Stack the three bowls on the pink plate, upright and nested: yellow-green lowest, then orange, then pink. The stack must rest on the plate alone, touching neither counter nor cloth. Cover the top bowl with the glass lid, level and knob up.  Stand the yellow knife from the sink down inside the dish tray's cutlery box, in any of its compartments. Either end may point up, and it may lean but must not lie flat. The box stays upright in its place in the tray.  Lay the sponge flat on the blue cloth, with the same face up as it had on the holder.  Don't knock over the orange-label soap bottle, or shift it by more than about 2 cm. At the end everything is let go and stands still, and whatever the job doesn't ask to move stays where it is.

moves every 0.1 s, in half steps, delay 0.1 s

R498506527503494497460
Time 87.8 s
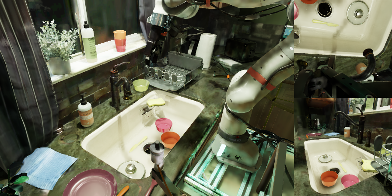C530 R503580463477596486460477411089e621512410

R493514553506488494460
R492528577509484492460
R485536596511482491466
R483544602514480490475
R481546603514478490485
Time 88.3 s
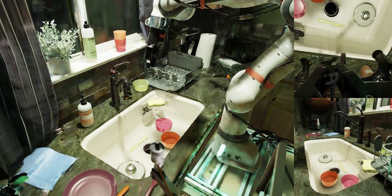C530 R503585471481597488465482408053e617511413

R482548601514478490494
R482546601514478490500
R483546602516480490500
R483546602516480490500
R483546602515478492500
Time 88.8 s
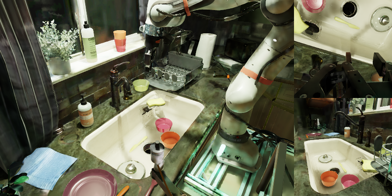C530 R502595487488599494476491403042e605508420

R483546602515478492500
R483546602515478492500
R483548602517480493500
R482548601517480493500
R484548600517480493500
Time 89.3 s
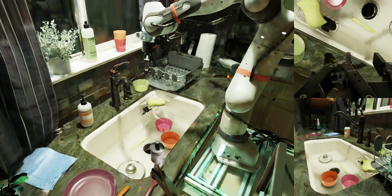C530 R500605502492600501487500401042e595508428

R483548602517478493500
R483548602517478493500
R485546604517480493500
R484544606517480493500
R484544606516480495500
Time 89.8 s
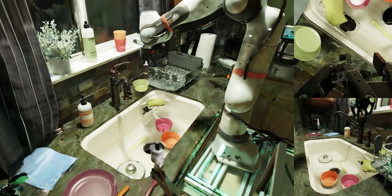C530 R498615517495599510499509400042e584509435

R482544606516480495500
R486530582512484496500
R486530573512486496500
R487530565511486497500
R488528563513486498500
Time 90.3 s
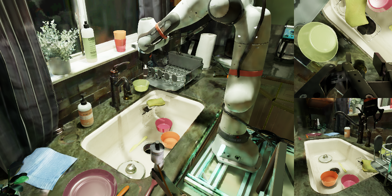C530 R496624530496599516508516402042e576513442

R492520550511490497500
R495520542509492499500
R493518534507492498500
R494518530507492498500
R496516530507494498500
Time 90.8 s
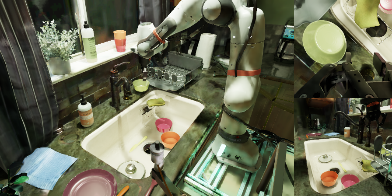C530 R495630535496598520513520403042e572515445

R497514528506494500500
R497512528506494500500
R498512527506494500500
R498512525504496499500
R499508523504496499500
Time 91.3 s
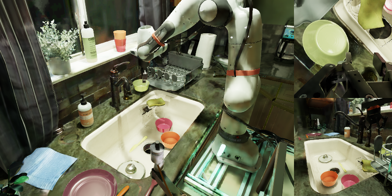C530 R495633537496598521514521403042e570516446

R499502521
R498496520
R498494518
R498492518
R499494516
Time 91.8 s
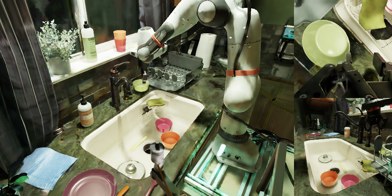C530 R495634538496598522515522404042e569516447

R500496513
R500500506
hold
hold
hold
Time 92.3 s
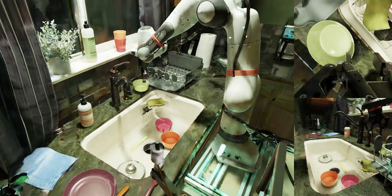C530 R495634540496597523516523404042e569517448

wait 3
R492522510
R486546523
R487570527
R488588530
R489584526
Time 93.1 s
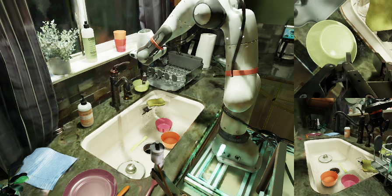C530 R494639542496597524517524404042e566519450

R489574520
R489550513
R489532509
R489516503
R489508501
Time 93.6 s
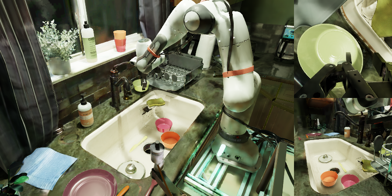C530 R494651546498597524517524404042e559524455

R492504498
R493502496
R493502496497502503460
R493502496497502503460
R493502496497502503461
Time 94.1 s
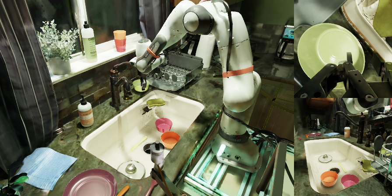C530 R493652546498597524517524404034e559525456

R495502496497500503471
R497502497497500501480
R498502499499500502489
hold
hold
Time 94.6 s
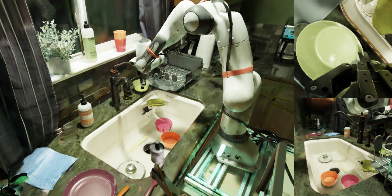C530 R492652546496597523516523404003e559525456

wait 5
R492464485
R484428472
R491402442500506500497
R506382418499514497497
R516402425499514497497
R527434444499512496497
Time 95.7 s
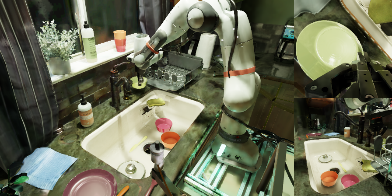C530 R488642541494597523515523404003e562522452

R534464467499508496497
R535484482502508494497
R531492489502506494497
R527490490502506494497
R518486489501504496497
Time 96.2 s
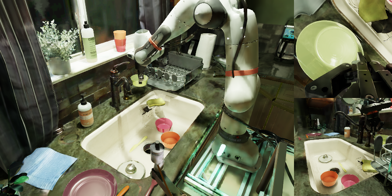C530 R490638536496597523512523403003e566518448

R511486491
R506488494
R503494497
hold
R499504502
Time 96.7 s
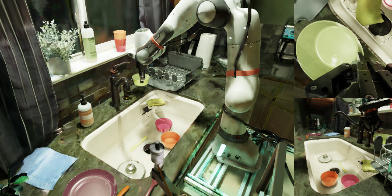C530 R492635535497597523511523403003e568517446

R499504504
R497504503
R496504505
R496504505
R496504505
R496504505
R496504505
R507494477500506500497
R516486451500512500497
R526478428500516500497
R535472406500520500497
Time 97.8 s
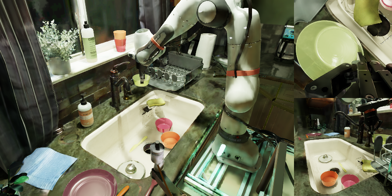C530 R492636533499597523508523403003e569516445

R541466394499522502497
R544466392499522502497
R545468388499522502497
R543472388499522502497
R539474388499522502497
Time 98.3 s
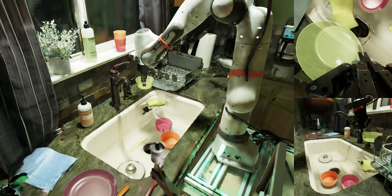C530 R497633517502597524495524403003e577512438

R533478387499520502497
R530478388499522502497
R528480389499520502497
R525480390499522502497
R523480390501522503497
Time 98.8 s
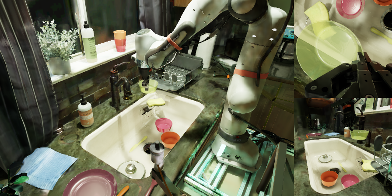C530 R500630498505597522482523404003e586509431

R522482394502522501497
R518484392502520501497
R516484394502520501497
R515486397501522503497
R511488396499522502497
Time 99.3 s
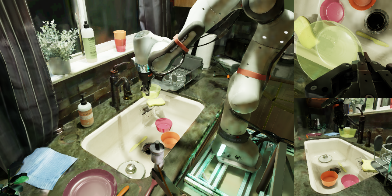C530 R501629480508597523470524408003e593508425

R508488393499524502497
R504490392497522501497
R498492392497522501497
R491494392497524501497
R489494398497524501497
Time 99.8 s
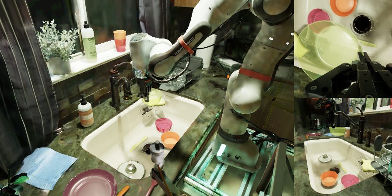C530 R500628462510597522458524412003e596507422

R480496399498524499497
R471494402496524499497
R463494406496524499497
R455500407496524499497
R448504407497524497497
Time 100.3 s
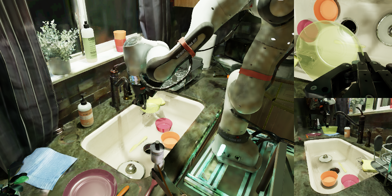C530 R496627445511597521447524419003e594508420

R446508409495524496497
R442510407495524496497
R440510407495524496497
R439510409495524496497
R439510409496524494497
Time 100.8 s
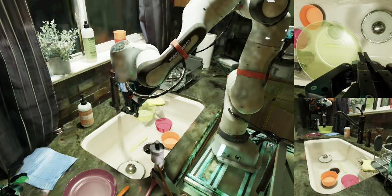C530 R487628430513597520436523427003e585508420

R438510406496524494497
R439508409496524494497
R438510406493524496497
R438510406493524496497
R440508407493524496497
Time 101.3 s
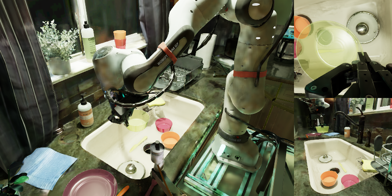C530 R477630416515597518427523436003e573511420

R441508405496524494497
R439508402496524494497
R441508405496524494497
R439508404496524494497
R438508406496524494497
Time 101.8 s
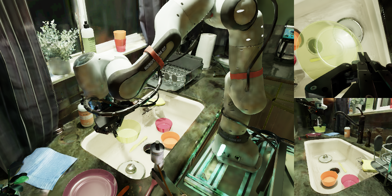C530 R467631401517597515419523446003e561516420

R439508409496522494497
R438508406496522494497
R439508404496524494497
R440508407496524494497
R438508406496524494497
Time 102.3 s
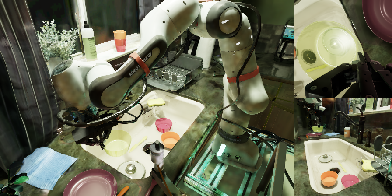C530 R457633386519597512412522458003e549523417

R436508405496522494497
R438508408496522494497
R436508405497522497497
R437510410497522497497
R441510416497522497497
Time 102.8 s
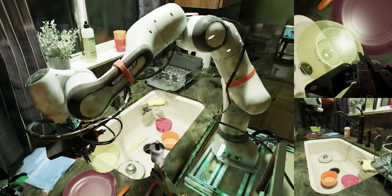C530 R447634371520598509407522469003e538533412

R452508434497518495497
R459512445496514494497
R466516455496512494497
R471516459495512496497
R476516463495510496497
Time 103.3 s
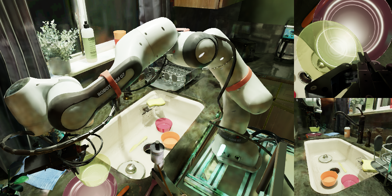C530 R439637361521597507405522478003e531544406

R482512465495508496497
R485508468495508496497
R488506471495508496497
R490504473495506496497
R490504473495506496497
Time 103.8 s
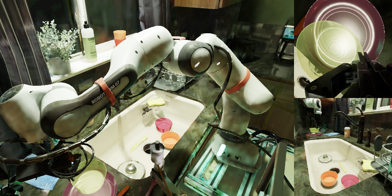C530 R436640357521597506404522482003e528549404

R494502475495506496497
R496500480495504496497
R499498483495504496497
R501496485496502494497
R502494486496502494497
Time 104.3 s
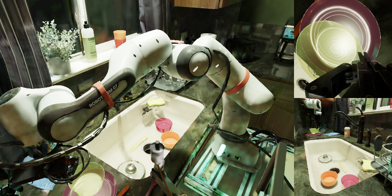C530 R435641356521598506404522483003e527552402

R501494485495502496497
R500496487
R501498492
hold
hold
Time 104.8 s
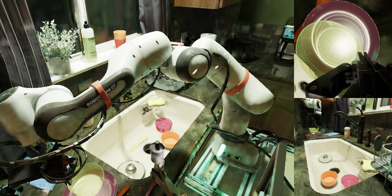C530 R435640354523597504404523484003e527553402

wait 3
R503516503
R505528504
R506536506
R506538506
R505536504
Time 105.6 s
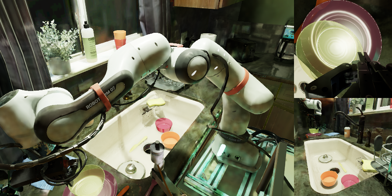C530 R436643354524597504404525485003e526554401

R504530501
R504526501
R502518501
R501516503
R501516503
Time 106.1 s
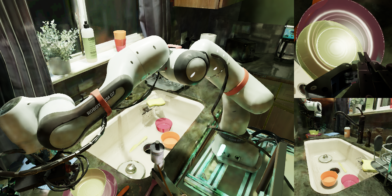C530 R436648355525597504404525485003e526555401

R502516501
R502514501
R502514501
R500512500
R500510500
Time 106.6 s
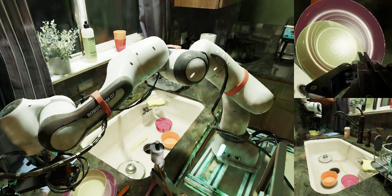C530 R436649355525597504404525485003e525555402

R500508500
R500506500
R500506500
R501504503
R503500503
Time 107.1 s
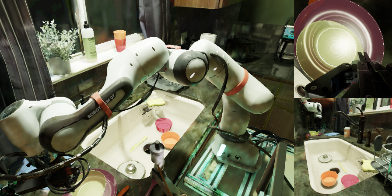C530 R436650354524597504404524484003e525556402

R504496506
R504498506
R504498506
R504498506
R503498503
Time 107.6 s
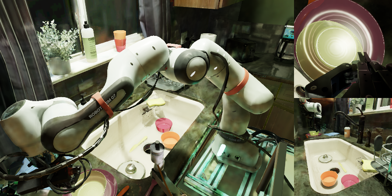C530 R436650355523597504404523484003e526554402

hold
hold
R499498497
R499498497
R497498497500500500527
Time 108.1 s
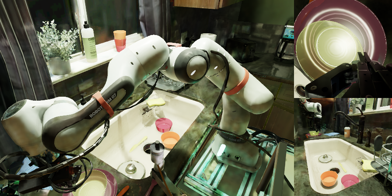C530 R437650355523597504404523484003e526554402

R497498497500500500527
R489458494500500500525
R479420493500500500516
R501414515500506500540
R527426534500510500540
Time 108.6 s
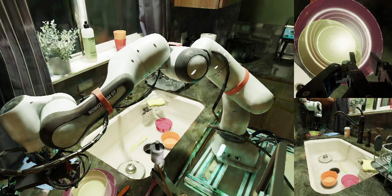C530 R435645355522597503404522484031e527552403

R547450549503514499540
R568474569503518497540
R576492575504522499538
R584500578504524501529
R588502579503524503520
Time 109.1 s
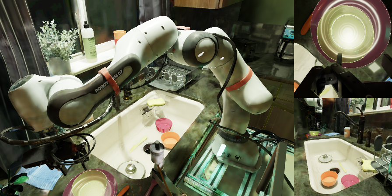C530 R441637364522598502403522490073e533540408

R592500579503524503512
R592498579503524503500
R590498578505526504500
R587498575504526506500
R586498572503526505500
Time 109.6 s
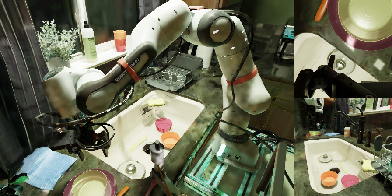C530 R454638378521598500402521503089e545527414

R584498572503524505500
R582496571503524505500
R578496570503524505500
R577496567503524505500
R575498567503524505500
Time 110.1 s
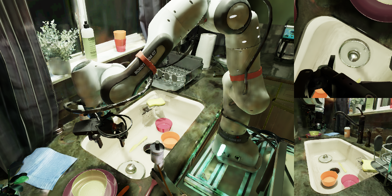C530 R468638393520598499403519516089e558517418

R573498566504524506500
R573498566504524506500
R571496565503524505500
R571496565502524507500
R569496567502524507500
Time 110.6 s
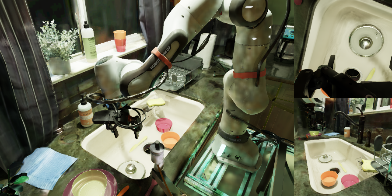C530 R481639406518598498406518529089e571512420

R569496567504522508500
R567494566504522506500
R565494564504522506500
R563494565504524506500
R563494565504524506500
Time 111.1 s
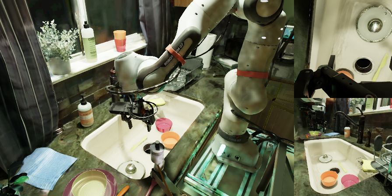C530 R494640420516599497410516540089e584509422

R562494567504522506500
R562494569504522506500
R559494570504522506500
R559494572506522506500
R557494576506520506500
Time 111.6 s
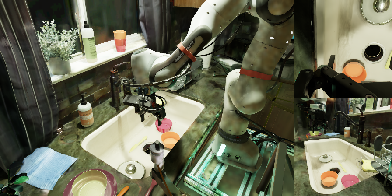C530 R507641433514599495416514553089e595507422

R557494577507518504500
R552494584509518505500
R547494589509518505500
R543496592509518505500
R532500597508518502500
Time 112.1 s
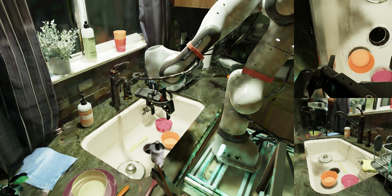C530 R519642446512599495424512564089e604508421

R520502601508516502500
R510504604508516502500
R496510608508516502500
R487516609506516500500
R478520613507516498500
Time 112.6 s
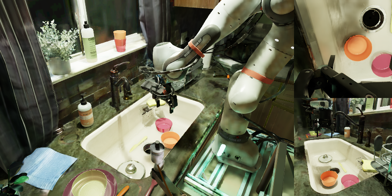C530 R524643462508600496433508574089e605508421

R470520617506516496500
R465522621506516496500
R464522623506516496500
R463524625506514494500
R465524627506514494500
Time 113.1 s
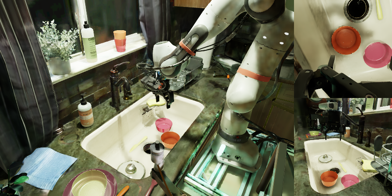C530 R523646479506600497443506582089e596508427

R465524627506514494500
R465526627506516494500
R465526625506516496500
R463526625506516496500
R462526622506518496500
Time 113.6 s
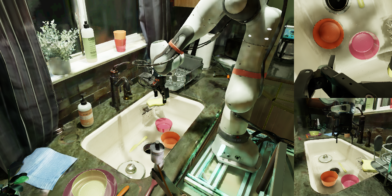C530 R520648496507600499452504588089e585509434

R460526622506518496500
R458526621505520497500
R459530619505520497500
R460534617503520497500
R462536610503520497500
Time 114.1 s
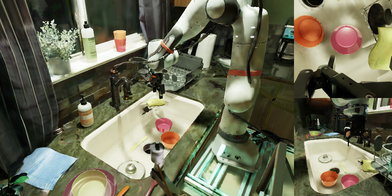C530 R518651516507600501463502593089e574514444

R466532590503516497500
R471538570504512495500
R472542554501510496500
R474544542501510496500
R475542538503508497500
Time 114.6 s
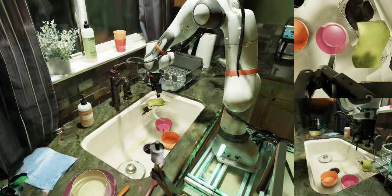C530 R516657528507600501471501596089e567519451

R478538535503508497500
R479532533503506499500
R479528531503506499500
R479526531503506499500
R478526529503506499500
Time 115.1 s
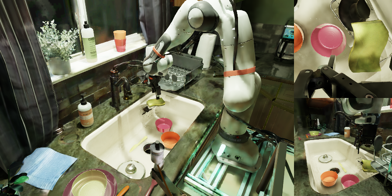C530 R516662530508600502474501597089e563522454

R479524527
R477520524
R479516520
R479512520
R479510518
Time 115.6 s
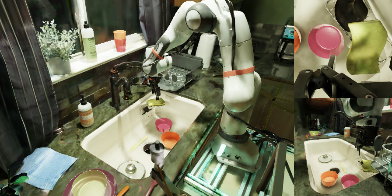C530 R515664532508600502475500597089e562523455

R479508518
R480510517
R483510513
R487510508
R491506501
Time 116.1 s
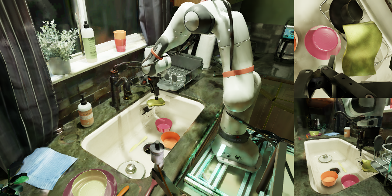C530 R514664534508600503476499597089e560524456

R494502498
R497496495
R502494494
R504494495
R506494496
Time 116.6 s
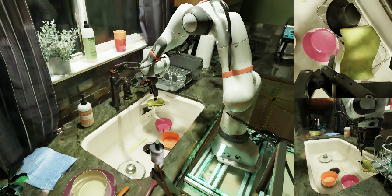C530 R512666535508600503476499597089e559526457

R504494495
R504494495
R503494497
R503494497
R503494499
R503496499
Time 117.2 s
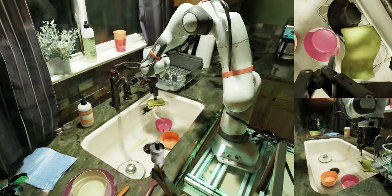C530 R513665534509600502477500597089e559526457

R503500497
R505502497
R505502497
R505502497
R503502499
hold
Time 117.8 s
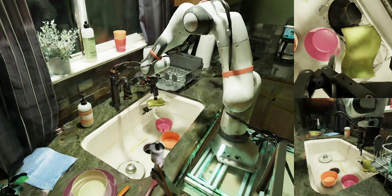C530 R513665534509600502477500597089e559525457

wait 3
R508524509500496500500
R518550516500494500500
R518568516500494500500
R511580516
R500576513
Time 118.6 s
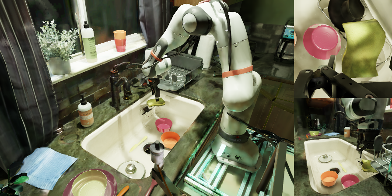C530 R516669535509600502476500597089e559526458

R492564510
R488548511
R486534512
R485526514
R485522514
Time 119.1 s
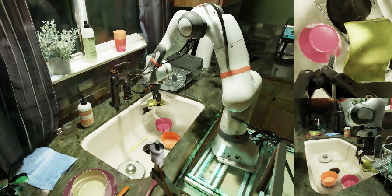C530 R518677534510599502475501597089e556530461

R485522514
R485522514
R485522514
R485520514
R485520514
R487518513
R491514510
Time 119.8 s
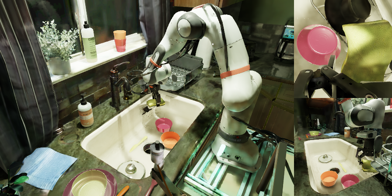C530 R517678535509600502475500597089e555531462

R496506507
R497500503500500500460
R499496502500500500460
R501494498500500500460
R503494497500500500460
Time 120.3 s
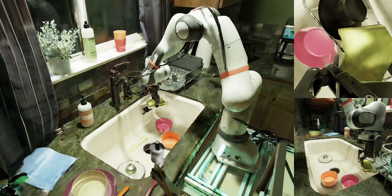C530 R515680536509600502474500597072e554533463

R504496495500500500460
R504496495500500500460
R504496495500500500460
R504496495
R504496495
R504496495
R504496495
R502460480
R502424463
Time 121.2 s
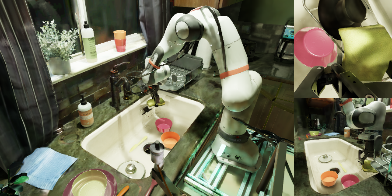C530 R515680536508600502474500597067e555532463

R501402433500492500490
R503392406501484498490
R509418421499486496490
R514450444499492496490
R518478472
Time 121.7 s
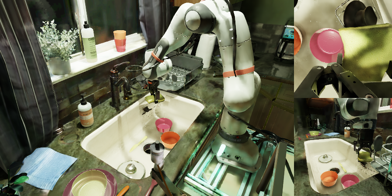C530 R513666526506600503467499595067e561523454

R517494493
R515502501502502494490
R510500503
R506500502
hold
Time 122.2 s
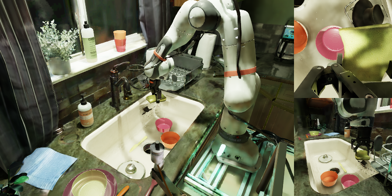C530 R516664524507600503467500594067e563521452

hold
hold
hold
hold
hold
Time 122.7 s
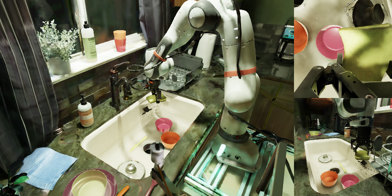C530 R516664524508600503468500595067e563521451

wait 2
R499494472500490500490
R500486443500480500490
R500482424500474500490
R496484404501470503490
R491486398501468504490
R489492398503468505490
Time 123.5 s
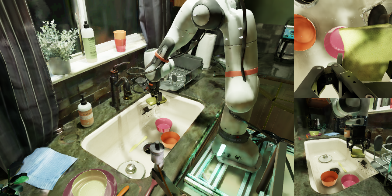C530 R515664515511599504457501590067e565518448

R487496397503468505490
R486498396503466505490
R484500400502468507490
R482498400502470507490
R482496400502470507490
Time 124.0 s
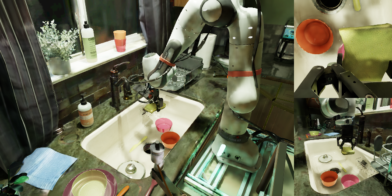C530 R513664497510599506440501580067e569515441

R484494402502470507490
R482492401502470507490
R482492400502470507490
R482490401502470507490
R478488400502470507490
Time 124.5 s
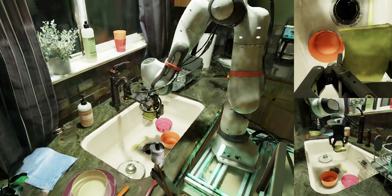C530 R510664479509599509426501567067e572513436

R475488401502470507490
R474486405502470507490
R470484406502470507490
R465484407500470506490
R462482410500470506490
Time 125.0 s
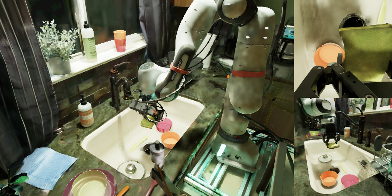C530 R505663462506599511414500551067e574511431

R455482414500470506490
R450480416500468506490
R448480422501468504490
R436478426501466504490
R428476432501466503490
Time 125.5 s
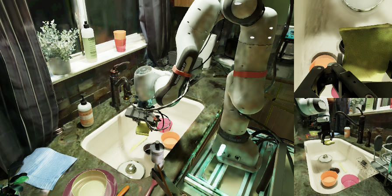C530 R498661446502599512407497535067e575511427

R426478438502466501490
R420482442500466500490
R414488442500464500490
R412492446501466498490
R409496445499466497490
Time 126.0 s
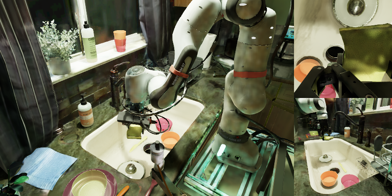C530 R485655435497599514402495517067e573511425

R404496445499464497490
R405498448499464497490
R404498447499464497490
R402500447499466497490
R402500447499466497490
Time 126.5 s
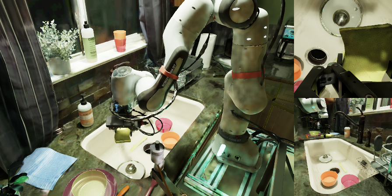C530 R471652426494599514400495497067e566514424

R399500448498466499490
R397500447498464499490
R400500451498464499490
R399500450499464497490
R397500447499464497490
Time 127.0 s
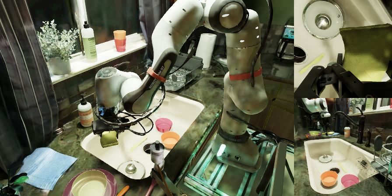C530 R455650418491599513403494479067e557518423

R399500448499466497490
R397500447498466499490
R395502447498464499490
R397502447498464499490
R395502447498464499490
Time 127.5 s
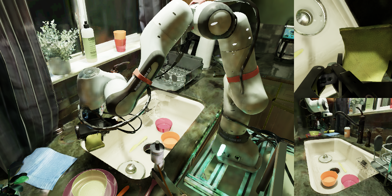C530 R440647410488599512408494460067e548523421

R393502446498464499490
R395502447498466499490
R395502447498464499490
R394502444498464499490
R396504445498464499490
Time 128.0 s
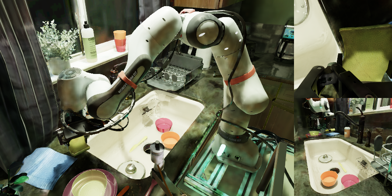C530 R424645402486598510418494443067e539531420

R394504444498464499490
R395506447498466499490
R400508451496468499490
R417510458496474501490
R428518464496478501490
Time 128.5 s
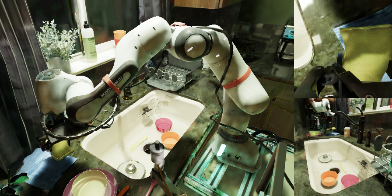C530 R410643394484598508430494429067e531542418

R438522469496480501490
R446524472496482499490
R451522476496484499490
R457520477496486501490
R460518481496486501490
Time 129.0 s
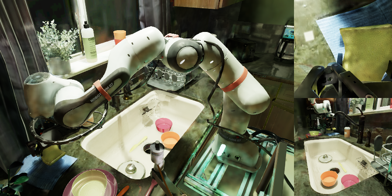C530 R402645390484598506436494424067e526550416

R464518482496488501490
R466516482496488501490
R468516481496488501490
R474514483496490499490
R479512487496492499490
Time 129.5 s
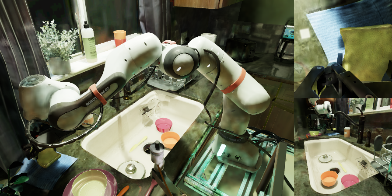C530 R398647388483598505439494421067e523555415

R482510490496494501490
R486510491496494501490
R488508492496494501490
R488508492496494501490
R490508492496496501490
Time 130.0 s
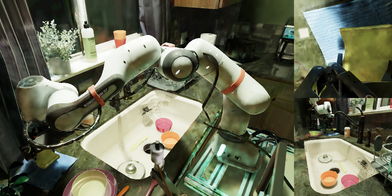C530 R397647387483598505441494420067e522558414

R493508496
R496504499
hold
hold
hold
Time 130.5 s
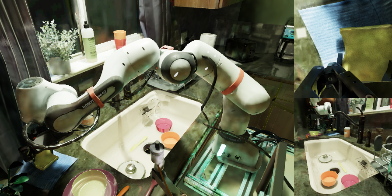C530 R395648387483598503442493419067e521560414

R503498497
R503500497
R503500497
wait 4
R500524500
R496546501
R496554501
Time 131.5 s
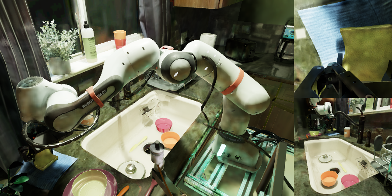C530 R395649386483599503442492419067e521560415

R493554502
R489540503
R488526504
R488514504
R487508502
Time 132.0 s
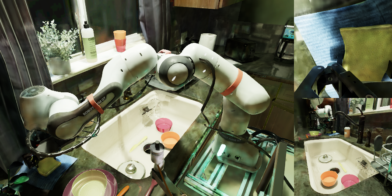C530 R396657386485599502442493419067e520564415

R487506502
R489506503
R489506503
R489506503
R489506503
R488504504
R489504503
R491502501
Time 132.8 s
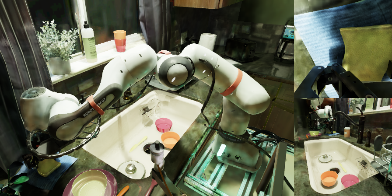C530 R396658386484599502442492419067e520564414

R494500500502500501522
R496500499502500501522
R498498499500500500522
R499500502500500500516
R501500503501500498507
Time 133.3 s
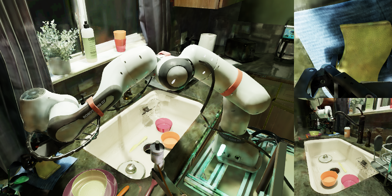C530 R395658386482598503442492419085e519565414

hold
hold
R504500501
R506500502
R504498501
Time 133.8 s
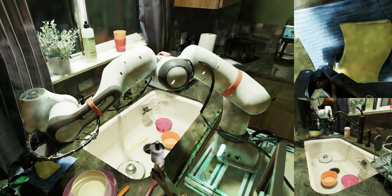C530 R394658386483598503442492419089e519566414

hold
hold
R509460497
R514422496
R544416508501502498460
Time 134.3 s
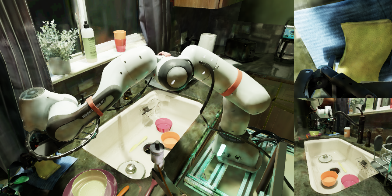C530 R394657387483598503442493419089e520564414

R571424521501504496460
R595446531502506494460
R615474542501510492466
R624492547501512492475
R629502549500514494485
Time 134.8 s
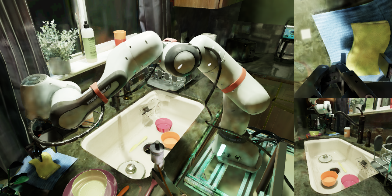C530 R402646390485599506441495419053e525552416

R609504540499512496494
R609504540499512497500
R613502541499514497500
R620504546499514497500
R603500538501512498500
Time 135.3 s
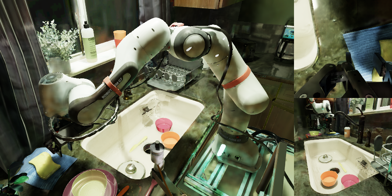C530 R416648396489599507437499422042e532540419

R605500539501512498500
R607502539501514498500
R615506542499514497500
R598504536498514499500
R601506537498514499500
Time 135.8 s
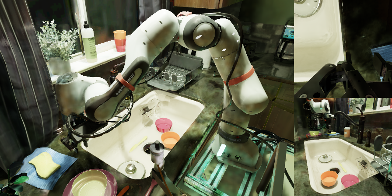C530 R431650403494599510434503425042e539532421

R605508539500514500500
R613512541500514500500
R597508532499512502500
R599512532498512499500
R603514534498514499500
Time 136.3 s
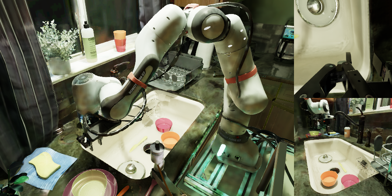C530 R444653409497599511430506429042e545526422

R610520536498514499500
R593516530499514502500
R596520529499514502500
R598524530500514500500
R605530532500514500500
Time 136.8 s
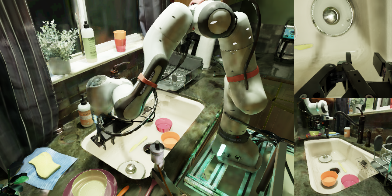C530 R457658415501599512427508432042e550522423

R590522527500512500500
R589524529499512502500
R593526532499512502500
R599530537500514500500
R586524532502512501500
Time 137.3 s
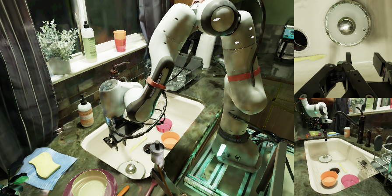C530 R469664419504599512424511436042e553520424

R587522537502512501500
R587520541501512503500
R596524548502512501500
R582516539501510503500
R582514544501510503500
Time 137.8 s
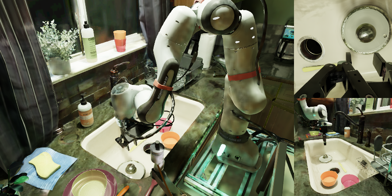C530 R482671427509599512421514441042e555519425

R583510548501512503500
R591510557502512501500
R577506546501510503500
R578504551499510502500
R579504553499510502500
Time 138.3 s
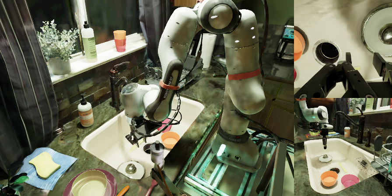C530 R494675436512598512418517445042e556518428

R585504562500512500500
R574502550500508500500
R574502551499506502500
R573502553499506502500
R579504562500508500500
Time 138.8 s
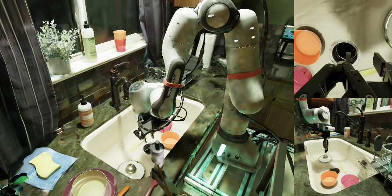C530 R504678447516598512415520451042e558518431

R569502548499506502500
R563502552497506501500
R559504557497506501500
R557506563498508499500
R550506554497506501500
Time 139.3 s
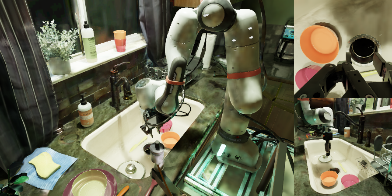C530 R513679460520597512414523455042e559518435

R543522537497504501500
R536534520
R530542510497502501500
R526542504
R522536505
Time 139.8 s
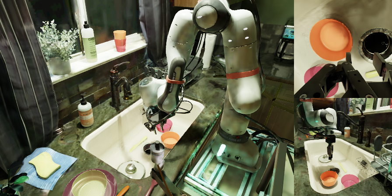C530 R518683467521597511413524458042e558519439

R515530505499502502500
R513526506
R513524504
R513522504499504504500
R514522502499504504500
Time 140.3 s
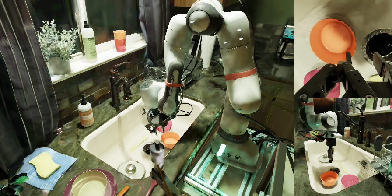C530 R520687469523597511413525458042e554522440

R511516499
R509510497
R508506494
R509504492
R509504492
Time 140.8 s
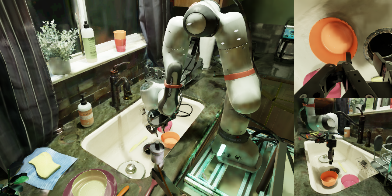C530 R520689470523597510413525458042e552524441

R509504492
R511502493
R511502491
R509498492
R504498493
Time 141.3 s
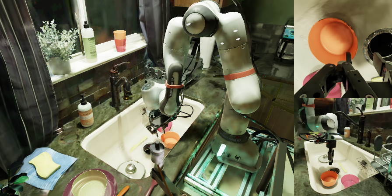C530 R521690470521597510412524459042e552524442

R501496496
R499494497
R499494497
R499494497
R499494497
R499496497
R501496498
hold
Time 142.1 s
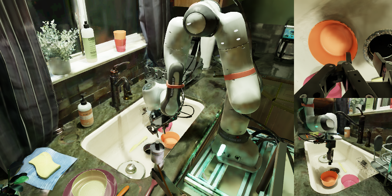C530 R521690470521597510412523459042e552524442

hold
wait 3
R504526506
R507552511
R513576513
R515598518
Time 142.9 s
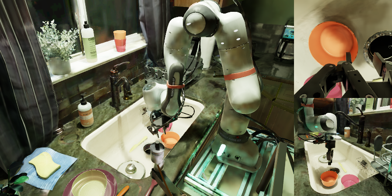C530 R522691469521597509412523459042e551525442

R512598521
R505592523
R498572520
R492554518
R488540517
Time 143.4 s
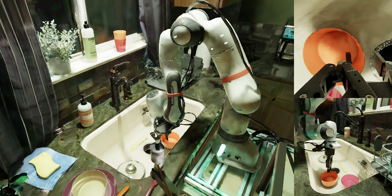C530 R526703470522597508411523460042e542533446

R488530517
R491522516
R491520516
R491518514504498501460
R491518514504498501460
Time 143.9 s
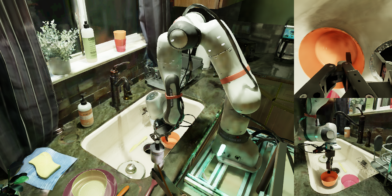C530 R526706470522597508411523460040e540536446

R491518514504498501461
R494516513504498499471
R496514507503500499480
R497508503502500501489
hold
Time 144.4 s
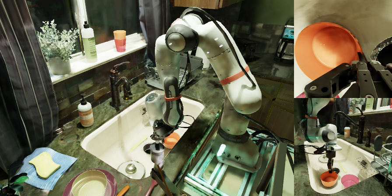C530 R524707472521597510412524459004e537538445

hold
hold
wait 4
R503464499
R503424499
R494380485
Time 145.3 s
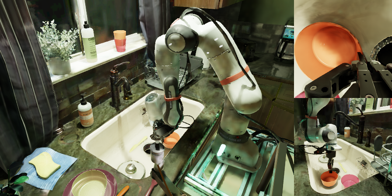C530 R524707472521597511412523460004e538537444

R493342470499502497497
R500360466
R496360442
R495366420494502498497
R502398431494502498497
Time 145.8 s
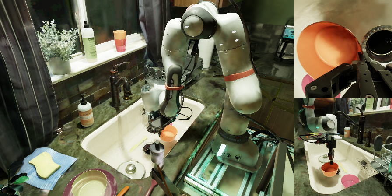C530 R518689469520597512411523462003e550524440

R510426449495500496497
R522452471495500496497
R526470483496500494497
R525478487496500494497
R523478488495498496497
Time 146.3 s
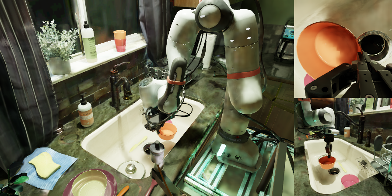C530 R516681463520597511410523462003e559518436

R518478489
R511480493
R507486498
R502492501
hold
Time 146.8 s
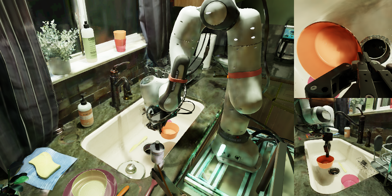C530 R519678462521597509411523461003e562516435

R497504501
R497506501
R497506501
R497506501
R497506501
R497506501
R497506501
R497506501
R496504501
R495504503
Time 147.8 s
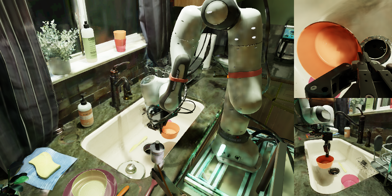C530 R520678462522597509411523461003e563516435

R493502502
R493502502
R494500500
R496500501
hold
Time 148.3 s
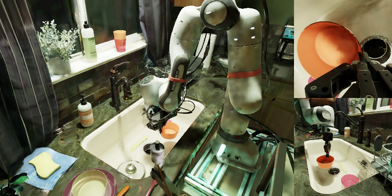C530 R519678462522597509411524461003e563516435

hold
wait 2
R488474467500502500497
R476446438
R466432417501504498497
R463422412
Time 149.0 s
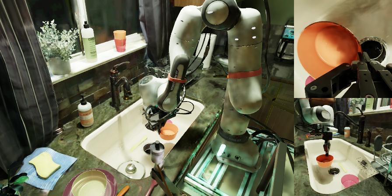C530 R516677458521597508411522461003e564516434

R467424420503506499497
R467432426503506499497
R467440428503506499497
R465446432503506497497
R462448431503506497497
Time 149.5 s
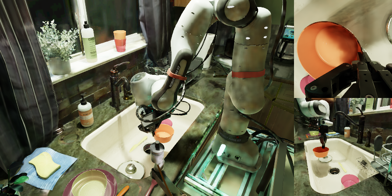C530 R508667442520598508410522462003e570512428

R458450429503506497497
R457452433503506497497
R455452433501506496497
R453452432501506496497
R454454434501506496497
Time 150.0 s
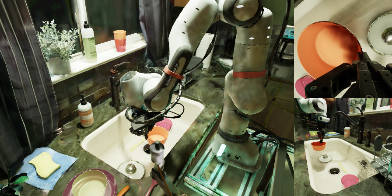C530 R498659429520598508409521464003e570512424

R452456434504506495497
R450460433504506495497
R450462435502506494497
R446464434502506494497
R445464436502506494497
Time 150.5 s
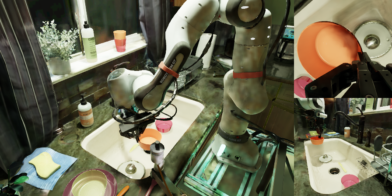C530 R488652416519598508409521465003e569513421

R445464436502506494497
R446464434502508494497
R444464433502508494497
R445464436502506494497
R443464435502506494497
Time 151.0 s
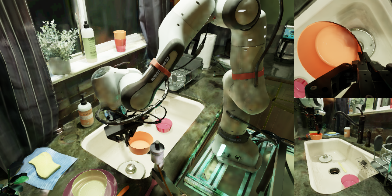C530 R478645403520598507408521467003e564515419

R443464435504506495497
R443464435504508495497
R443464435504508495497
R441462435504506495497
R443464437502506494497
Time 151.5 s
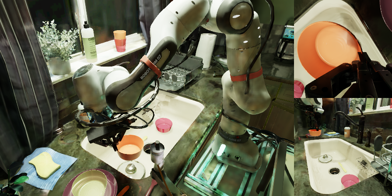C530 R468639390520598506407521469003e557518416

R439464436504506495497
R438466433504508495497
R440468434504508495497
R438474433504506495497
R434476432504506495497
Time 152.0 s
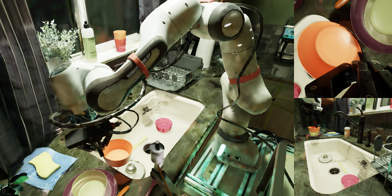C530 R457633377520598505407521471003e549524413

R435480435504506495497
R431484433506506496497
R433486436506506496497
R435490441506506496497
R445492455508506496497
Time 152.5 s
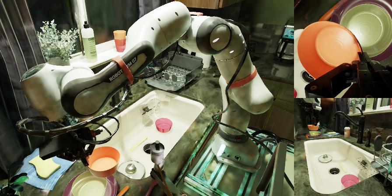C530 R447629364521598504406522472003e540533407

R452502467507506498497
R459508476509504499497
R465510484509504499497
R472508489509504499497
R475506492509504499497
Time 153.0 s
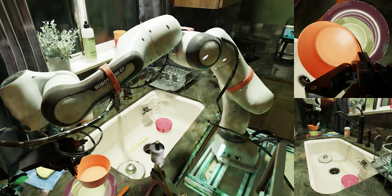C530 R441631356523597502406523473003e533542403

R478502495510504501497
R480500498510502501497
R482500498510502501497
R484500499510502501497
R486498504510504501497
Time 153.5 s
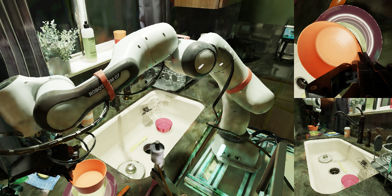C530 R438633352523597502406523473003e530548401

R491498508510502501497
R494494513511502499497
R495492515511502499497
R495492515510502501497
R496492513510502501497
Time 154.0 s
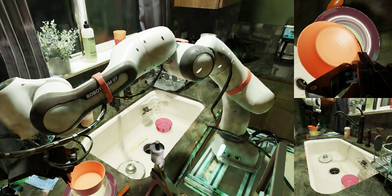C530 R437634352523597502406523474003e529550400

R499494510508502501497
R500496506506502500497
hold
hold
hold
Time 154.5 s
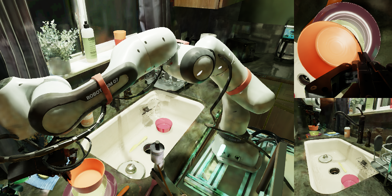C530 R436632353523597506406524476003e529551399

hold
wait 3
R503526503505500497497
R504552508513500494497
R503566505512500496497
R498572499509500497497
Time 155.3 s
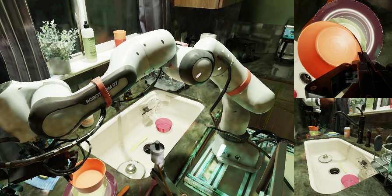C530 R437636354525596509406526477003e528553398

R497558497
R492540498
R490524497
R489514496
R489510496
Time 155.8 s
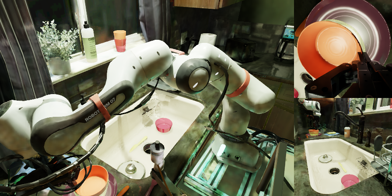C530 R438645355528595513407530478003e526558396

R489510494
R489508494
R491508495
R491508495498498506527
R491508495498498506527
R493508496499498504525
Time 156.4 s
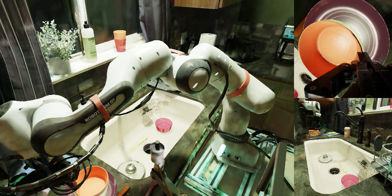C530 R438646355527596512407529478009e526559396

R496508499499498502516
R500506500499500502507
hold
hold
R503498503
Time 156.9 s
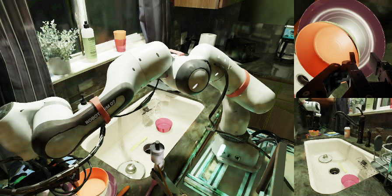C530 R436647354525596512406527477030e526559396

R503494503
R503494503
R504494501
R504494501
R493456496
R482420492
R502416513501498498512
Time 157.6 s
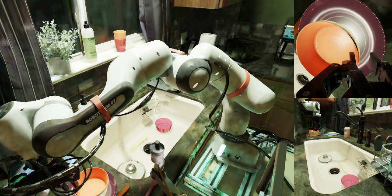C530 R436645354525596512406527478030e526557396

R522426535499496497512
R543450554499494497510
R565474572499492496500
R574488581497490495500
R582496584497490497500
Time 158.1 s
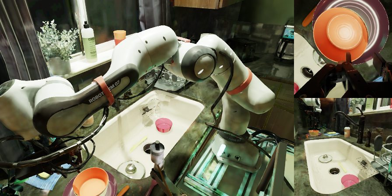C530 R439634360523596513406526476042e530548399

R572500563497492497500
R572502562496492499500
R573502560494492498500
R576504565494490498500
R563502552494492498500
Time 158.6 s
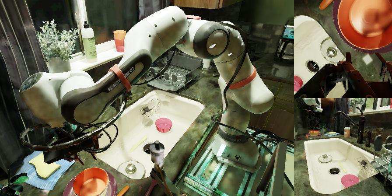C530 R449634374524596515408527473042e540533407

R563504552494492500500
R563506552494492500500
R567510558494490500500
R555506545494492500500
R556508548494492500500
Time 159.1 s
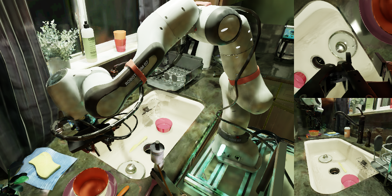C530 R460636386524596515409528470042e549524412

R555510550494492500500
R560514555491490501500
R547510543493492502500
R549510543493492502500
R550510546493492502500
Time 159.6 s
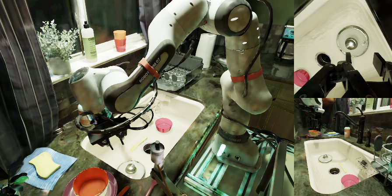C530 R471640397524596515410527467042e557518415

R555514552493490502500
R543510542494492500500
R545512544496492501500
R544512546495490503500
R548516554495490503500
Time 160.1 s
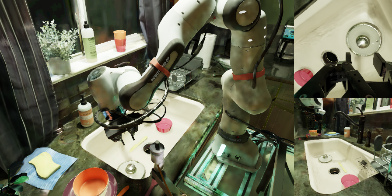C530 R481644407524596515411528464042e564514418

R536512545495490503500
R538510550497490503500
R538510552497488503500
R543512560499488504500
R532508550499490504500
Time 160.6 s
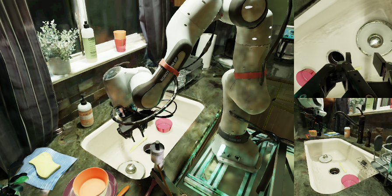C530 R491648417523596513412527460042e571512420

R533508555499490504500
R533510559499488504500
R537512567499488504500
R526508555499488502500
R525510559499488502500
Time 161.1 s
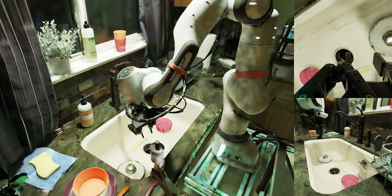C530 R501652428523596513413526457042e576510423

R523512564499488502500
R526516574499488504500
R517510563499490504500
R516512566499490504500
R512514571501488503500
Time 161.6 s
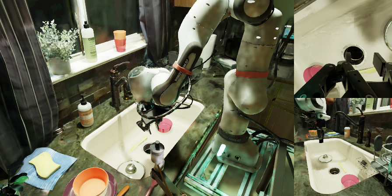C530 R509657440522597513415526454042e579509425

R513518582501488503500
R507514568501490503500
R502520572499490502500
R497524579499488502500
R498530590500488500500
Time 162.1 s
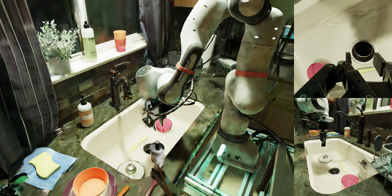C530 R515660451521597514416525451042e580509428

R493528578500490500500
R488532582500490500500
R482536587500488500500
R480540599501488498500
R478534587503488499500
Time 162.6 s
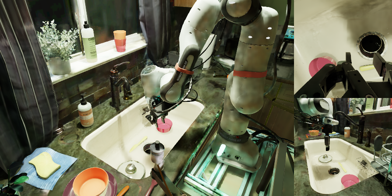C530 R519665464519597513418523448042e576511431

R471534594503488499500
R468536599503488499500
R466540611503488499500
R466536596503490497500
R467540601503488497500
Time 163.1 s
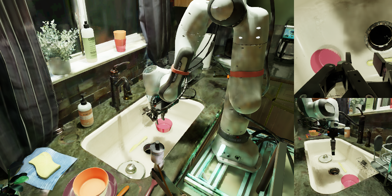C530 R519670477518598513420522445042e570513436

R467546601501488496500
R465548606501488496500
R469544595501490496500
R471550581501490498500
R473554563501492498500
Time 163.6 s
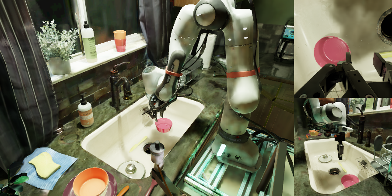C530 R519676490518597514422523442042e562518443

R475554551501492498500
R475550544501492498500
R474544542503492499500
R474536542503494499500
R474532540503494499500
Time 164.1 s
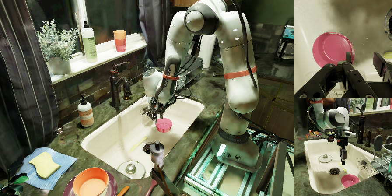C530 R519683495518597514423523440042e556523447

R475530538503494499500
R475530538502494501500
R477530539500492500500
R478526535500494500500
R477520532501494498500
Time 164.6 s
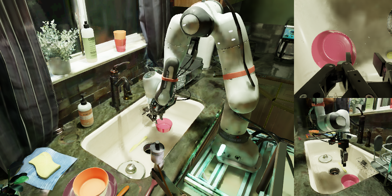C530 R519686497518597514423523440042e553525448

R474516527
R472514522
R474512523
R474512521
R477512520
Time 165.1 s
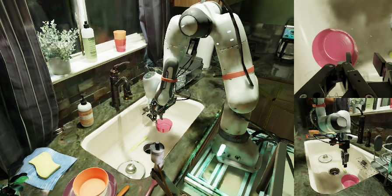C530 R519687499518597514424523439042e552526450

R481510513
R489506507
R497502503
R502496501
R505494497
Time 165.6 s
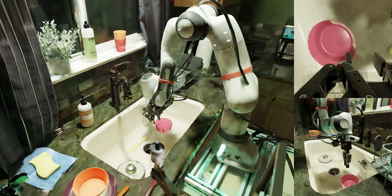C530 R516689501518597515425524438042e550529451

R503494497
R503494497
R501494496
R501494496
R501494496
R501494496
R503494497
R503496497
R504498495
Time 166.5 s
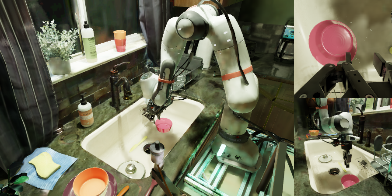C530 R516689501519597515425524438042e550529451

R504498495
R503500497
hold
hold
hold
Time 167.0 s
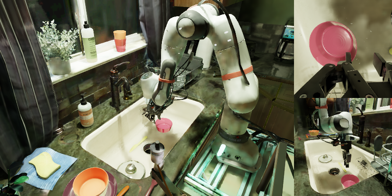C530 R516688501519597515425524438042e550529451

hold
R501526509
R503552518
R506576521
R508596526
R505602529
R503598530
R498578531
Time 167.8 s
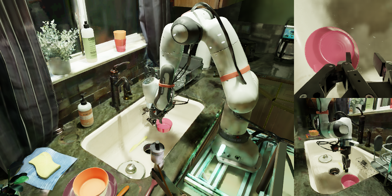C530 R519698501519597513425523438042e546534454

R495560528
R491544527
R490532524
R491526520
R492522518
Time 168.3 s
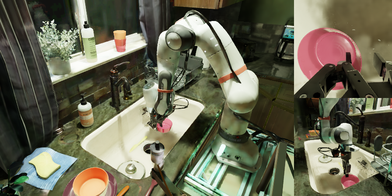C530 R520705502519597513425524438042e541541457

R492520518503500503460
R492520518503500503460
R494518517503500503461
R495518515504500501471
R497514510502500501480
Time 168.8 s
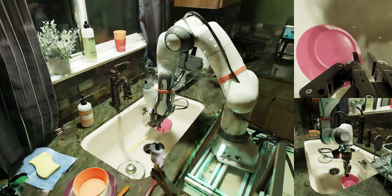C530 R519706504518597514425523438015e541542457

R496508505502500501489
R498504499
R499504497
R499504497
R499504497
R499504497
R499504497
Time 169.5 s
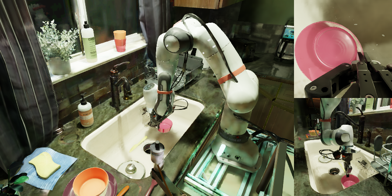C530 R519707505518597515425523438004e540543458

R499504497
R503464490
R506426481
R505390458500502500496
R507358433498506499497
R513376435499506497497
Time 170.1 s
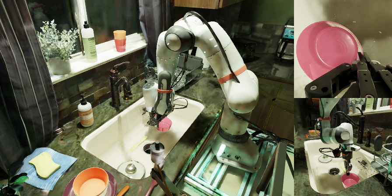C530 R517702504517597516425523438003e541540456

R519402447497504497497
R526436464
R530460478
R530472485
R525474487
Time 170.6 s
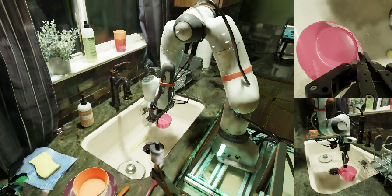C530 R517692498517597516424523439003e548530450

R516474489
R508474494
R501480496
R500490500
hold
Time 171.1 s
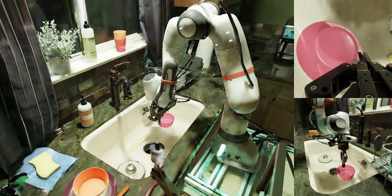C530 R520688497519597515424524440003e551527448

R499506502
R499508504
R499508504
R499508504
R499508504
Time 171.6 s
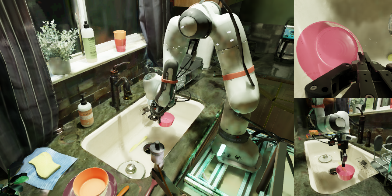C530 R520688496519597514424523439003e551526448

R497508503
R497506503
R494506504
R492504504
R492502504
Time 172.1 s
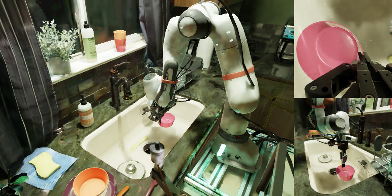C530 R520688496519597514424524439003e551527448

R492502504
R495502503
R496500499
hold
hold
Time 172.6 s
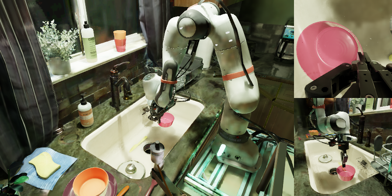C530 R519689497519597515424524439003e551527448

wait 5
R499476464500504500497
R496452427500508500497
R493428393500512500497
R495410368500514500497
R499408369501514498497
R504412379501514498497
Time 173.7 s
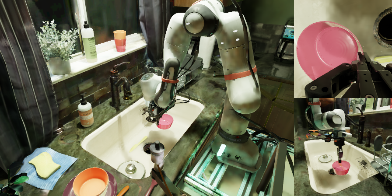C530 R516683485518597514422523442003e555522442

R507422395501514498497
R507430401501512498497
R504436404501512498497
R503440406501512498497
R497442406501512498497
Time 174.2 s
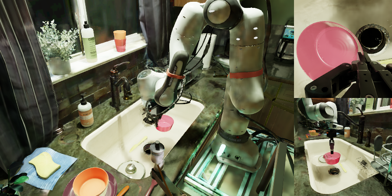C530 R513672467519597513419523446003e566514433

R495442406501512498497
R492444409501512498497
R488446410501512496497
R485446411503512497497
R479448415503512497497
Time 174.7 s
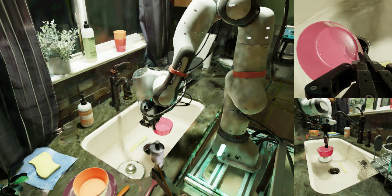C530 R509664450519598511416522450003e573511428

R470448419503512497497
R465448421503512497497
R462450424503512497497
R457452425503512497497
R455454424503514497497
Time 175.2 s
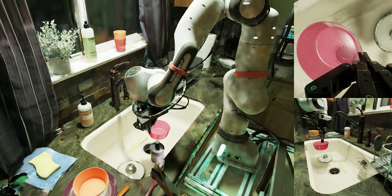C530 R502656435519598510414521454003e576510424

R455456426501514496497
R452458428502512494497
R448460428502512494497
R447464430504512493497
R443468429504512493497
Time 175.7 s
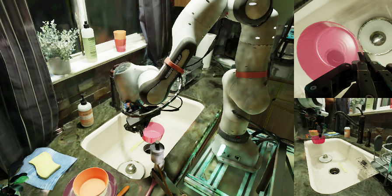C530 R493649422518598508412520458003e575511422

R441470428504512493497
R441472428504512493497
R441470428502514492497
R440470428502514494497
R441470430504514495497
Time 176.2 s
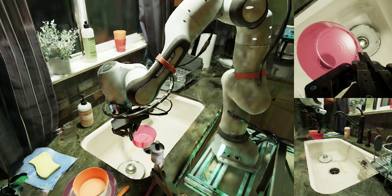C530 R483643410519598508410521462003e570512420

R441468430504512493497
R441468428504512493497
R441468428504512493497
R440468428504514493497
R438468427504514493497
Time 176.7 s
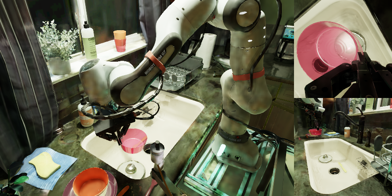C530 R471636396520598506408520467003e562515416

R439470429504514495497
R438472427504514495497
R436474426504514493497
R438474427504512493497
R434478424504512493497
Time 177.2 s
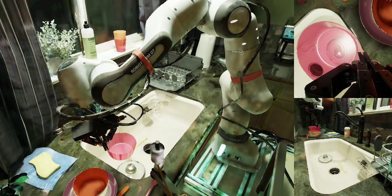C530 R460631383520598505406521472003e554520413

R433482423504512495497
R434484424504514495497
R433488423506514494497
R434490426506514494497
R439494429506512496497
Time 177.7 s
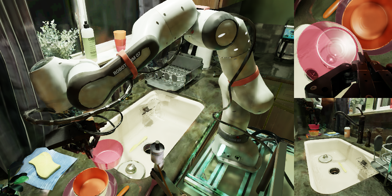C530 R449627370521598503405521476003e544528408

R449496443506510496497
R459506453506510496497
R466510463506510496497
R471512467506510496497
R477512474506508496497
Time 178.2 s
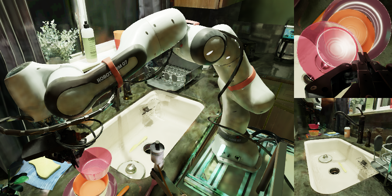C530 R441628361522598503405522479003e536538403

R483510475506508496497
R486508479505508497497
R488506479507508498497
R490504480507506498497
R492504480507506498497
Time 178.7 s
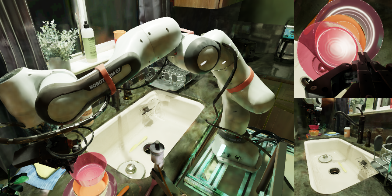C530 R437630357522598502404522481003e532544401

R495502484507506498497
R497500491508506496497
R502498494508506496497
R501498496507506498497
R503498497507504498497
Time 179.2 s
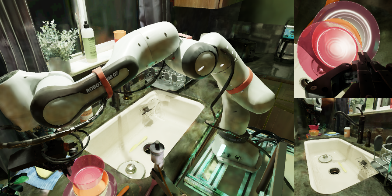C530 R436631355522597502404522481003e530547400

R505496497507504498497
R505498497507504498497
R500498500
hold
R496502505
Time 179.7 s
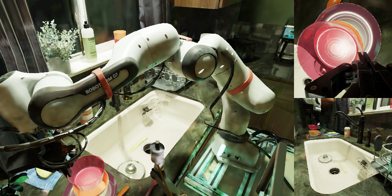C530 R437630354523597503404524484003e530548399

R498502506
R498500506
R501500504
hold
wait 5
R504524499
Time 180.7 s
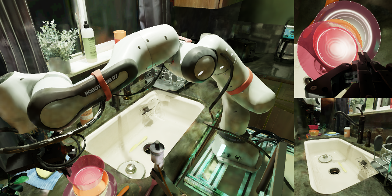C530 R436631355523597505404524485003e530549398

R508552501
R506566500
R504572499
R500560500
R498544499
R498528499
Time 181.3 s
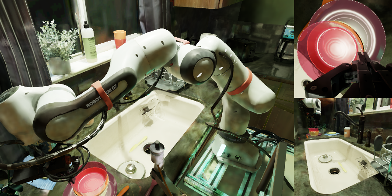C530 R438640355525597505404525484003e529550398

R496518501
R496514501
R496514501
R496512501
R496512501
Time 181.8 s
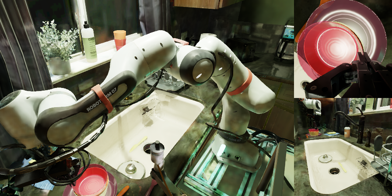C530 R438642355525597505404525484003e529551398

R496510501
R496510501
R496510501
R497508501
R499504502497500501527
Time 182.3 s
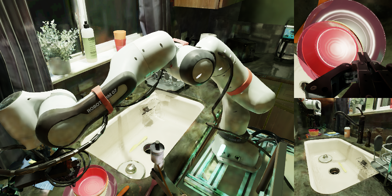C530 R437643355524597505404524484003e529551398

R501502503498500499527
R503502503498500499525
R506500502498500499516
R504496499498498499507
R503492497
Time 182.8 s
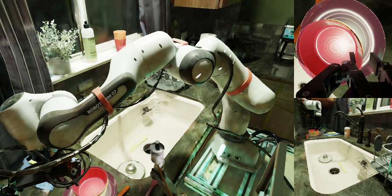C530 R437645355523597504404524485030e529551398

R503490497
R503490497
R503494497
R505498497
R505500497
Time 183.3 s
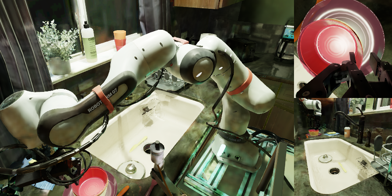C530 R437644355523597504404523484030e529550398

R503502497
R493462496
R482422496
R494420523499500502540
R507432549499502504540
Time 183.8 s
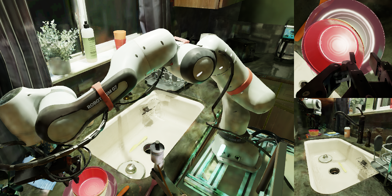C530 R437639355523597504404523483031e530549399

R519460559501502504540
R532490576501502503534
R538512582501500504525
R544524584500500506516
R550530586499500508507
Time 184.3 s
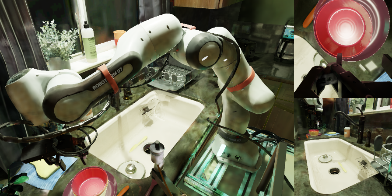C530 R439633366521598504404521484072e535540404

R554532585499500508500
R555530581499500508500
R559532578499500508500
R559532576499500510500
R557534571497500510500
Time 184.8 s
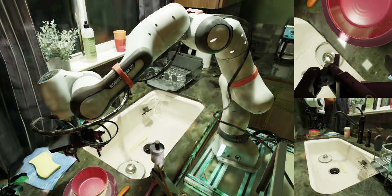C530 R448640381518598503403518484076e543529410

R557534571497500510500
R555534571497500510500
R552534567499500510500
R552534566499500510500
R550536565498498512500
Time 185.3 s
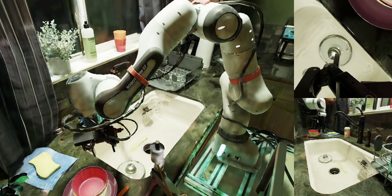C530 R458648394514599502402515484076e550523415

R547534564498498512500
R545542561498498512500
R541548560499498510500
R535550554499498510500
R532556550499498510500
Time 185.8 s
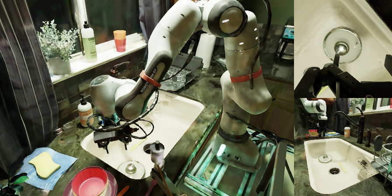C530 R468658406510599501402510484076e555519418

R528560549499498510500
R526560549499498510500
R524564548499498510500
R519570546499498510500
R514570542499498508500
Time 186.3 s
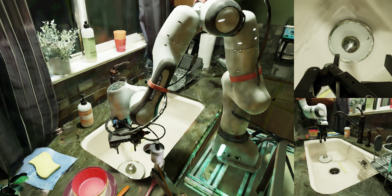C530 R477669415505600501401505484076e554519420

R503556530500500506500
R494552519500500506500
R484548510500498506500
R481546506500498506500
R479544506
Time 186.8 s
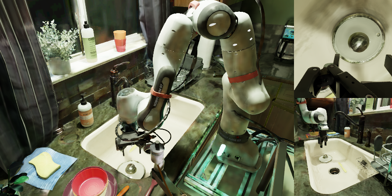C530 R482679420503600500401503484076e550522422

R479540506
R477534505
R477530505
R475528505
R475528506
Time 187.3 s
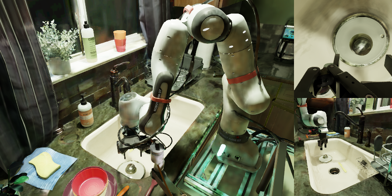C530 R483684420502600500401502484076e546525422

R473528506499498504500
R473522506
R472518503
R470512501
R471510499
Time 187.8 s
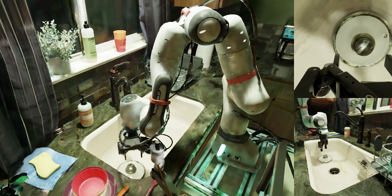C530 R483686422502600500401502485076e545526422

R472510497
R472510497
R473510498
R480508498
R486506498
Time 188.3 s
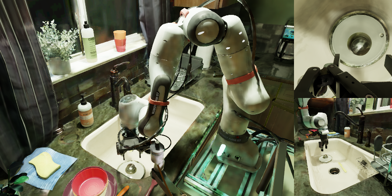C530 R481687421501600500401501484076e544527422

R494504498
hold
hold
R504496499
R504496501
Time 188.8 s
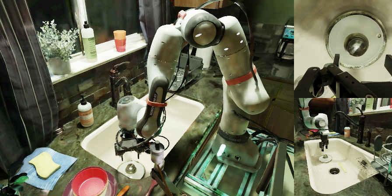C530 R479688421501600500401501484076e542529422

R504496501
R504496501
R504496499
R503496499
R503496499
R502522501
R499548502
R499574502
R499594502
R495594503
R491586501
R487564502
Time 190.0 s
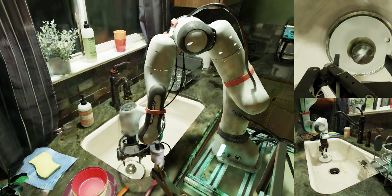C530 R481698421500600500401500484076e536535422

R485546501
R485530501
R487522502
R489516503
R491514501
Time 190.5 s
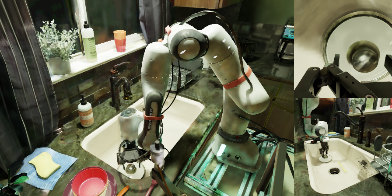C530 R480704421501600500401501484076e532540422

R491512501502500501460
R491512501502500501460
R493512502502500501460
R496510501502500501460
R497506501502500501460
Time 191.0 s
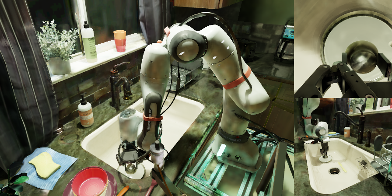C530 R479705421500600500401500484049e531541422

R499502502502500501460
R499502502502500501460
R499502502500500500460
R500502500500500500460
hold
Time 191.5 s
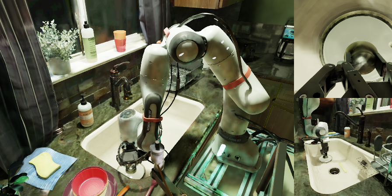C530 R479706421500600500401500484043e531541422

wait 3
R506462508
R510422514
R511382512500490500490
R515346505500480500490
R518328489501464498490
R527358490499470496490
R530364480499464496490
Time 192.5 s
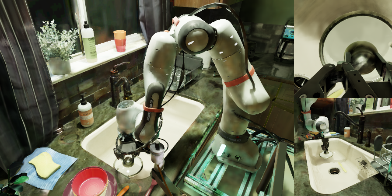C530 R476692422498600500403498475043e539532422

R530370474501458496490
R526362471501448496490
R522352471501444496490
R523346476501444498490
R519344479503444499490
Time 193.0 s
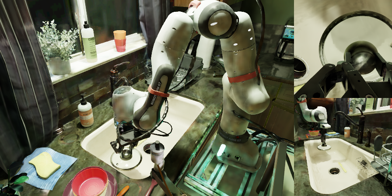C530 R475672415499600499414499449043e552521421

R519348479503444499490
R514356469503444499490
R505362459503444499490
R493372449503444499490
R485378443503444499490
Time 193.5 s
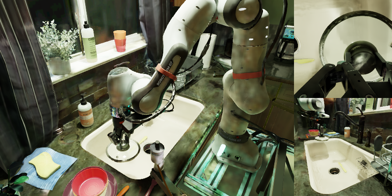C530 R473649407499600499437498423043e567513420

R492410461503460497490
R500440481503478497490
R509464499503490497490
R514476509503496497490
R515478511
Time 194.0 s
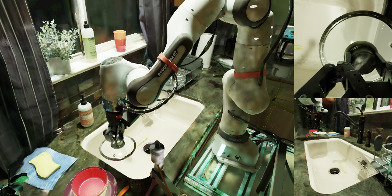C530 R470639400499600499453498412043e571512419

R515478511
R511478510
R508480509
R506486508
R503494505
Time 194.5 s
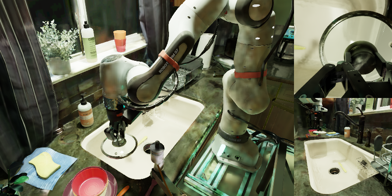C530 R471637401500600500454500411043e573511419

R503502503
R503506503
R503508503
R501506503
R499506502
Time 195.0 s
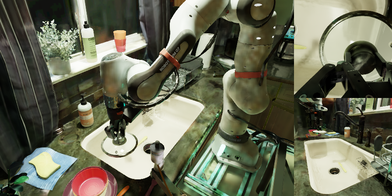C530 R472636401500600500454500411043e574511419

R498504499
hold
R496502499
R496502499
R496502499
R487480481500488500490
R478458463500476500490
R468442443500464500490
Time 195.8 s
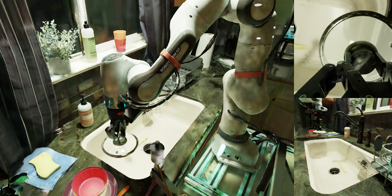C530 R472636401500600501455501411043e574511419

R465434434498460499490
R461440426499458497490
R462448422499458496490
R459464419499458496490
R454478415499458496490
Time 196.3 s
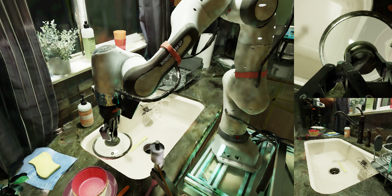C530 R466625389498600500479500402043e573511417

R450488414500458494490
R449494412502458494490
R447494411502458494490
R449494412500458494490
R460496434500470494490
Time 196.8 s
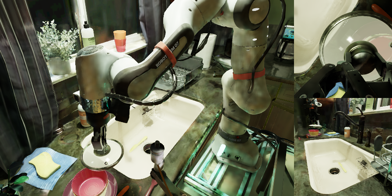C530 R459622374498600500505500400043e566514415

R462498441500472494490
R466500449502474494490
R468498450501474496490
R473498455501480496490
R478506463501484496490
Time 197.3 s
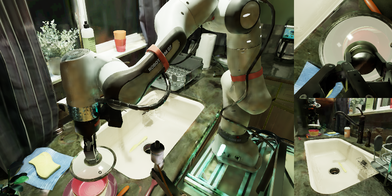C530 R454622364498600500521500402043e559518413

R482512471502486494490
R485514476502486494490
R486516479501488496490
R488514479501488496490
R488514479501488496490
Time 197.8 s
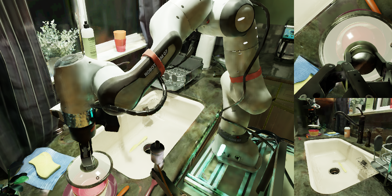C530 R452624361499600500528500404043e555520412

R487512477499490496490
R487508481499492497490
R490506484501494498490
R491502489
R493500489
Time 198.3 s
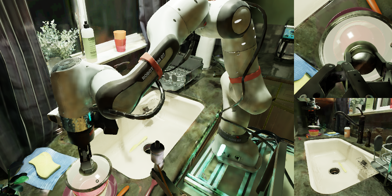C530 R451626359499600500532500405043e553521411

R493498489
R493500489
R495500490
R496502494
hold
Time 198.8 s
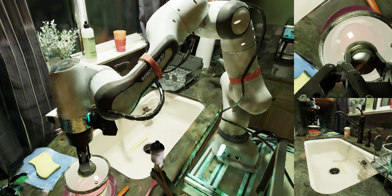C530 R450626357499600500533500406043e552522411

R499500504
R500500506
R501498504
hold
hold
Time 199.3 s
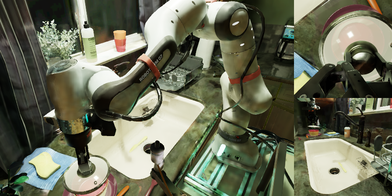C530 R450627358500600500534500406043e551522410

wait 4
R506514502501500503490
R510526501502500507490
R512534502503500509490
R513538500503502511490
R510536501501504509490
R508530501500504506490
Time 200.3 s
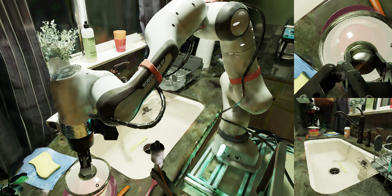C530 R451630357498600502535503406043e551522410

R506524502498504506490
R502522501498504506490
R502522501498504506490
R502520501499504504490
R501518498499504504490
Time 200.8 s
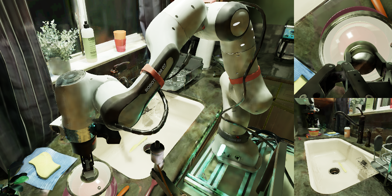C530 R452633358497600502535503407043e551522410

R499516497499506504490
R499514496498504506490
R499512496498504506490
R499512496498504506490
R501510496499504504490
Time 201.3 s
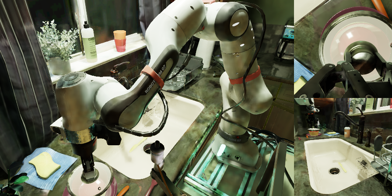C530 R452634358497600502535503407043e551523410

R501510498499506504490
R501508498
R501506498
hold
hold
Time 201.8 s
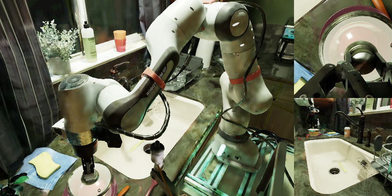C530 R452636358496600502533503406043e551523410

hold
hold
R502498501500498500520
R502498501500498500520
R502498501500498500520
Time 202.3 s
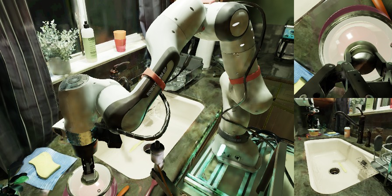C530 R451636357495600502533503406046e551523410

R501500503500498500513
hold
hold
hold
hold
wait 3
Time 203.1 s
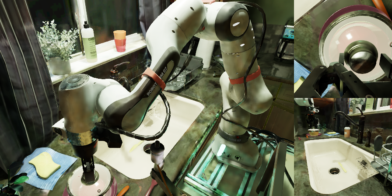C530 R451636358495600502533503406062e551522410

hold
R502458501
R504418499
R522412522501512498477
R543420543500524494477
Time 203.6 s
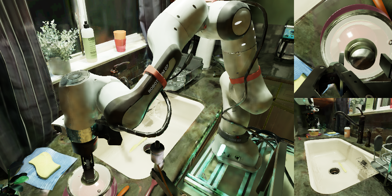C530 R451631358494600502534504406061e553521410

R547448543498526493480
R560480555499534491489
R568502562499542491500
R567512560499540491500
R568516562499542491500
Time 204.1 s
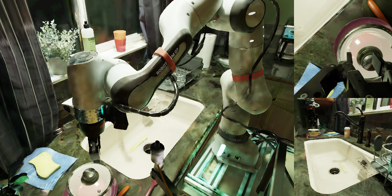C530 R458624367496600504519504402039e563516413

R567516564496544492500
R560514555496542494500
R557520557495544496500
R558524559495546496500
R553524551497542497500
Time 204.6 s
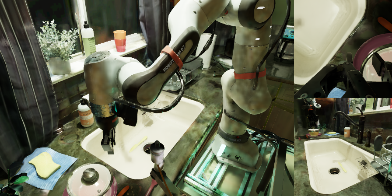C530 R468627380501600504497504400039e570512415

R552530553497544497500
R552534553495546496500
R546532547495542496500
R547536549495542496500
R546538551495544496500
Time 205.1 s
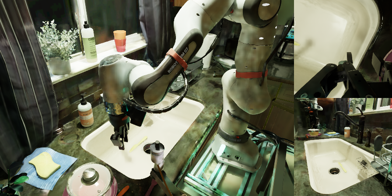C530 R477634392505600503473504404039e576510417

R542536545494542498500
R543538548494544498500
R545540550494546498500
R540536545495542496500
R541538549495542496500
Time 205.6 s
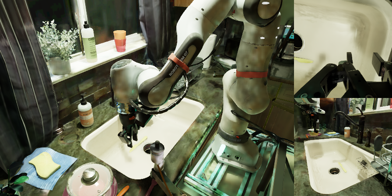C530 R486642403507600500452503412039e578510419

R540540551494544498500
R535534547494542498500
R536536552494544498500
R537536554494546498500
R533532549494542498500
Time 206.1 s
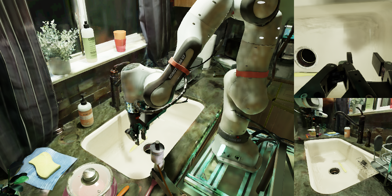C530 R493651414509600496433503426039e579509421

R535532554494544498500
R534534557494546498500
R529530554496542499500
R527532559494544498500
R524536562494546498500
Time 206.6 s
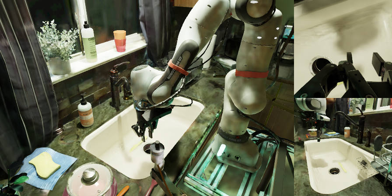C530 R501657425508599491418502443039e579509424

R517534556494542498500
R515540564494542498500
R512544567495544496500
R507544563495540496500
R507548568495542496500
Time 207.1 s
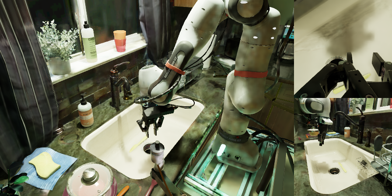C530 R506663438506599487407501464039e577510427

R506550571492544498500
R504546564492540498500
R504550571492540498500
R500552576494540500500
R496548570494536500500
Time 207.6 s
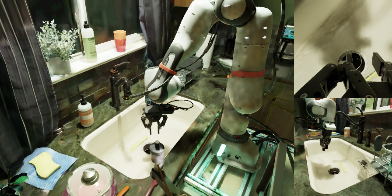C530 R511670450503599483401501488039e571512432

R490554575494538500500
R485558579492540499500
R480554573492536499500
R473560577492538499500
R463564581494540500500
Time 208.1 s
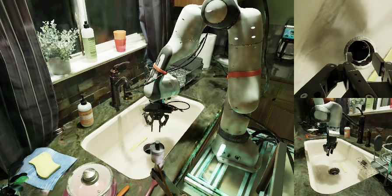C530 R513677463498598480401500512039e564516438

R460560571494536500500
R449564572493538502500
R441566571493540502500
R440562562493536502500
R432568560492538504500
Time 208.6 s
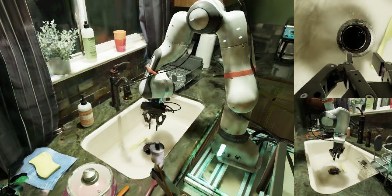C530 R509685476493598479406500534039e555523446

R430570553491540503500
R430570547491540503500
R441558533493530502500
R448558517493526502500
R454556506495522503500
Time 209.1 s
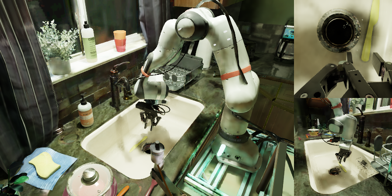C530 R502693485488597479413500550039e548531453

R458554501495522503500
R462550500495520503500
R465546499495518503500
R466540500495516503500
R468538500495514503500
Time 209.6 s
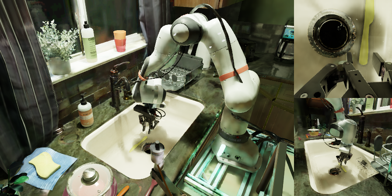C530 R500699485486597480417500556039e545536456

R468536500495514503500
R468536500495514503500
R469532498495514503500
R471526499495512503500
R473522498495510503500
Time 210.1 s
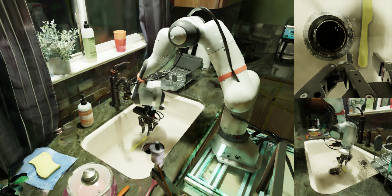C530 R498702485485597480420500559039e543539458

R475518498495510503500
R475516498495510503500
R476516496495508503500
R480514498495506503500
R486512498
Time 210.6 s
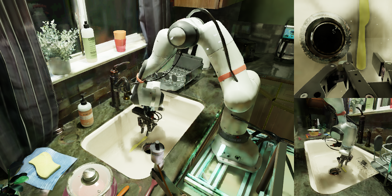C530 R496704485484596480421500562039e542541459

R492508499
hold
hold
R501494496
R501494496
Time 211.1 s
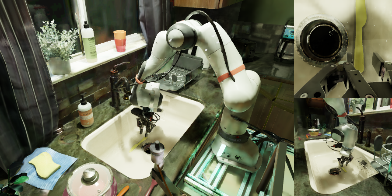C530 R495706486483596479422500563039e541543460

R502494494
R503494497
R503494497
R503494499
R503494499
R503494499
R499512497503502503493
R497526497506502506493
R497538497508502507495
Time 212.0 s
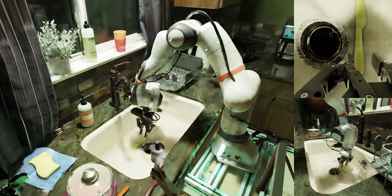C530 R494705485482596478423500564034e541543460

R502542501509500505500
R504546501508498502500
R501544504506498500500
R496542507506498500500
R493538508506498500500
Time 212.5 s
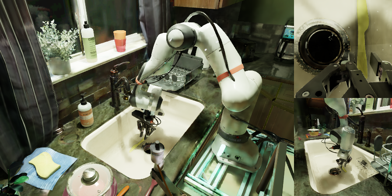C530 R494709483478595480424496565032e542546464

R493536508506498500500
R495534509506498500500
R495530509506498500500
R497528510506498500500
R497526510504498499500
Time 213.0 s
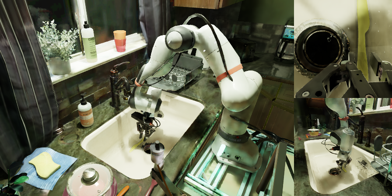C530 R493712483478595480424496565032e541548465

R499524510504498499500
R499524510505498497500
R499524508505498497500
R499524508505498497500
R499524508505498497500
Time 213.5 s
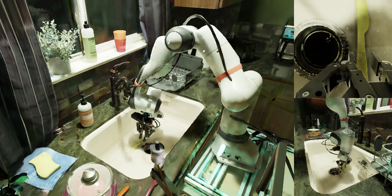C530 R493712483478595480424496565032e540549465

R500524506505496497500
R500524506505496497500
R502524507505496497500
R502520507505496497500
R501516504
R499510504
R499506504
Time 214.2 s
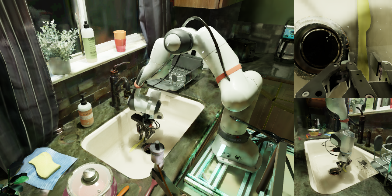C530 R493715483478596481424496565032e540551466

R499504504
hold
hold
hold
hold
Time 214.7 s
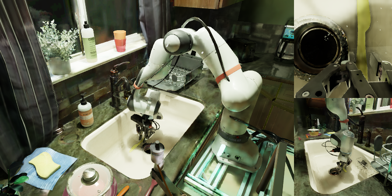C530 R493715484479596482423495563032e539552466

hold
hold
hold
hold
hold
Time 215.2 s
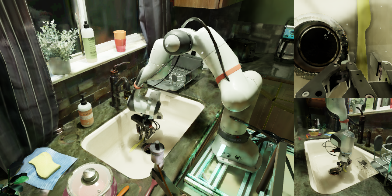C530 R493716484479596482423495563032e539552466

hold
R501496498
R501494498
R501494498
R501494498
R501494498499502502468
R501494498499502502468
R501494498499502502471
R501494498499502502481
R501494498499502502482
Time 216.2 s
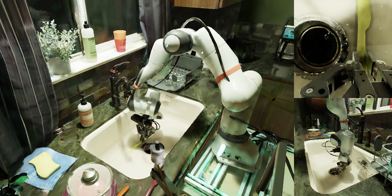C530 R493716484479596482423495563018e539552466

R501494498499502502482
R501494498499502502482
R501494498
R501494498
R503496499
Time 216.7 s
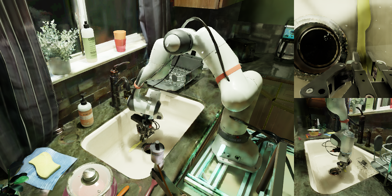C530 R493715484478596482424495565018e539551466

R503496499
R511460493
R516420489
R514424490
R510440489
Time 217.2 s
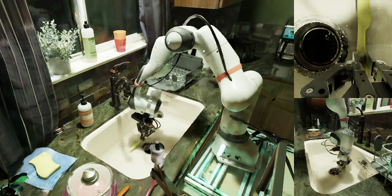C530 R493713484478596482423494564018e541549466

R508466488
R506488487
R504502489496500494490
R501504490495500496490
R499504496
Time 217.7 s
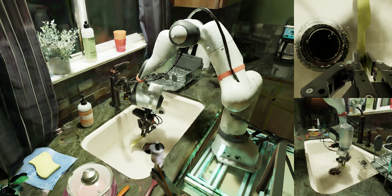C530 R495705483477596483423493564018e544542462

hold
hold
R499500504
R497500503
R495500503
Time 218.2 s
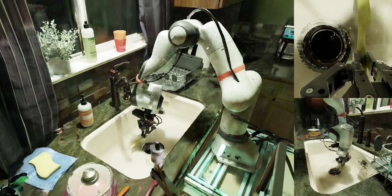C530 R495705482479596482423495564018e543542461

R496500501
R496500501
R495500503
R496500501
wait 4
R515458520506500496490
R532416538511500491490
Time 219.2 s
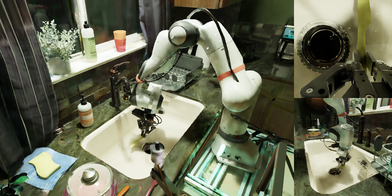C530 R495705483479596482423495564018e543541460

R549378556515500486490
R562350556518502485490
R570338550516502482490
R576340546516502484490
R578346544516502484490
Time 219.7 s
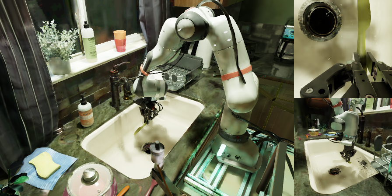C530 R501685497487599492422495562018e550529450

R577352546516502484490
R577356548515502486490
R572358551515502486490
R567360552514500488490
R562360554514500488490
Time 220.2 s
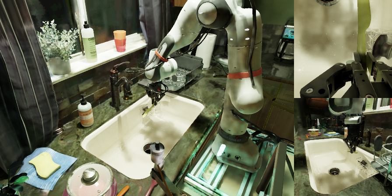C530 R514658510500600504421497562018e569515440

R560360555516500489490
R556360560516500489490
R553360568516500489490
R555360575518500489490
R559366583519498487490
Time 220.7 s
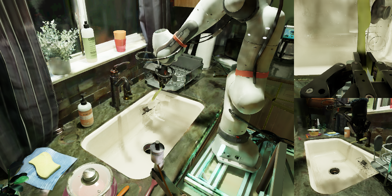C530 R526634522509599515421498562018e590509437

R562372586519498487490
R562382588517498487490
R561388589518498485490
R561396591518496485490
R562400594518494485490
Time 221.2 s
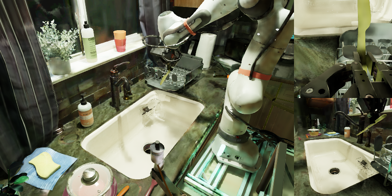C530 R539612538517595525422497563018e601509435

R565406597516492482490
R566408600516492482490
R560420593514492483490
R554432587513492485490
R549444583511492485490
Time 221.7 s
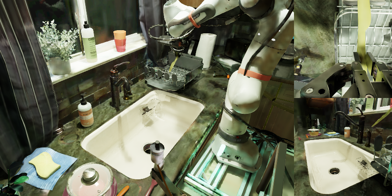C530 R553596554524590535422496562018e602509435

R547450583511492485490
R546454585511492485490
R543454586511492485490
R544456590511492485490
R543456594513490485490
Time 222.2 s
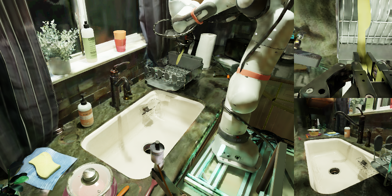C530 R564587566530586541422497562018e601509436

R542456596514490483490
R542458596514490483490
R542458596514490483490
R537460592513490485490
R526470576511490487490
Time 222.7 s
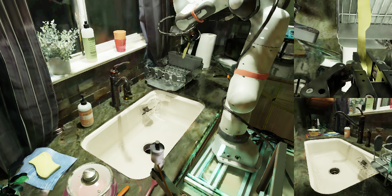C530 R574580579534581547421497562018e597509439

R519476569508490488490
R513482563506490489490
R512484561506492489490
R507486555505492491490
R503490549504492493490
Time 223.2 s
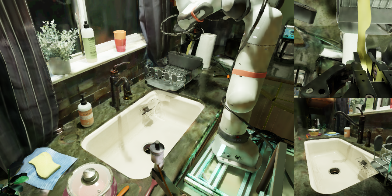C530 R581576588538577551421499561018e593510442

R498492544504492495490
R497492541504490495490
R496492539501490496490
R496492539501490496490
R496492537501492496490
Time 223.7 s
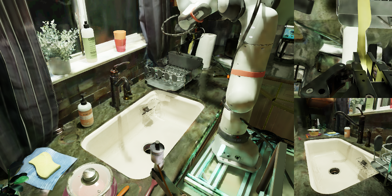C530 R584575592539575553421499561018e591510443

R491494533501492496490
R489496528501492496490
R486498525501492498490
R484498522501492498490
R484498522501492498490
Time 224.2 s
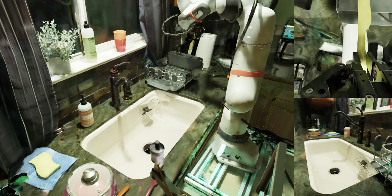C530 R585574594540575553421499561018e589511445

R484498522501490498490
R487500519501492498490
R494500513
R496500507
hold
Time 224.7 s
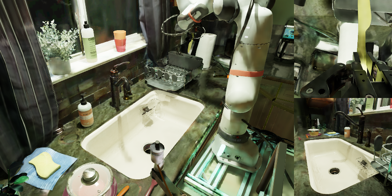C530 R583574596539574555419500558018e588511446

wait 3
R501500496
R499500496
R499500496
R499500496
R499500496
R499500496
R514502515509508490490
R529502535521516482490
R543504554530524472490
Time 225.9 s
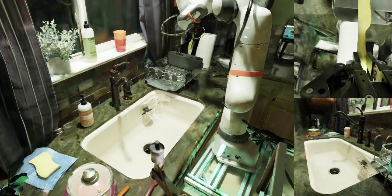C530 R584574597540573555419500559018e586512447

R549508569534528467490
R552508578537530464490
R552502584540530462490
R551498588542530461490
R549494590542528461490
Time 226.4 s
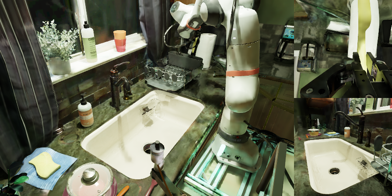C530 R593576605560555558430502571018e577516453

R532520569531520468490
R515546549522512478490
R505560531515506486490
R499568521512502489490
R499572516511500493490
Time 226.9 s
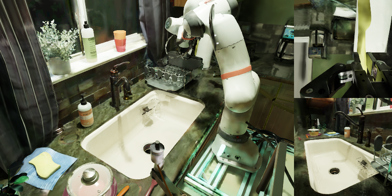C530 R597586613572540557438501578018e564526463

R500574513508500494490
R501578509508498496490
R502580507506498496490
R502576507506498496490
R502574507506498496490
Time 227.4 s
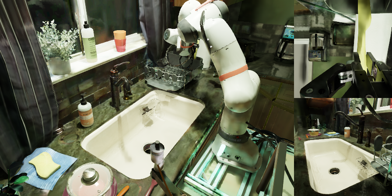C530 R597600614573538557438501579018e559533467

R500558506505498497490
R500544506505498497490
R500526506
R500516506
R500506506504498499532
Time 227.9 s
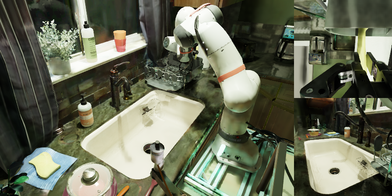C530 R597611614574537557438501579018e555537470

R498502506504498499532
R498498506504498499532
R498498508504498499524
R498498508504498499515
R498498508504498499506
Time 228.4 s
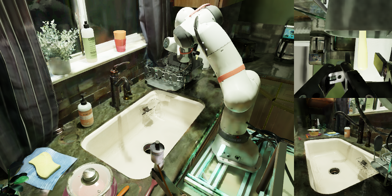C530 R597611614574537557439501579048e555538470

R498498506
R498498506
R499498504
hold
hold
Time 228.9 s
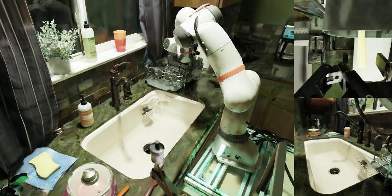C530 R597611614573536558438500578051e555538470

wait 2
R475476481
R450454460
R435418447
R435386435
R444368427498502499538
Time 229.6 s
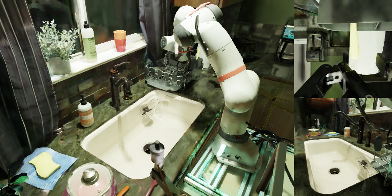C530 R590605614573534560437498578051e555535467

R456364422494502500538
R480410432491502501535
R498456442489502503526
R511494455489502501517
R516512463490502499508
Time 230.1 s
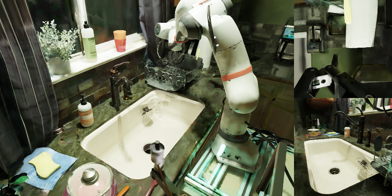C530 R581584608572533561437496577084e559526457

R514514469490502497500
R510510470490502499500
R506504475492502499500
R504498480
R502498488
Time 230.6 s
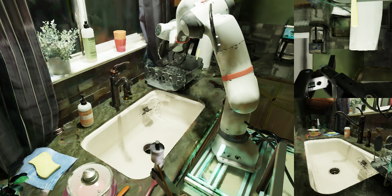C530 R582586604573534559437499578088e560525456

R502500494
hold
hold
R499502504
R499502504
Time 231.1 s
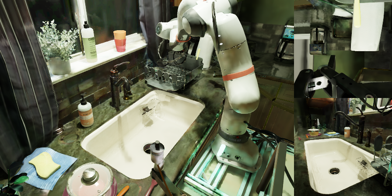C530 R583586603573536558437500578088e561523455

R499502504
R499500504
R498500506
R498500506
R498498506
R498498506
R498498506
R498498506
R498498506
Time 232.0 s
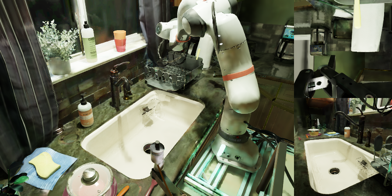C530 R583586603573536558438500578088e561523455

R499498504
R501498504
hold
hold
hold
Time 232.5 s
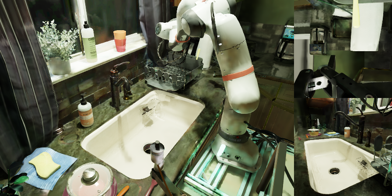C530 R582586603573536558438500578088e560524455

hold
hold
hold
hold
hold
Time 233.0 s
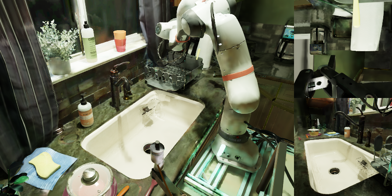C530 R582586603573536558438500578088e560524455

done
